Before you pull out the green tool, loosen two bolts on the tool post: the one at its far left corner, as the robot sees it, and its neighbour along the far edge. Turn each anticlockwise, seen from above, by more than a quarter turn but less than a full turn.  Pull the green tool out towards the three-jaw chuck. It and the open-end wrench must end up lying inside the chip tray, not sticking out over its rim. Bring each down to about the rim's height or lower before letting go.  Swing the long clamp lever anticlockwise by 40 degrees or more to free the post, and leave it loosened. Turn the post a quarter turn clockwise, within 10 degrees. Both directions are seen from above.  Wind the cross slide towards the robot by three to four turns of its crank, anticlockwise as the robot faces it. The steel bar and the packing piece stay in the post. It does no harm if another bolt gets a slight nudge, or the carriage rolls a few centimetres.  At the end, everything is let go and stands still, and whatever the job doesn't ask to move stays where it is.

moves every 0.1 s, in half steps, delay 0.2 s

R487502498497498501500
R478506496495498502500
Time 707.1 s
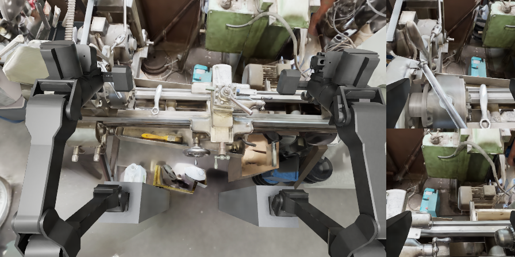C572 R576628333500562578600501499085 L438627331503564577600498498087

R452510495487494505500
R435512493481492507500
R404518488474488508490
R389522487470486508490
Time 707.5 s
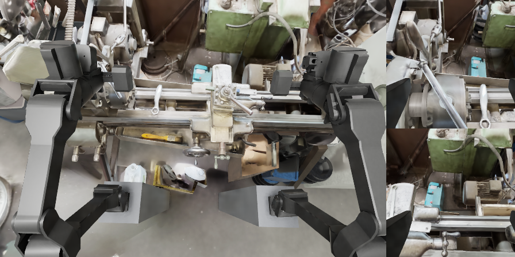C572 R566630331494569572600504504085 L438627331503564577600498498086

R379526485466484511491
R381526486468484511500
R398522487473486510492
R414518490477490507500
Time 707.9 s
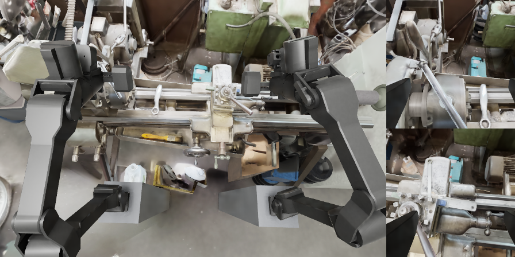C572 R543635328483582554598512513064 L438627331503564577600498498086

R443510493484494506500
R462506495491496505500
R483502499
R496500500
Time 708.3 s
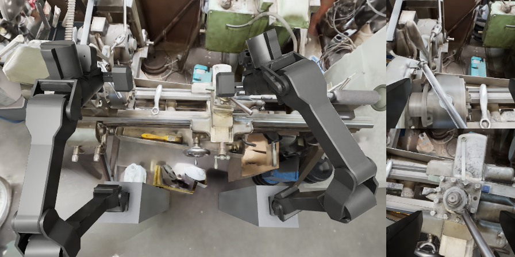C572 R530638327477587543597518516066 L438627331503564577600498498086

hold
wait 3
R493506510493510501492
R487514518487520505492
R475526535478538509485
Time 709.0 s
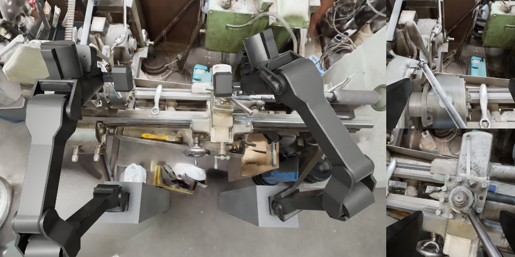C572 R529639327477588542597518515060 L438627331503564577600498498086

R467538546471550511490
R465540550468556511480
R467540551468556511494
R473542538472542507482
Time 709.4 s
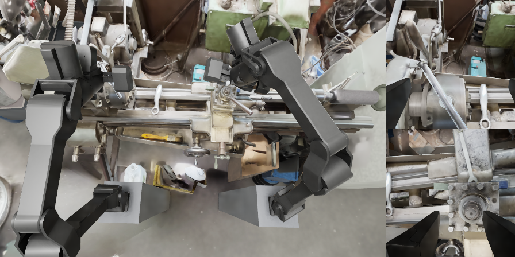C572 R523646335484594531595523480039 L438627331503564577600498498086

R482542525478528501500
R490534511486512498490
R496524505490502498500
R499522502495500497500
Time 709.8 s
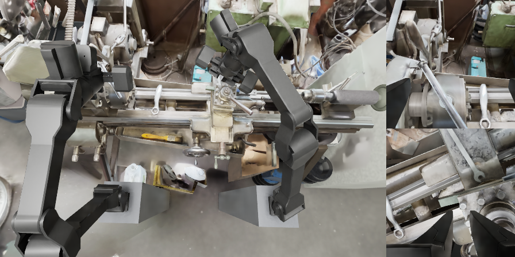C572 R520654341489597519587519455020 L438627331503564577600498498086

R500522500495500496500
R500524500495500497500
R499520502495498497500
R500518500495500497500
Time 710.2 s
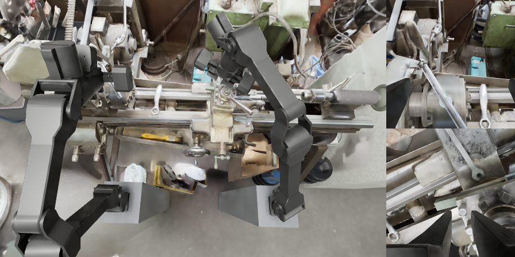C572 R519659341491598515588515455017 L438627331503564577600498498086

R498516499495500497500
R499512502
R497508501
R500504500
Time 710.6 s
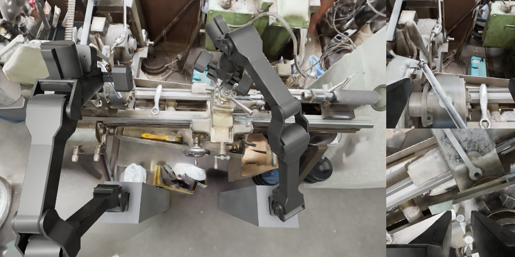C572 R520661341492599512588512455017 L438627331503564577600498498086

hold
R500500500498500499483
R500500500498500499483
R502498501501500498493
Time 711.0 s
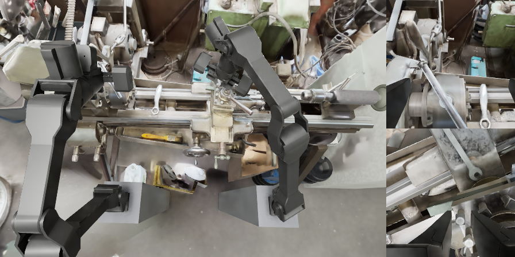C572 R519662341492599512589513455007 L438627331503564577600498498086

R500500500500500500494
R501502498500500500494
R500500500500500500494
R502500501503464495494
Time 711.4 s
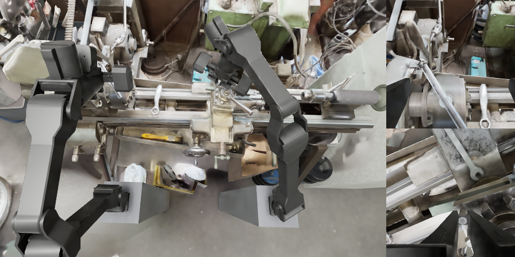C572 R519662341492599512589513455006 L438627331503564577600498498086

R502500501506430487494
R500500500509400485494
R499500502510388483494
R502500501511382481494
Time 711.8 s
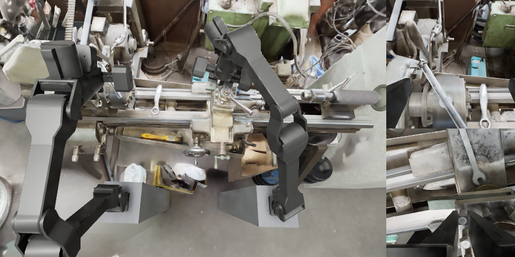C572 R519662341492599512600508504006 L438627331503564577600498498086

R499500502511382481494
R499500502510384483494
R500500500511382481495
R500500500511382481495
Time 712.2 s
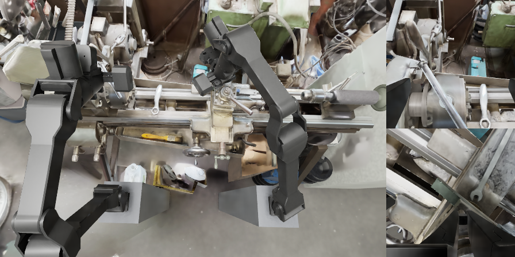C572 R519662340492599512572498570006 L438627331503564577600498498086

R502500501512384484495
R501502503510384483495
R501502503511386481495
R499500502510392483495
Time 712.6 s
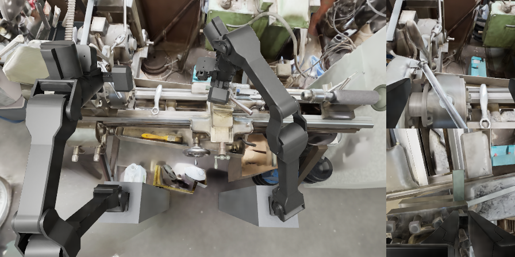C572 R519662339492599511497488599006 L437627331502564577600498498086

R499500502509400485495
R499500502506442492495
R499500502504480497495
hold
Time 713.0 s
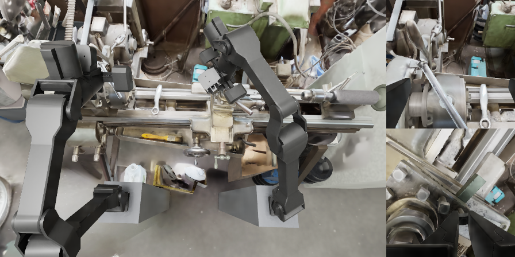C572 R520662339492599511436487575006 L437627331502564577600498498086

hold
hold
R499500502502500501514
R499500502502500501507
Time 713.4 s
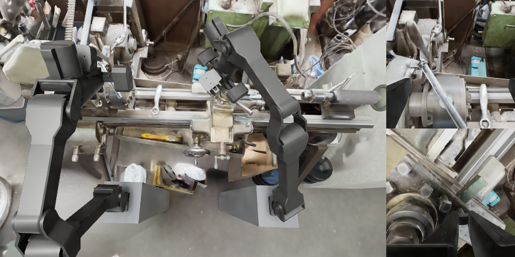C572 R520662339492599511437486577006 L437627331502564577600498498086

R499500502500500500506
R500500500500500500494
hold
hold
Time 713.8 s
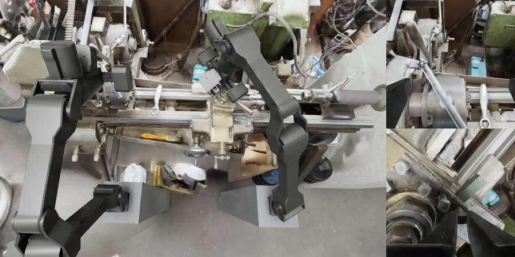C572 R520662339492599512437486577011 L437627331502564577600498498086

hold
hold
R500490500502500501500
R500478500505500503500
R500472500507500503500
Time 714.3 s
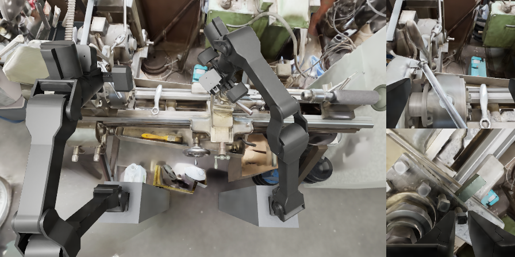C572 R520662340492599512437485576011 L437627331502564577600498498086

R500470500508500506500
R504476500500544513511
R508484497492588521511
R510494498489610524506
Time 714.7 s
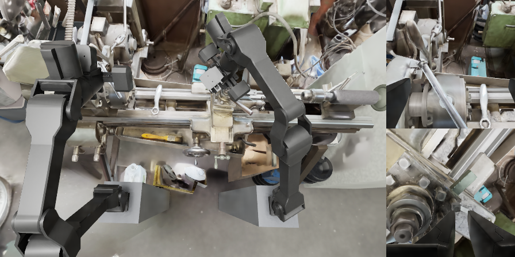C572 R520656340489598517443480580016 L437627331502564577600498498086

R510500498487610523500
R513504500485610522500
R513504500484612524500
R513506500483614521500
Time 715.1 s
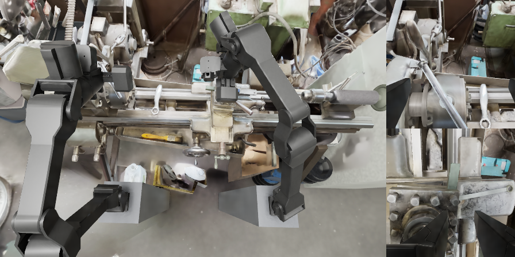C572 R522656340490598518521485597022 L437627331502564577600498498086

R512506499483614521500
R508504502484614519500
R503508499484614519500
R500512500489568510494
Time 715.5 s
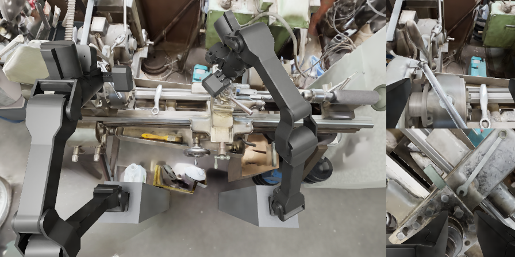C572 R524656340491598515585499553022 L437627331502564577600498498086

R500518500491522500494
R498520499494498495500
R500518500495500497500
R498514499
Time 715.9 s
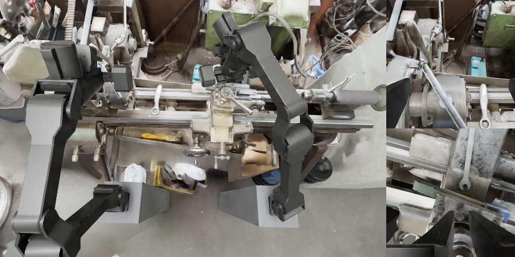C572 R524659340494599511597503525015 L437627331502564577600498498086

R500512500496500498500
R500508500
hold
R500498500500500500485
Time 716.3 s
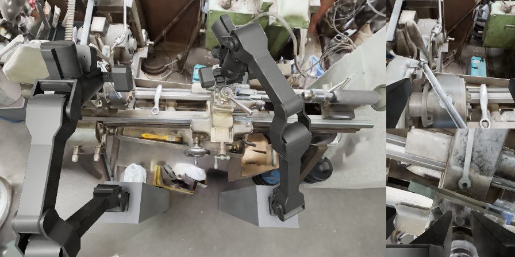C572 R524662340495599509597503525015 L437627331502564577600498498086

R500500500500500500485
R500500500500500500494
R502500501500500500495
R502500501500500500495
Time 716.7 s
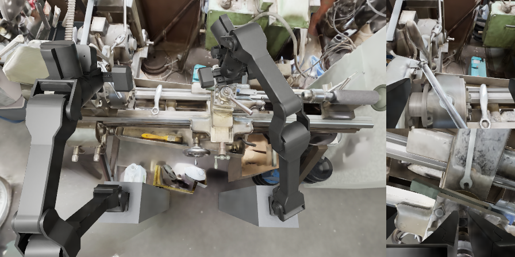C572 R524661340494599509597503525006 L437627331502564577600498498086

R500500500502474496495
R501500498503446493495
R498500499505422489495
R498500499507414490495
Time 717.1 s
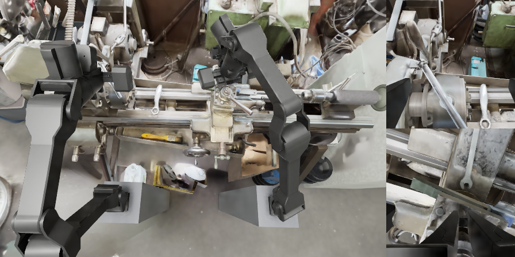C572 R524661340494599509588501548006 L437627331502564577600498498086

R500500500507416490495
R499500497505420489495
R502500501503454493495
R502500501499484497495
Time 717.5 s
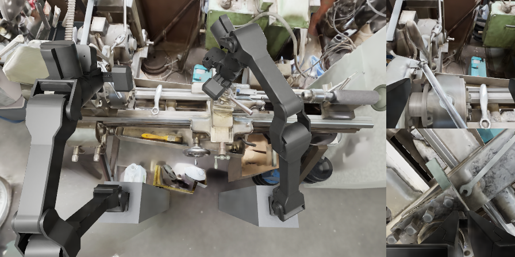C572 R523661340493599510554495584006 L437627331502564577600498498086

hold
hold
hold
hold
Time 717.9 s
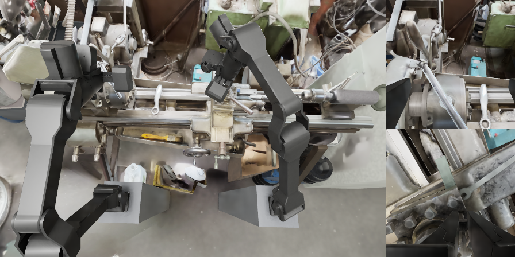C572 R523661340493599509547495588006 L437627331502564577600498498086

hold
hold
hold
hold
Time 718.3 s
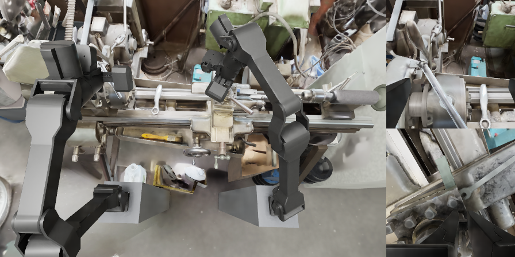C572 R523661340493599509547495588006 L437627331502564577600498498086

hold
hold
hold
hold
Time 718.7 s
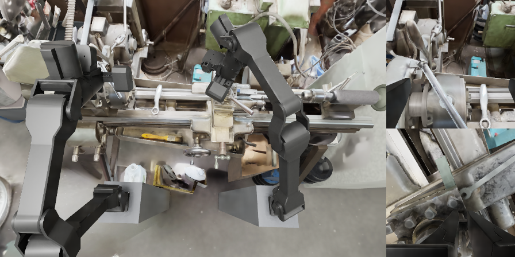C572 R523661340493599509547495588006 L437628331502564577600498498086

hold
hold
hold
R498502499500500500514
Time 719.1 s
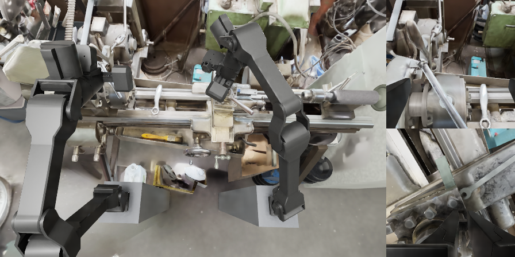C572 R523661340494599509547495588006 L437627331502564577600498498086

R500502500500500500507
R501502498500500500506
R498502495
R497502496
hold
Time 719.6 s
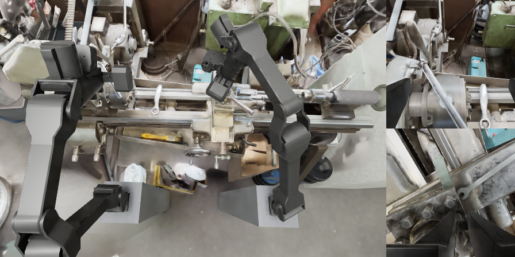C572 R524661340494599510547494588010 L437627331502564577600498498086

hold
R500490500504500502500
R500482500505500503500
R498476499506510505505
R497474501506518507505
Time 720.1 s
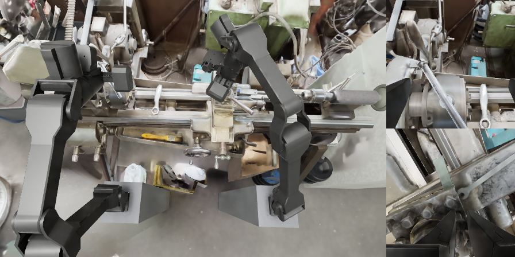C572 R524660340494599511548493588010 L437627331502564577600498498086

R496484503501556512510
R499490502496588518508
R499496502492608521505
R497496501492608521500
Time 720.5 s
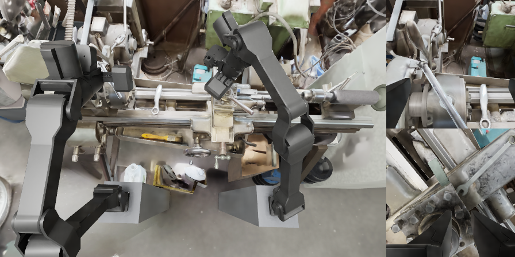C572 R524657340493599513576497565022 L437627331502564577600498498086

R497498501491608520500
R497498501491610520500
R495500502491604518500
R497502501491600518500
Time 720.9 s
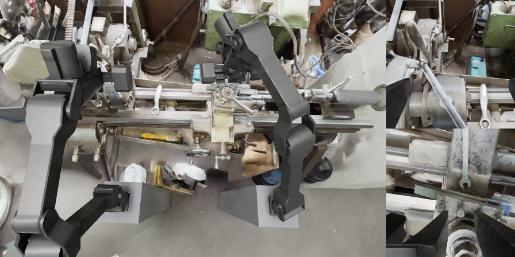C572 R525657340493599513600508494022 L437627331502564577600498498086

R497508501493558510494
R497512501496518503494
R497514501496496498500
R496516503
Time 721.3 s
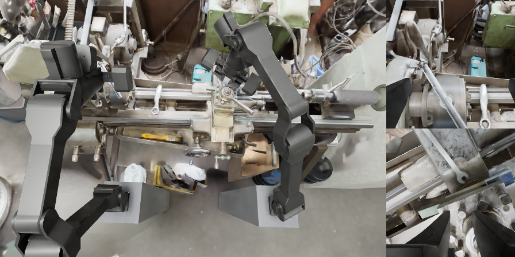C572 R525659340494599512587511452012 L437627331502564577600498498086

R497510501498500499500
R496508500
R496506503
R496504500
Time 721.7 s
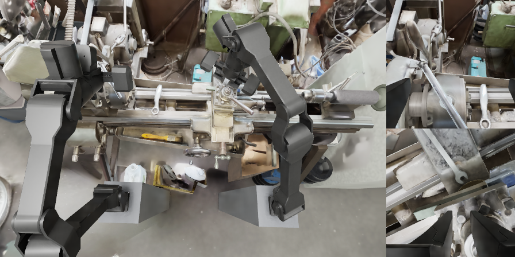C572 R525660340495599510587510452015 L437627331502564577600498498086

R496504500497500501485
R496506500497500501485
R496504503500500500494
R497506501498500499494
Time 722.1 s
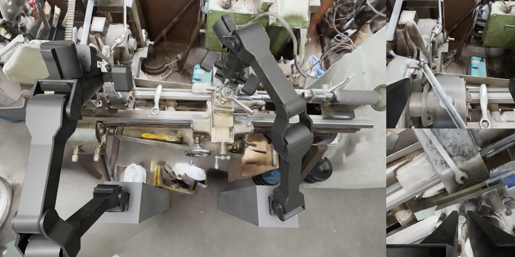C572 R525660340495599510587510452006 L437627331502564577600498498086

R497506501498500499494
R496504500502464496494
R497504501503432493494
R496504500506402487494
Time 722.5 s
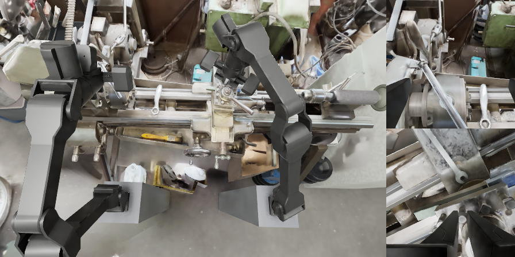C572 R525660340495599510590509457006 L437627331502564577600498498086

R495502502507392486495
R496504500507386486495
R496504500507386486495
R497506501506394487495
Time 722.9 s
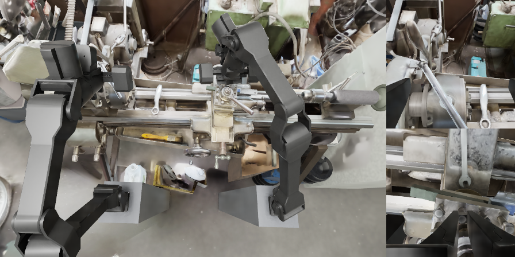C572 R524660340495599510596502529006 L437627331502564577600498498086

R499506502506400487495
R496502500503442493495
R496504500501480498495
R497504501
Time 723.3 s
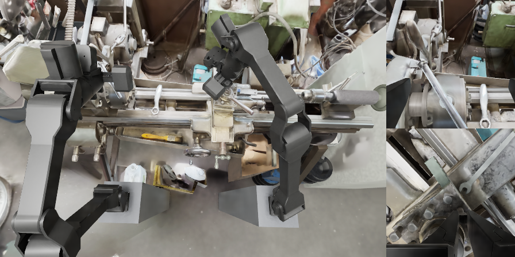C572 R524660339495599509558495582005 L437627331502564577600498498086

R497504501
R496502503
R496504503
R497504501
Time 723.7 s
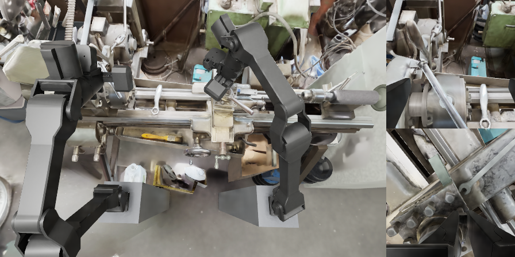C572 R524660339495599509559496580005 L437627331502564577600498498086

R497506501
R496504500
R497504501
R497504501
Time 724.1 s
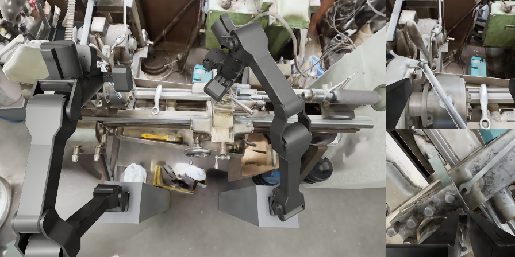C572 R524660339495599509559496580005 L437628331502564577600498498086

R496504503
R496504503
R497502501
R497502501
R496504503
R496506503500500500514
R497504501500500500507
R497504501500500500506
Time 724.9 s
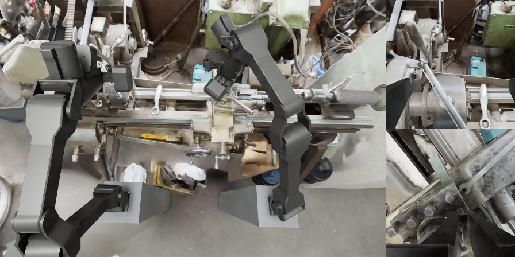C572 R524660339495599509559496580006 L437628331502564577600498498086

R500500500500500500495
R500500500500500500500
hold
hold
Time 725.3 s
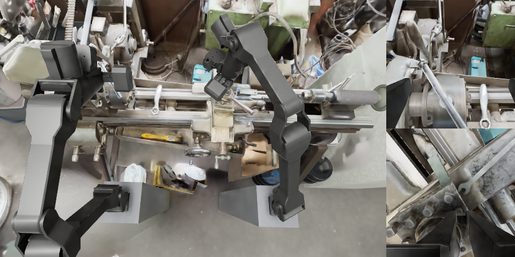C572 R524661339495599509559496580010 L437628331502564577600498498086

hold
R499492502504500502500
R497484501507498503500
R496478503509498504500
R496474503510500507500
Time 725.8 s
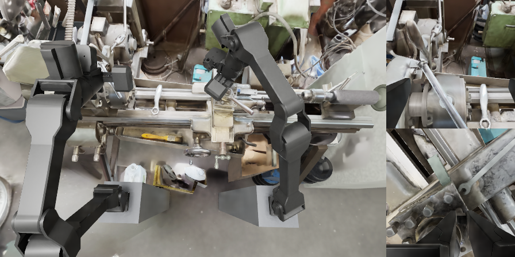C572 R525660339494599510559495580010 L437628331502564577600498498086

R493472525516520514500
R487474547520538523500
R486486571524560533508
R488500581525572541508
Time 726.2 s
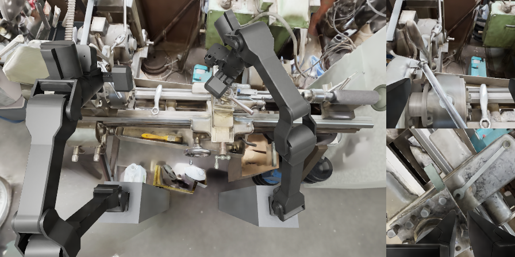C572 R523656344489597521569493572010 L437628331502564577600498498086

R499524572522572543520
R509540560520568542515
R511560538508548521511
R505570527494532504500
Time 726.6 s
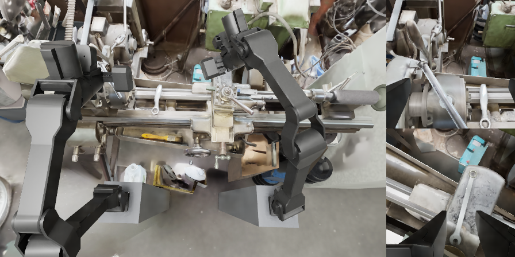C572 R524662360480587544596509526035 L437628331502564577600498498086

R499556515489516495500
R499542511490508493500
R499516506495504496500
R496502503
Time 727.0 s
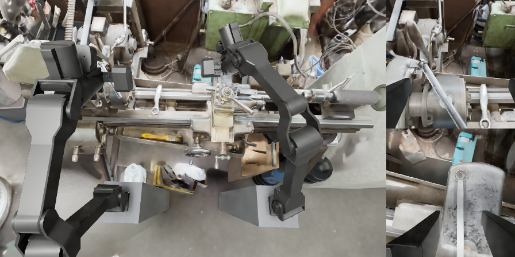C572 R525673362488591541599507514035 L437628331502564577600498498086

R496494503
R498494504
R497496501
R497496501
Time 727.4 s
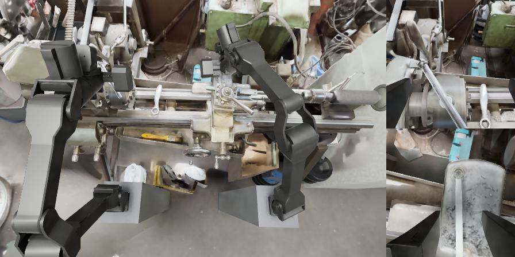C572 R524674362489591540599506514035 L437628331502564577600498498086

R499496502
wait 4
R497508501497498501500
R498514504496498500500
R497534507490500498493
R498544510486500498493
R496548509486500498492
R498544508487498498500
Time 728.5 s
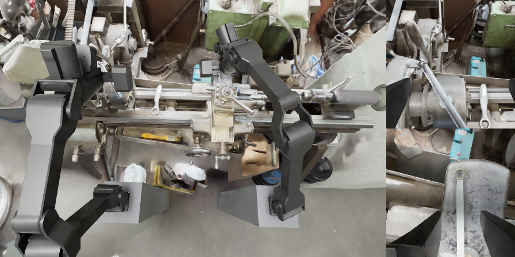C572 R524679364490593535599506513023 L437628331502564577600498498086

R497532505494500499500
R499528502
R499518502
R500512500
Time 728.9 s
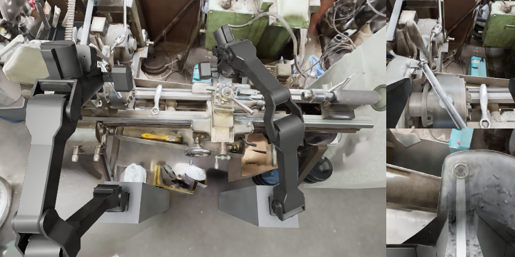C572 R524686365490595530599506513022 L437628331502564577600498498086

R502508501498500499478
R500506500498498499478
R501508498498500499489
R497508496497500501493
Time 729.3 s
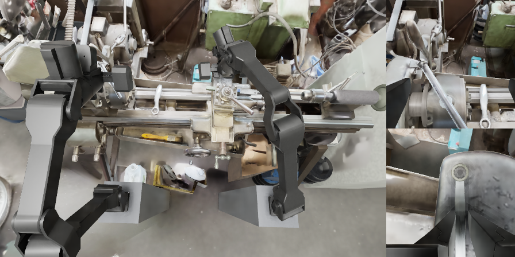C572 R524687365491595530599506513007 L437628331502564577600498498086

R499508497497500501493
R498504499500500500493
R499504497
R499506497
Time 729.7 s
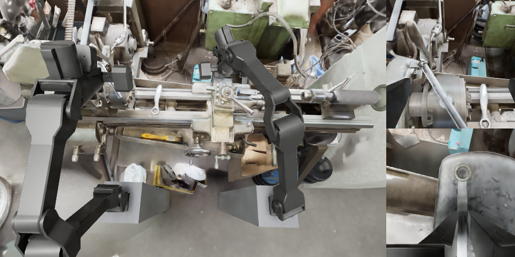C572 R524687365490595530599506513007 L437628331502564577600498498086

R499504497
R499504497
R499506497
R499506497
R499504497
R499506497
R499504497
R499504497
R499504497
R499506497
R499506497
R497504496
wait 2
R497496501
R496490503499498502493
R486472511503494504493
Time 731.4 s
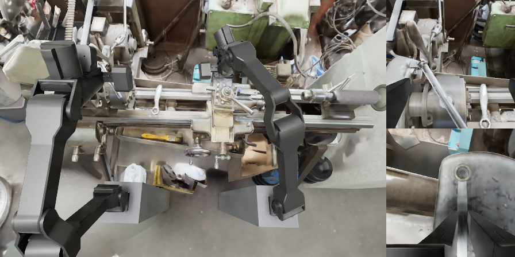C572 R524687365490595530599506513007 L437628331502564577600498499086

R481456517506494505493
R456434523517492510493
R433428526524490516493
R404430516530482516493
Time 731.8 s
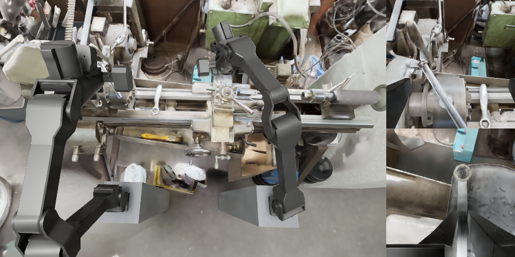C572 R520680368486593533598509517007 L437628331502564577600498499086

R389432510535478514493
R381448486534460503493
R379458465533444491493
R392478438532436480493
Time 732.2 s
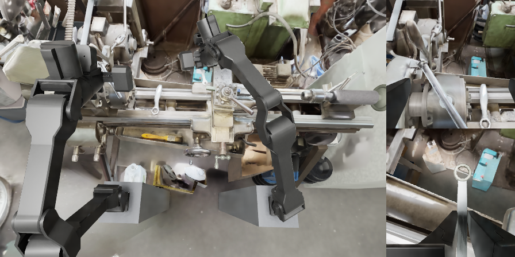C572 R497669369470582548592513536007 L437628331502564577600498499086

R400490417530436474493
R420500398527446475493
R437504386525454479493
R453514378524466482493
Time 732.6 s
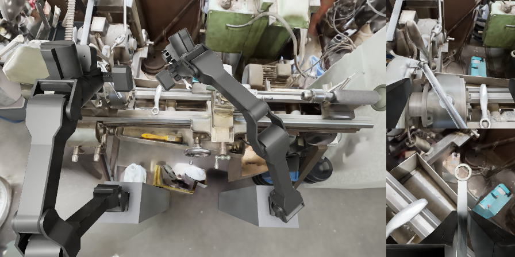C572 R477667353460579548567489573007 L437628331502564577600498499086

R460518375522470486493
R465538386524474487493
R464552399527474489493
R466580418531476490493
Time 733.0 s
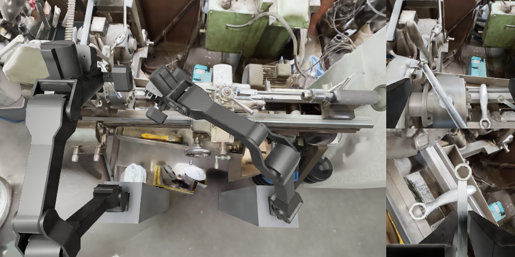C572 R468672328457575549547472584007 L437628331502564577600498499086

R466598431533478491493
R470598446529480494493
R473590454527482495493
R481562471520488496493
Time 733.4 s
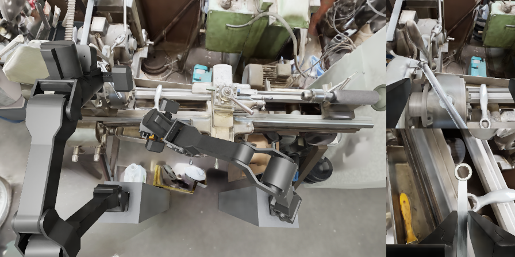C572 R462691312453567557530451582007 L437628331502564577600498499086

R489538481514494498493
R494512495506498501493
hold
R498494504
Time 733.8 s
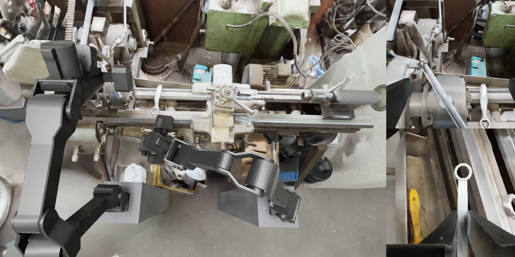C572 R459701307450562560523443579007 L437628331502564577600498499086

R500494504
R500494504
R499496502
hold
hold
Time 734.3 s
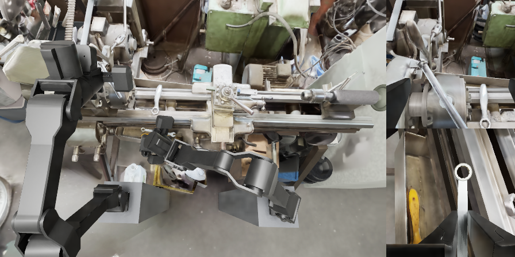C572 R459700308450562560523443579007 L437628331502564577600498499086

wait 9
R502512501
R502520501503500499493
R505546503504502500493
R505562503506502501493
R506574505506504501493
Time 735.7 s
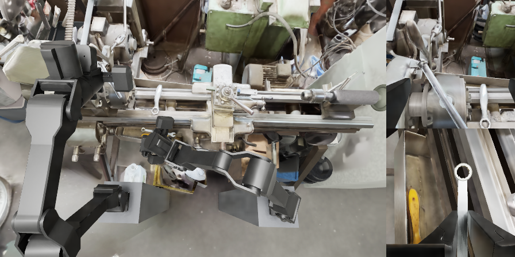C572 R460704308450561561524441577007 L437628331502564577600498499086

R505576504505504503493
R504566506
R501552507
R500542509
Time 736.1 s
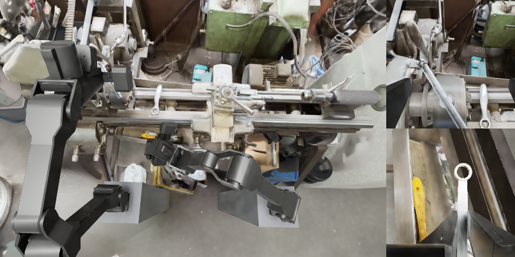C572 R461718309450558565526439575007 L437628331502564577600498499086

R498538510
R499532506
R499524506
R498514504500500500508
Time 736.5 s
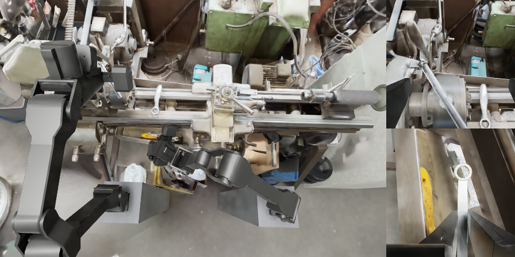C572 R461726310450558565526439575007 L437628331502564577600498499086

R498508504
R500502500500500500514
R500500500501500498507
hold
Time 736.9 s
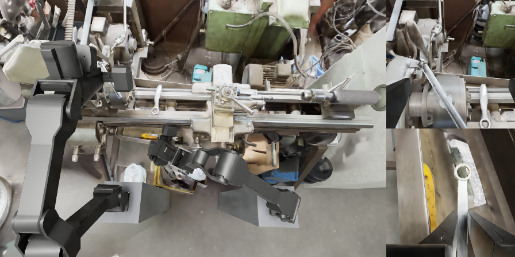C572 R461728311451558565526439575012 L437628331502564577600498499086

R499500502500500500494
R502500501500500500505
hold
hold
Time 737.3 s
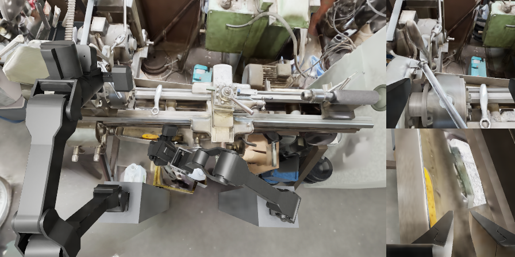C572 R461728311451558565526439575014 L437628331502564577600498499086

hold
R499502502500500500505
R502502501500500500505
R500500500500500500505
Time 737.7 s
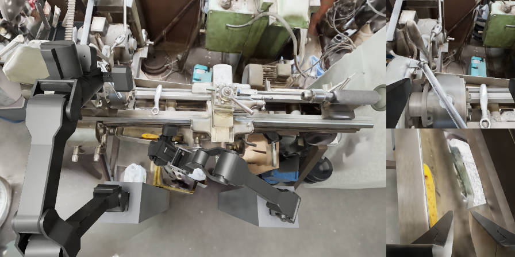C572 R461728311451558565526439575014 L437628331502564577600498499086

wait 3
R499496497
R500492496
R502478492
R502468487
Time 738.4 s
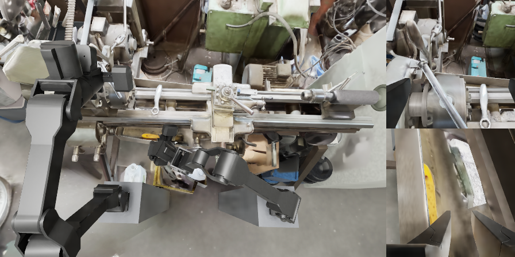C572 R461727311451558565526439575018 L437628331502564577600498499086

R503450484501498503500 L511498501498498495500
R504436478500496504500 L523498502496498489500
R513424473500490500500 L547496503492496481500
R515412469499484497500 L566494505489494473500
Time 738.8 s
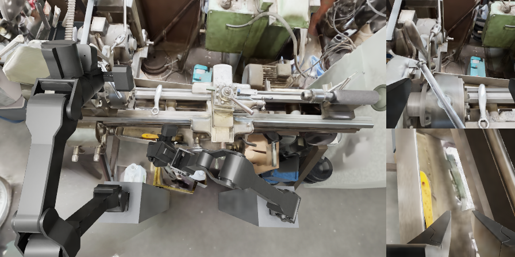C572 R461718308449557565526439574018 L440627332504565576600495499086

R530406464502472477500 L594488507484490459500
R540402457504462460500 L611486508480486453500
R561410449507452439506 L625492508477484450500
R578420442510446427506 L629496508475482450500
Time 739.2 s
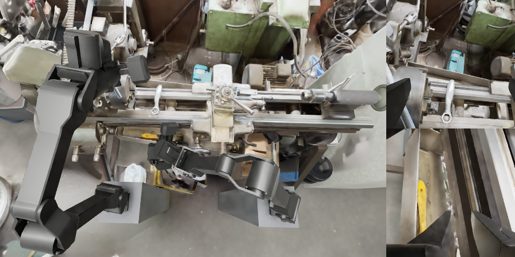C572 R466699300447564555503436577018 L457625333516570570595470508086

R594438432510442423514 L629510508471480453500
R605452428508442426511 L626520509467478458500
R614464428506442427517 L625536508463476465500
R616470429506440427509 L623546507461474470500
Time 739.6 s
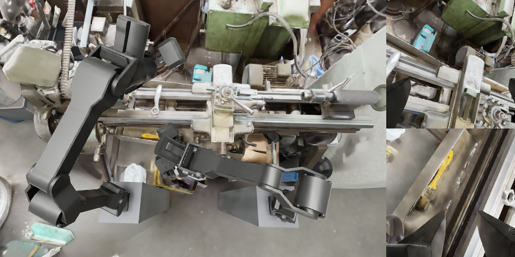C572 R484686288465584541444446563035 L483627334530575559579446529086

R619482441504438435512 L614552507460474472500
R623496450500436440500 L611552508461476475500
R616510466494442451505 L592544506466480479500
R601516477491448458500 L576534503473484483500
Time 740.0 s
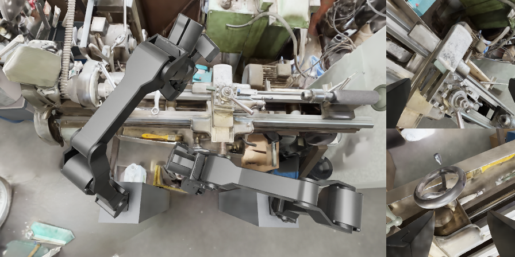C572 R508681276490594533406481529048 L507637336535583543560444557086

R570514487493464472500 L551524504481490489500
R548512492495476482500 L534516503488494492500
R521504497498490495500 L515506501495496497500
R507502499 L504504500
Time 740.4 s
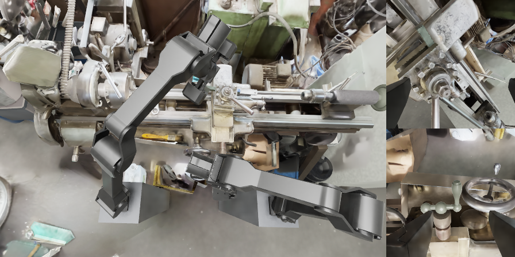C572 R524683272502596526400502502048 L518643336539586534551449569086

hold
hold
hold
hold
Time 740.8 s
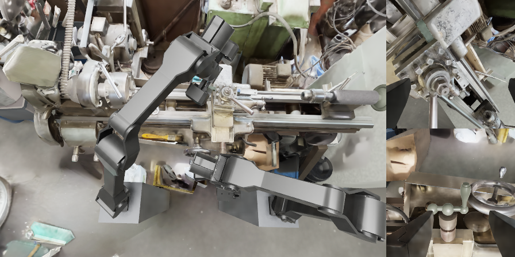C572 R525683272503597526400503500048 L519643336539586533550450570086

L497506501495498497496
L496512505491494496500
L489526510485486495488
L485542513477480493491
L481552517469472490488
L477560520464468487488
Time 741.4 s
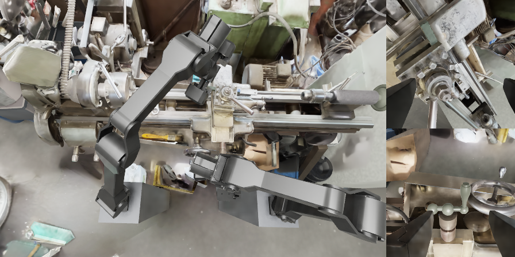C572 R525683272502597526400502500048 L517648338539587528542455579067

L480558519464470487494
L481558517465474490488
L488550512472480493488
L494544508478484494488
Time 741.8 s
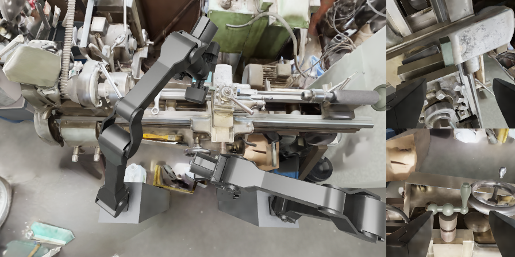C572 R525683272502597526400502500048 L513661342541590514520476595043

L503538504484492497496
L504536502487496500488
L504528500491498500506
L505522498493500501500
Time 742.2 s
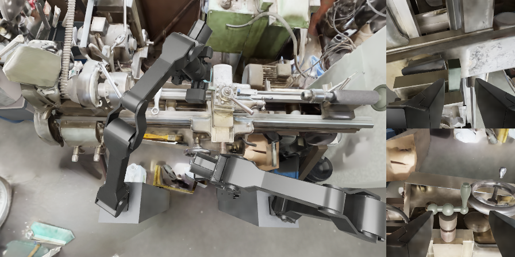C572 R525683272502597526400502500048 L513668342542591507514486598033

L503516499
L504510502
L503506499498500499494
L500502500500500500494
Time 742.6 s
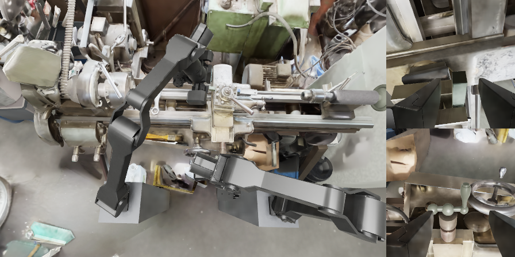C572 R525683272502597526400502500048 L513671342541591504514489598033

L500500500500500500488
L500500500498500499488
L500498500500500500490
L499498502500500500493
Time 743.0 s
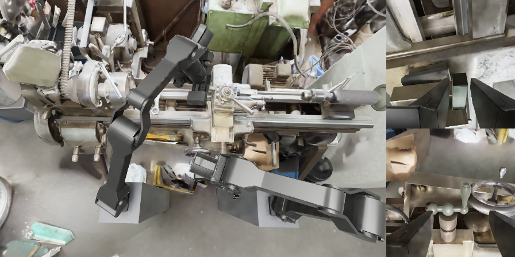C572 R525683272502597526400502500048 L513672342541591503514490598012

L500500500500500500495
L500500500500500500494
L500500500500500500495
L500500500500500500495
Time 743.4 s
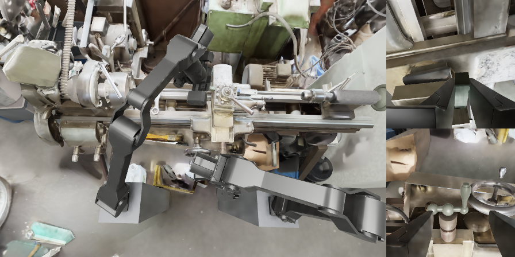C572 R525683272502597526400502500048 L513672341541591503514490598010

L500500500500500500504
hold
hold
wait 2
L497500501
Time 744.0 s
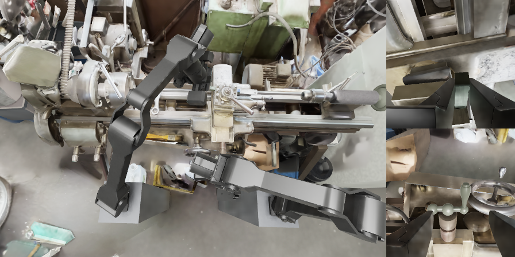C572 R525683272502597526400502500048 L513672341541591503514490598010

L493498501
L484500501
L475500506
L462502506
L450500507
L446498506
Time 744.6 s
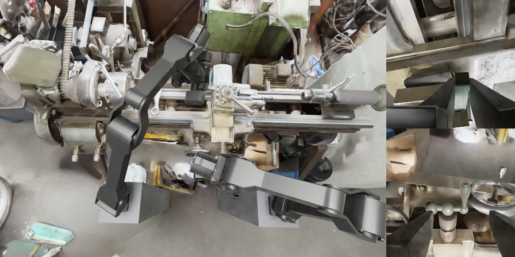C572 R525683272502597526400502500048 L509672343541591504514490599009

L444498507
L442496515511510505500
L440492525521518512500
L440486538539532521500
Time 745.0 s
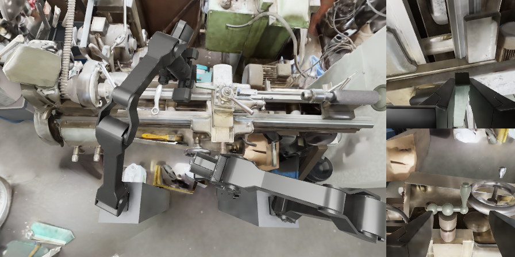C572 R525683272502597526400502500048 L498672345541591505515488598009

L442480548552544527500
L444482558559556534500
L448484564561562540500
L452498564549568545500
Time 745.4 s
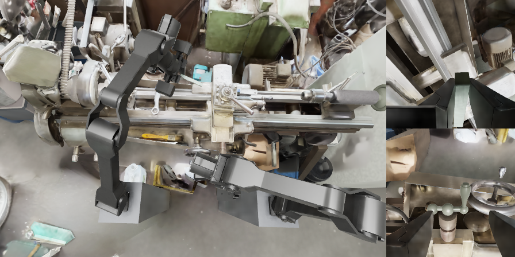C572 R525683272502597526400502500048 L486668354530592525547463581009

L457510564540572550500
L463524560528574553500
L466534559521572554500
L468550549511558547500
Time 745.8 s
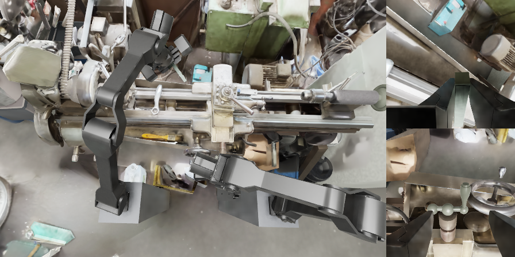C572 R525683272502597526400502500048 L478670368518590540588467534009

L470560539504546537500
L475564526498526523500
L479560517496514514500
L486546507495504506500
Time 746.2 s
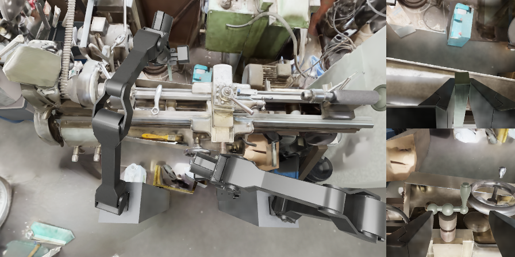C572 R525683272502597526400502500048 L472682376508592539600491500009

L490532502496502505500
L496516500
L501506498
hold
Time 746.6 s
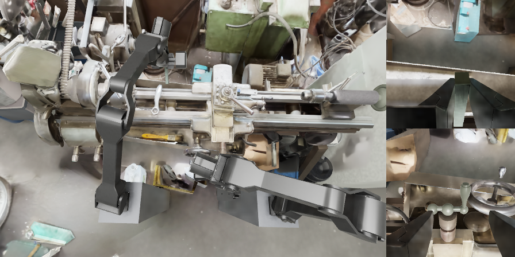C572 R525683272502597526400502500048 L469689377506593537600494499009

hold
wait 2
R497502505500500500496 L498510499
R498504510 L501518498497500501500
R494506522500502500484 L500542496494500499500
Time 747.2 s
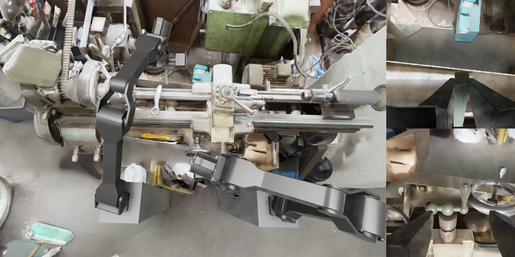C572 R525683272502597526400502501048 L469689377506593537600494499009

R494510526500500500491 L500558496493500501500
R491510529500500500482 L500578496493500501500
R491510529500500500494 L500588496493500501500
R493508530500500500481 L502590496493500501500
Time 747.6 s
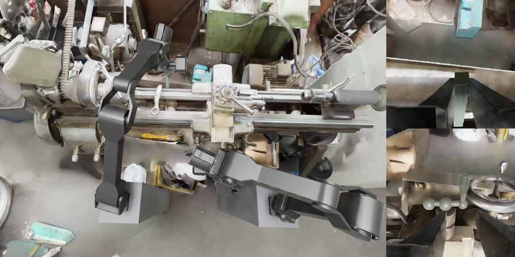C572 R524685277503597526400502501027 L469700376505594533600495499009

R494510531 L501586498493500501500
R493518523500498500487 L498580499493500501500
R493524519 L500572500493500501500
R496526509 L504560497494500499500
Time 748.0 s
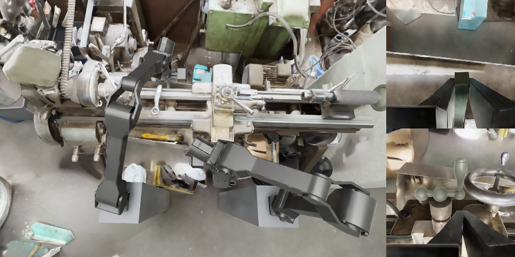C572 R523688283503597526400502501000 L469717375504596528600496499009

R499524502 L502552496494500499500
R498532499 L500536496
R497544501 L501526498497500501500
R500550500 L501514498497500501514
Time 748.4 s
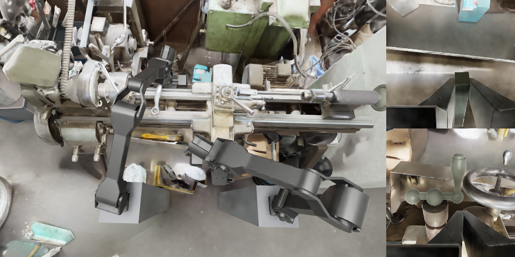C572 R522693284502597526400502500000 L469728374504597524600496499009

R505550498 L499504502
R510536498 L500498500500500500513
R509520500
R497472501 L501492498500500500507
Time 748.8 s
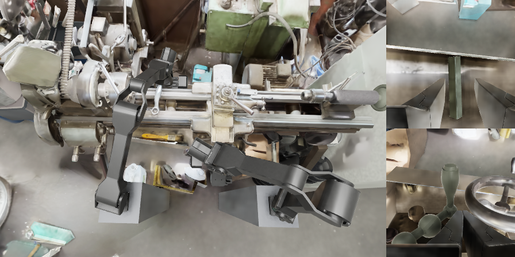C572 R523702283502597526400502500000 L469729374504597523600496499024

R487434500 L500482500502500501506
R512414503 L500454500
R545422499 L498436499503500499500
R576468498 L501414498505500498500
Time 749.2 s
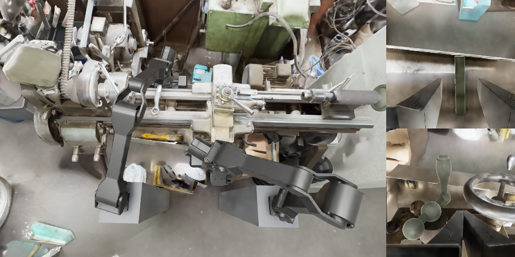C572 R523692284502597526400502501000 L469726374504597524600496499031

R591510499 L503402499508500497500
R555548500 L506396496510500498500
R509560500 L511394496511500496500
R474530499 L518390495512498497500
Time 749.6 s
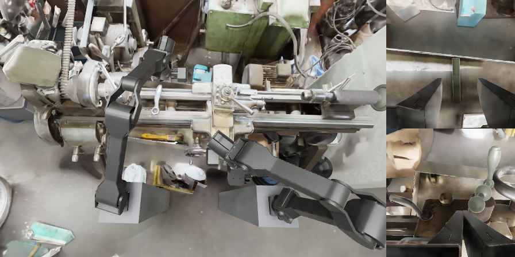C572 R537693283502597525400503500000 L470704374505595530600495498031

R462492500 L520384496515498496500
R445478500 L522382491517498492504
R437486501 L520384485517498492500
R446510501 L515388472517498492517
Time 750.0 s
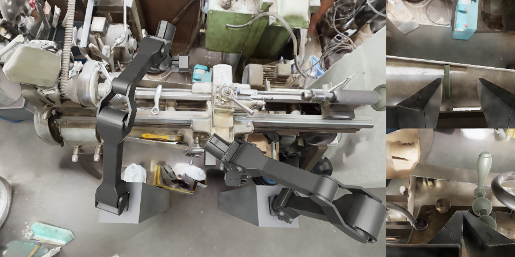C572 R531694283502597526400503500000 L474683374508592539600492498032

R453526500 L509388467519498492514
R476540500 L509388458520498490523
R497546501 L509390453520496490515
R510534502 L500396449519496492522
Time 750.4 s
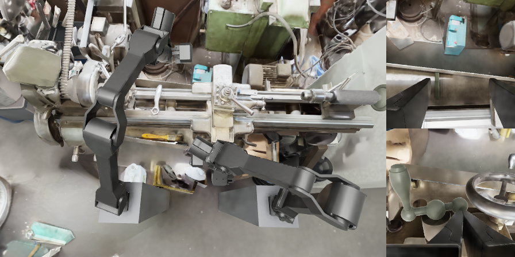C572 R522699283502597526400502500000 L477658367513584552599485499063

R509518500 L495402445519498493512
R496472500 L476418438516498499513
R487434498 L462426431516498503500
R513416500 L442442422515498509500
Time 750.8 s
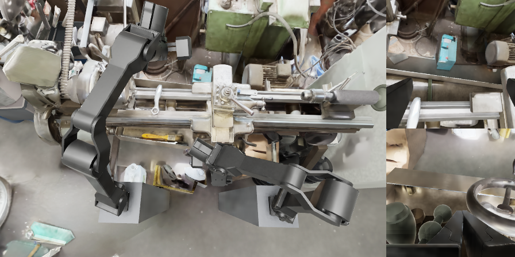C572 R523699283502597525400502500000 L474638355515576563598482499084

R545420499 L433452417516498514500
R578468499 L427456417515496516500
R591512499 L427456417516496514500
R558550499 L434460425514498513500
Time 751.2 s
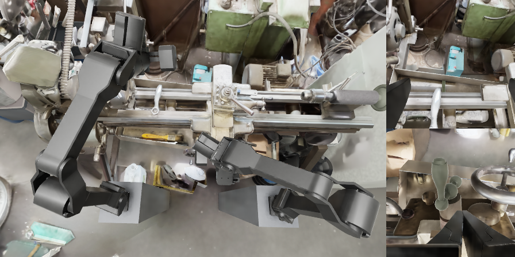C572 R530687284502597526400502501000 L463628341509570570599489498086

R509562500 L445466434512500512500
R473530501 L460474453507500508500
R462492500 L475486468505500504500
R446478501 L489494486
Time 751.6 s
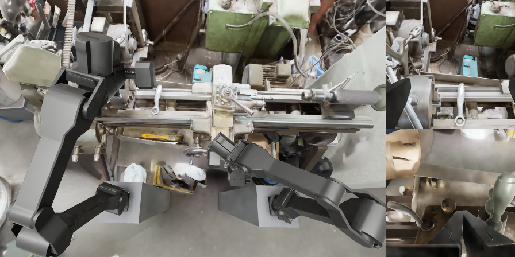C572 R535696284501597526400502500000 L451621328503564576600497498086

R440486500 L495500496
R445508503
R455526501
R478540501
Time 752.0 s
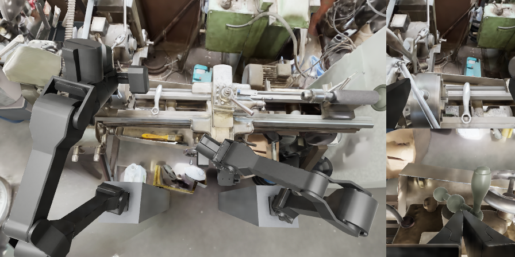C572 R525694283503597525400503500000 L450620326502564577600498499086

R496544500
R511536501
R511520501
R499472502
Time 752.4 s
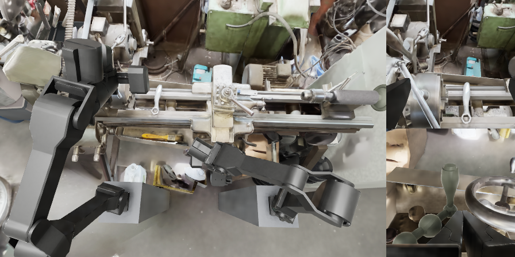C572 R523702283502597525400502501000 L450620326502564577600498499086

R487434500
R510416502
R545420499
R578468499
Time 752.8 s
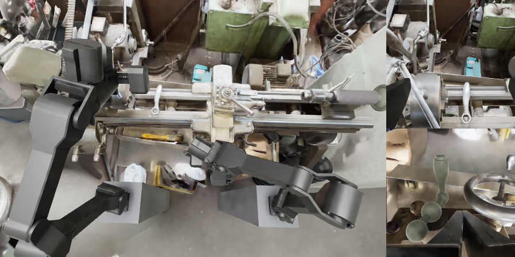C572 R523693283502597526400502501000 L450620326502564577600498499086

R591510499
R556550498
R511560501
R473528501
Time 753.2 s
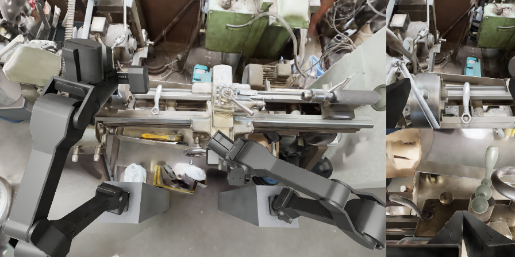C572 R538692283503597525400503500000 L450620326502564577600498499086

R461492499
R449478500
R439486502
R445508503
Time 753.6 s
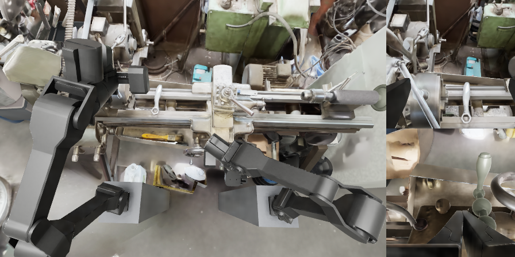C572 R531694283503597525400503500000 L450620326502564577600498499086

R453526500
R475538501
R496546500
R509536500
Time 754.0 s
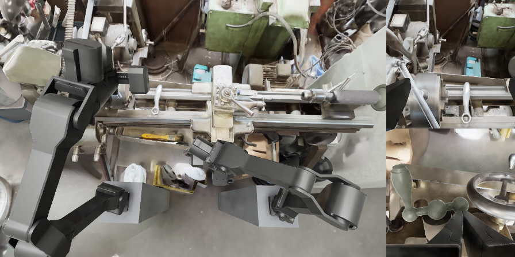C572 R522698283502597526400502500000 L450620326502564577600498499086

R511520501
R497472501
R489434499
R513416502
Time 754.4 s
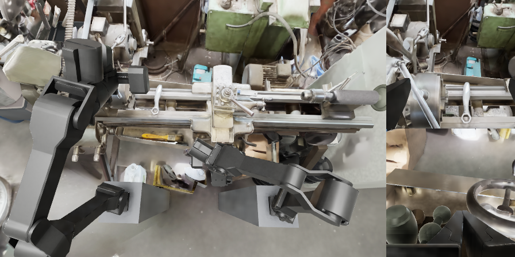C572 R523701284502597526400502500000 L450620326502564577600498499086

R545420499
R538456500
R511484501
hold
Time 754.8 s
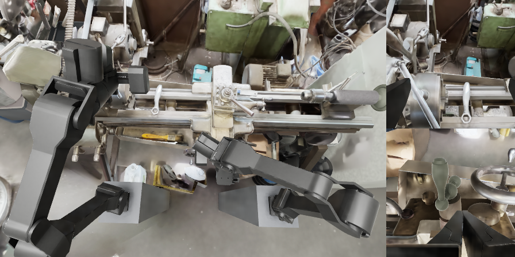C572 R528687284503597526400503500000 L450620326502564577600498499086

hold
hold
R540512499
R580526498
R558550499
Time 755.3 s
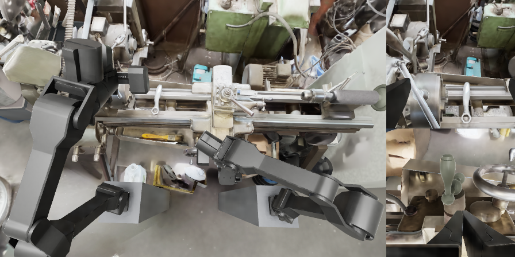C572 R529687284502597526400502501000 L450620326502564577600498499086

R512564499
R473530501
R462492500
R448476502
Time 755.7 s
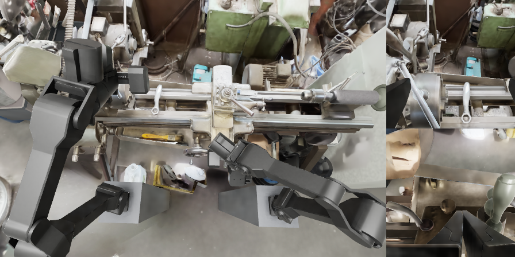C572 R534696283502597525400502500000 L450620326502564577600498499086

R442486501
R446508501
R455526501
R478540501
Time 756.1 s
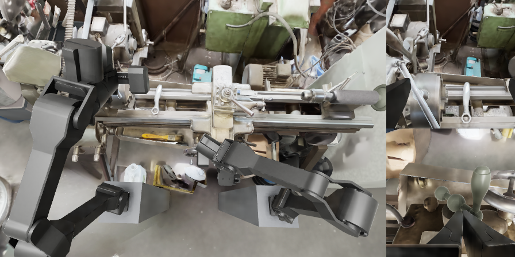C572 R526694283503597525400503500000 L450620326502564577600498499086

R496546500
R512536499
R509520500
R496472500
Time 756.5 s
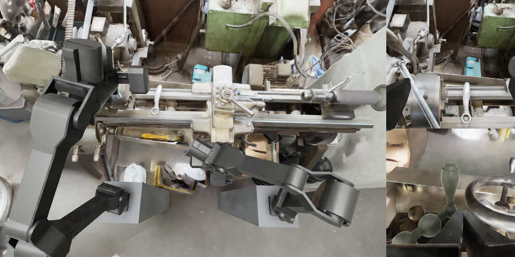C572 R523702283502597526400502501000 L450620326502564577600498499086

R487434500
R512414503
R547420500
R578468499
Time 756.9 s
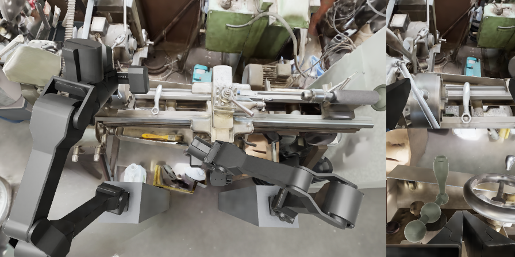C572 R524691284502597526400502501000 L450620326502564577600498499086

R591510499
R555548500
R509560500
R474530499
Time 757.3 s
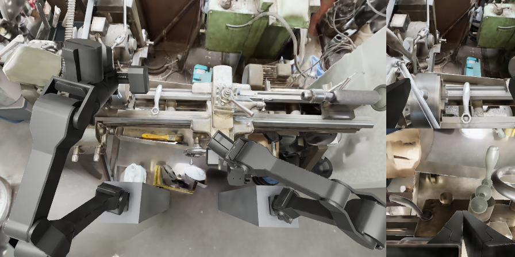C572 R538691283503597525400503500000 L450620326502564577600498499086

R462492500
R448478502
R439486502
R446508501
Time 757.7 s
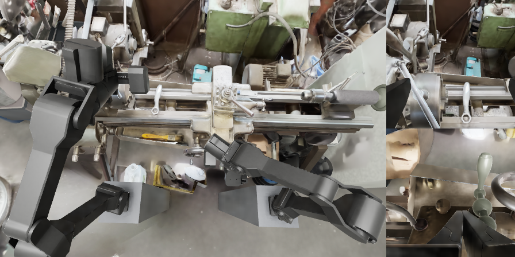C572 R531694283502597525400503500000 L450620326502564577600498499086

R453526500
R475540501
R498548499
R511536501
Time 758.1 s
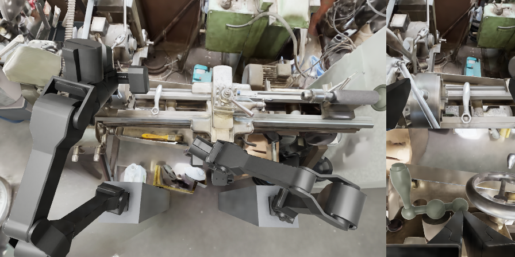C572 R522698283502597526400502500000 L450620326502564577600498499086

R511520501
R495470502
R487434498
R513416500
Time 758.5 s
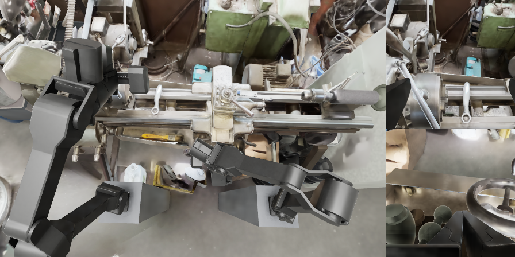C572 R523701284502597526400502500000 L450620326502564577600498499086

R544420501
R580468500
R594510498
R558550499
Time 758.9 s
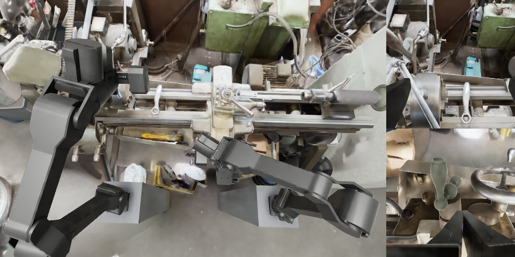C572 R532688284502597526400502501000 L450620326502564577600498499086

R511562501
R474530499
R462492500
R446478501
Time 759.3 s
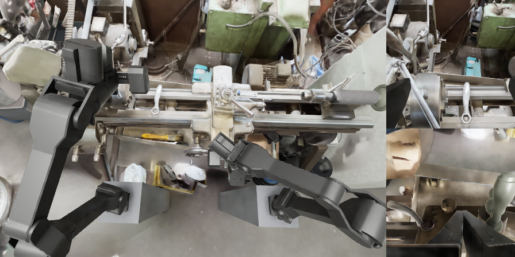C572 R535696284501597526400501500000 L450620326502564577600498499086

R442488501
R445508500
R455526501
R478540501
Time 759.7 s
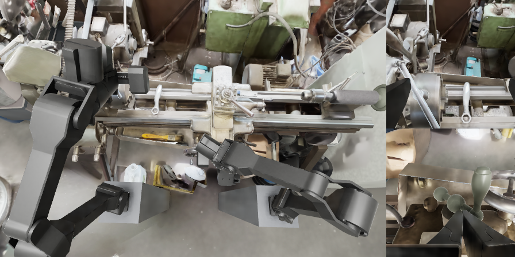C572 R524695283503597526400503500000 L450620326502564577600498499086

R496546503
R509534500
R509520500
R497472501
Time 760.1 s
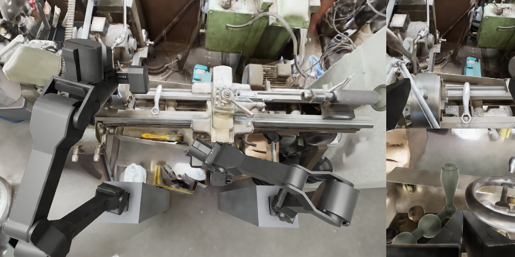C572 R523702284502597526400502501000 L450620326502564577600498499086

R487434500
R489428499503506504500
R504448495502512505500
R515432496504524515514
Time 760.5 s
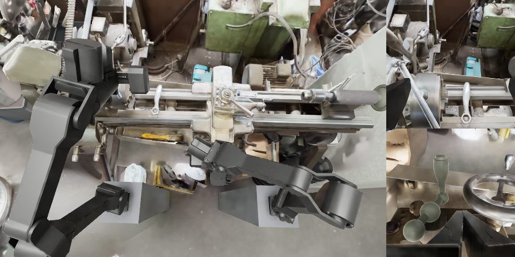C572 R521693283502597526400502501000 L450620326502564577600498499086

R520404496505536522506
R527392504504554533515
R534392512501568540506
R542396524497582547535
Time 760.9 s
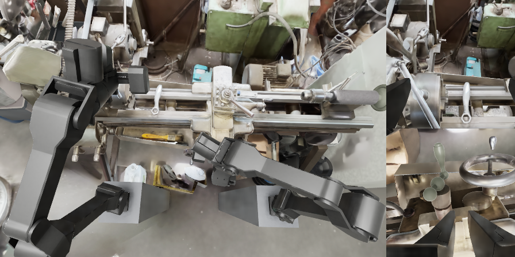C572 R525677283496595529404488525004 L450620326502564577600498499086

R545400530496588551520
R542412538494592550531
R538420542491592551516
R524438553490594550521
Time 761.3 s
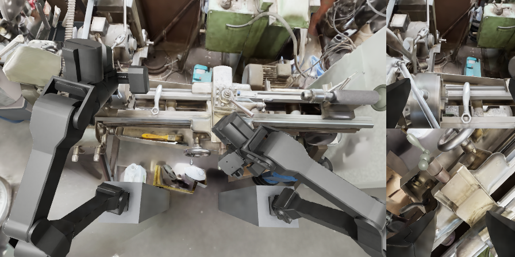C572 R532657289484592535444462574048 L450620326502564577600498499086

R515454562487594551508
R505468569485592550515
R503472574483592550507
R498476570484586548512
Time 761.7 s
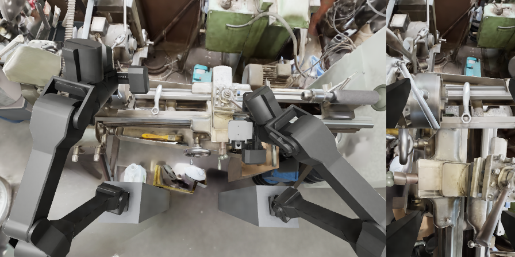C572 R535646304477588541524464590074 L450620326502564577600498499086

R502476567485582546506
R500482547489560532508
R501488531492540521500
R498496513498516510500
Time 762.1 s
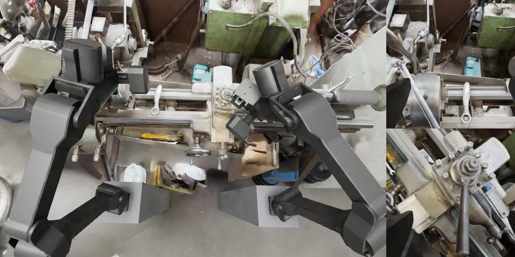C572 R535643315476586545571484569083 L450620326502564577600498499086

R500498504500506504500
hold
hold
hold
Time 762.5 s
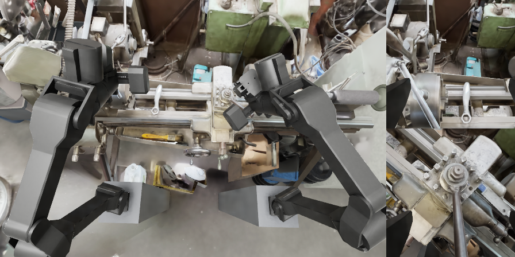C572 R535642317476586546576487563084 L450620326502564577600498499086

R504502497499500497500
R505506494495500496500
R513512491492500494486
R517516488488500492486
R521522483485500489476
R523526480484500488491
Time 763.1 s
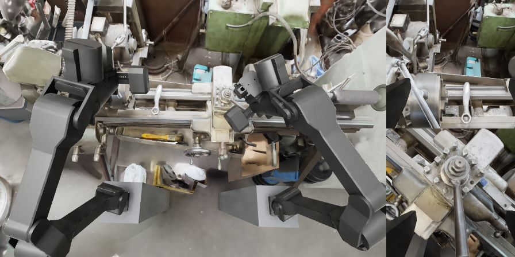C572 R537644315479589542576487564062 L450620326502564577600498499086

R522528482485500489479
R520528485486502491500
R512532493490502493488
R507534499492500494500
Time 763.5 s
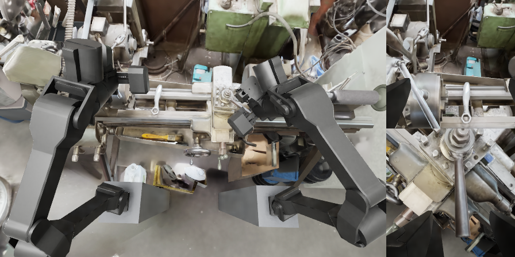C572 R541649311486594532575489565035 L450620326502564577600498499086

R503532504
R499528506
R499520506
R497512505
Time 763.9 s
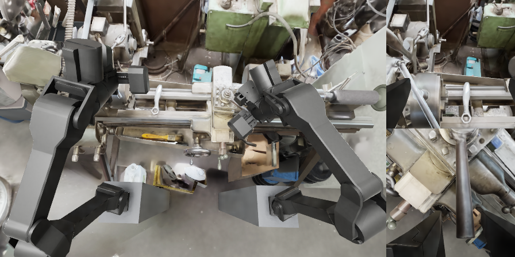C572 R542656311488595529575489566034 L450620326502564577600498499086

R499506502500500500474
R499502502500500500474
R500500500500500500485
hold
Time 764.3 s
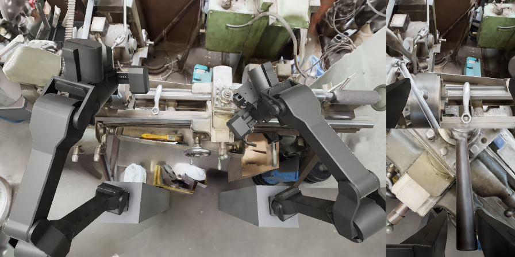C572 R542657312489595529575489566013 L450620326502564577600498499086

hold
hold
R500500500500500500504
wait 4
R503500504501496498500
R506500507501492498500
R514498513503480493500
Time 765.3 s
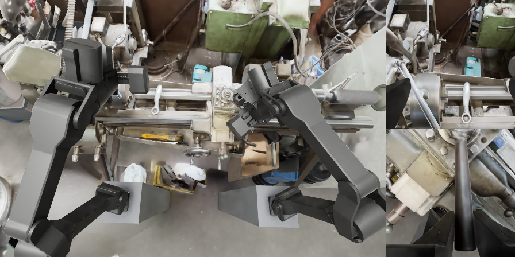C572 R542657312488595529574489566012 L450620326502564577600498499086

R519500520505470489500
R522498533507456486500
R525498541507448481500
R523498549508438477500
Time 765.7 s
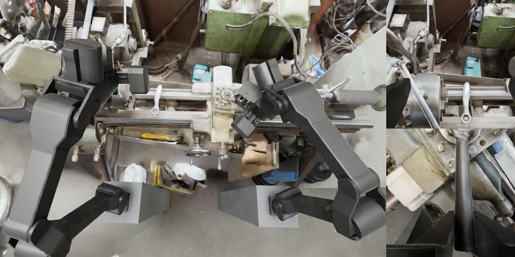C572 R545657315488595528559484579012 L450620326502564577600498499086

R521498554510434478500
R513496561510432478500
R506494562510432478500
R496494565510432478500
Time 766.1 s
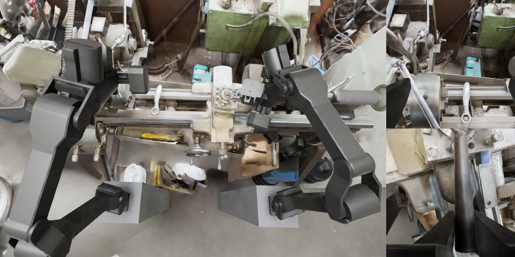C572 R550658326489596527509474596012 L450620326502564577600498499086

R492496565509434480500
R482494562511436481500
R475496557510438483500
R476496546508450484500
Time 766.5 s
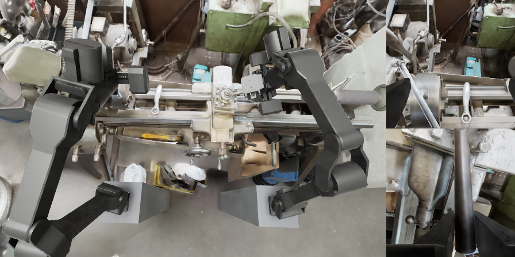C572 R550658336489596527467471590013 L450620326502564577600498499086

R478496536508460488500
R483498523505476494514
R490496513503488499500
R496494505503494499514
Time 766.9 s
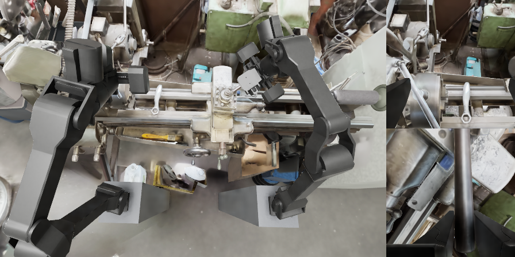C572 R546658344489595528440471575023 L450620326502564577600498499086

R501488498502494496500
R502478492502486492520
R498466486502478490520
R483464474502462486529
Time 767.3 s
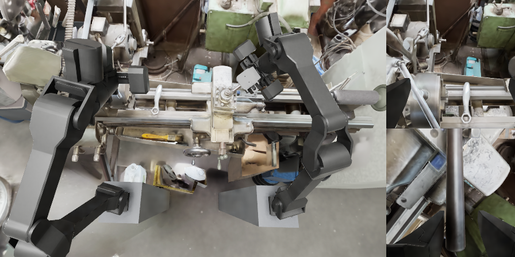C572 R545656344489595528436471572039 L450620326502564577600498499086

R471466468501450483517
R448480460498438481525
R435492456495434482511
R434506458492442485512
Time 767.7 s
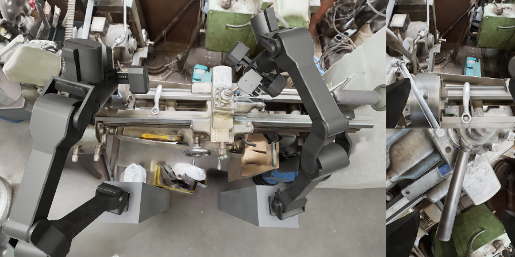C572 R540649338489596525414478546074 L450620326502564577600498499086

R442510464491450487500
R461510475495468491500
R475506484496480494500
R488504492499490497500
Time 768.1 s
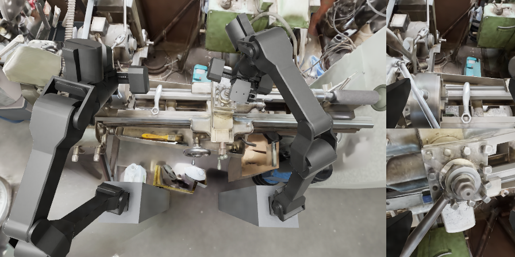C572 R528651330490598516401488512084 L450620326502564577600498499086

R496502498
hold
hold
hold
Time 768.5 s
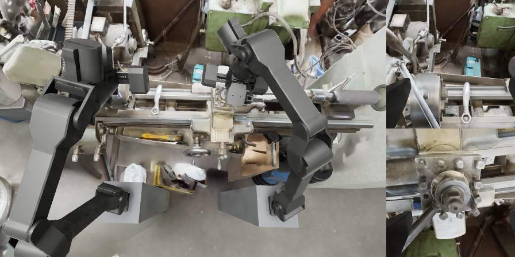C572 R527651330491598515401489510084 L450620326502564577600498499086

hold
R498506499496500498500
R500514500494500499500
R499534502488498497500
R500546500484498497500
R499554502483498499500
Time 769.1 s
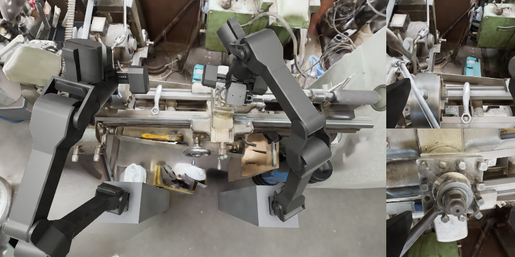C572 R527654330492599512401491510084 L450620326502564577600498499086

R500554500485498499500
R498548499488498501500
R498538499493498501500
R498524499
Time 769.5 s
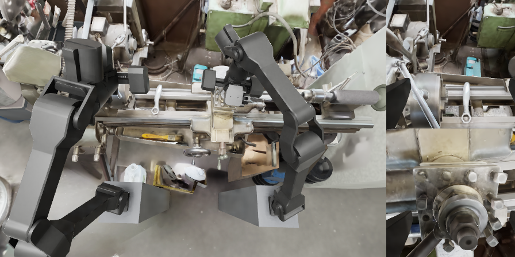C572 R527664330493600501401492509084 L450620326502564577600498499086

R498516499499500502500
R500508500499500502492
R500502500499500502493
R500500500500500500495
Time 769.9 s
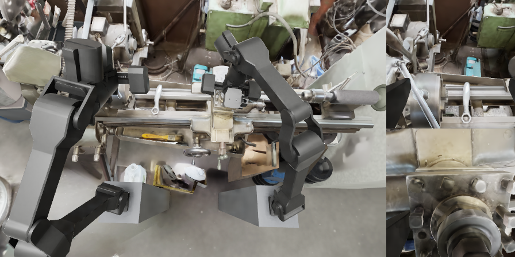C572 R527668330492600500401492509079 L450620326502564577600498499086

R497500501
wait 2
R498498499500500500488
R498498499499500502488
R498500499500500500490
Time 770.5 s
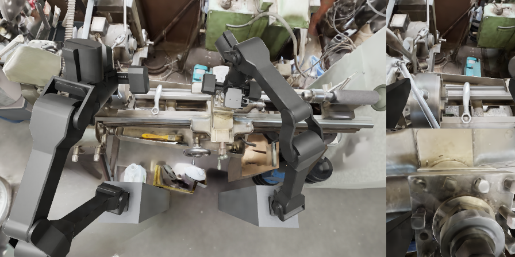C572 R528668330492600499401492509076 L450620326502564577600498499086

R499500502500500500491
R497500501500500500491
R497498501500500500491
hold
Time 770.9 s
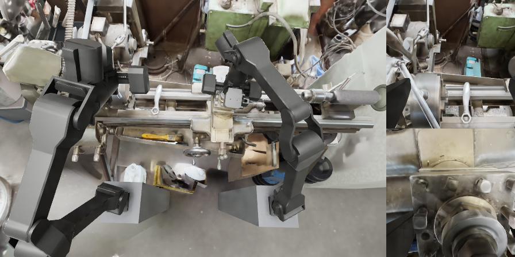C572 R528668330492600499401492509074 L450620326502564577600498499086

hold
hold
hold
hold
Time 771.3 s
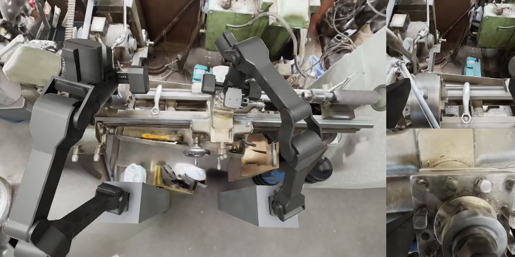C572 R528668330492600499401492509074 L450620326502564577600498499086

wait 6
R500498500502508501490
R500500500502514501490
R500502500500530500490
R500498500500542500490
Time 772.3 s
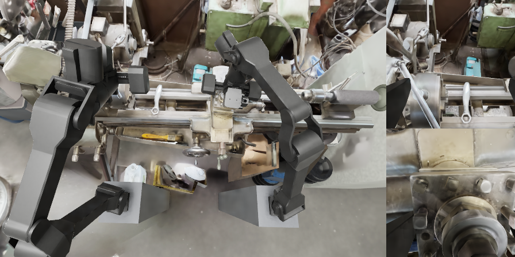C572 R528668330493600500401493513074 L450620326502564577600498499086

R500500500499558502490
R500500500500564500490
R500500500500568500490
R501500503500568500490
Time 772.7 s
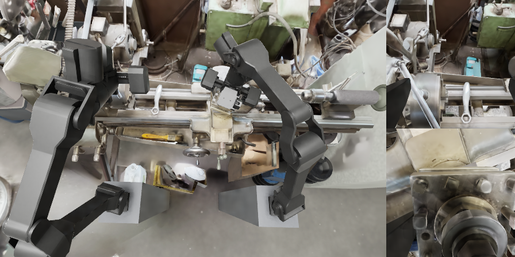C572 R527668329494600502412493547074 L450620326502564577600498499086

R501498503500568500490
R502498501500568500490
R502500501500568500490
R503500504502568501490
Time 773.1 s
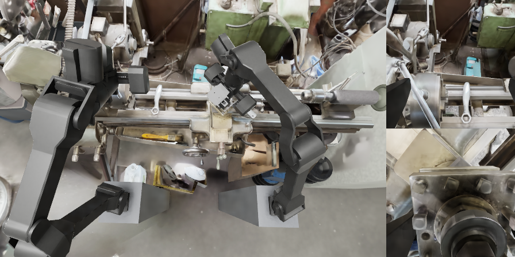C572 R527668329498600505442495581074 L450620326502564577600498499086

R501498503503568499490
R504498502501568498490
R501498503503558499490
R503500504502548501490
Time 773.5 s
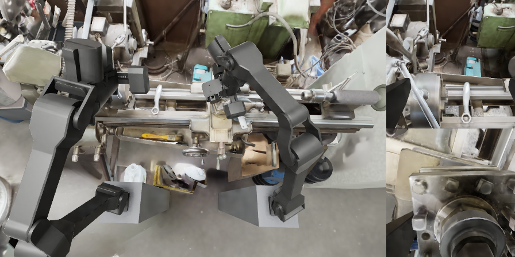C572 R526668329502600505485495599074 L450620326502564577600498499086

R501498503502530501490
R503498504501518498490
R503500504501508498514
R503500504
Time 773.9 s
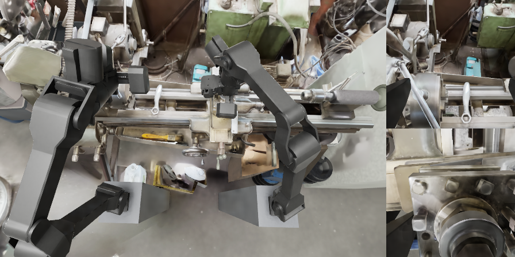C572 R526668329504600505508495600074 L450620326502564577600498499086

R503498504502502501496
R503502499498502499485
R504502497
R503500504
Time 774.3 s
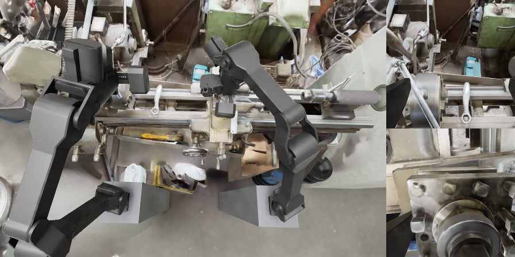C572 R526668329504600506510494599076 L450620326502564577600498499086

R503500504
hold
R502498501500500500507
R500494500500500500506
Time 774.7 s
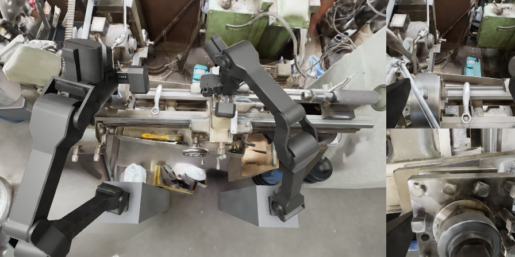C572 R526668329504600505510494599076 L450620326502564577600498499086

R502484501501500503508
R499472497502498505500
R499452497507502512500
R498436495513506519500
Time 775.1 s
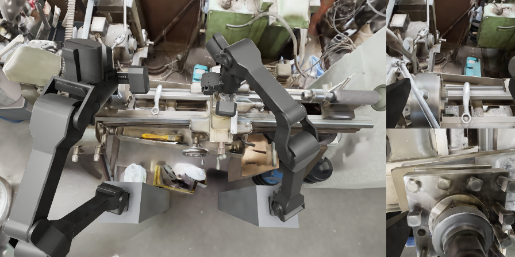C572 R527665330502600507511493599085 L450620326502564577600498499086

R502426487523518531500
R506424478528530540500
R514428465531548548500
R519432456530558554500
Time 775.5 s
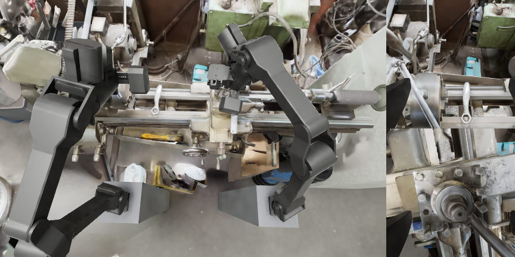C572 R527651329486596523526481595085 L450620326502564577600498499086

R520444454524560553500
R520452458519554549500
R515470469511538532500
R508480479508524521500
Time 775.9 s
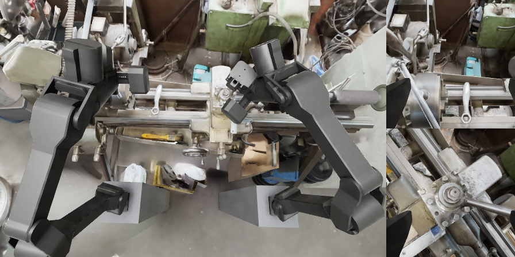C572 R531638321469581549568482571085 L450620326502564577600498499086

R502492490503510508500
R500498496
hold
R497502496
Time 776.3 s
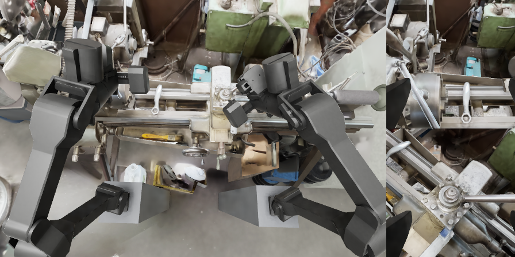C572 R532635319469576556577486562085 L450620326502564577600498499086

R497502496
R497502496
hold
hold
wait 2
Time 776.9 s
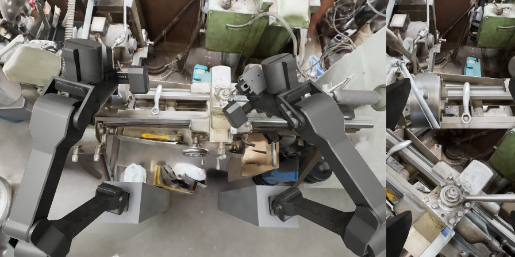C572 R532635319469577556577486562085 L450620326502564577600498499086

hold
hold
hold
hold
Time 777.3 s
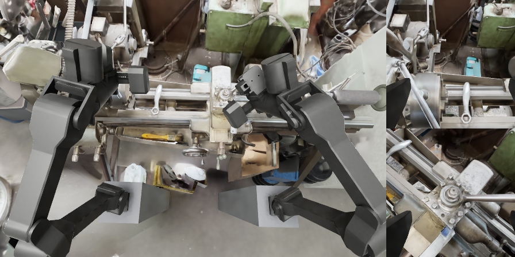C572 R532635319469577556577486562085 L450620326502564577600498499086

hold
hold
hold
hold
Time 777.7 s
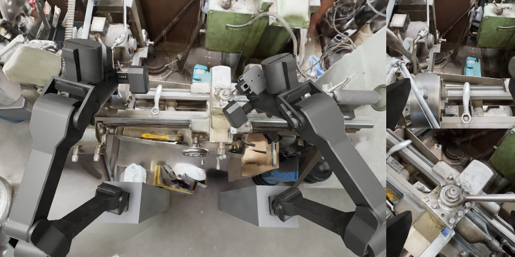C572 R532635319469577556577486562085 L450620326502564577600498499086

hold
hold
hold
hold
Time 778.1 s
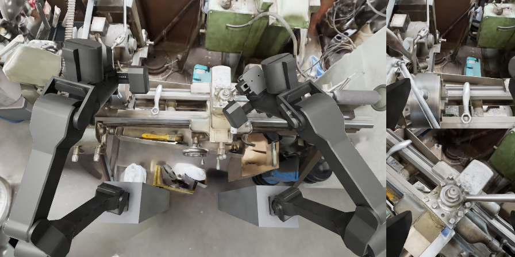C572 R532635319469577556577486562085 L450620326502564577600498499086

done
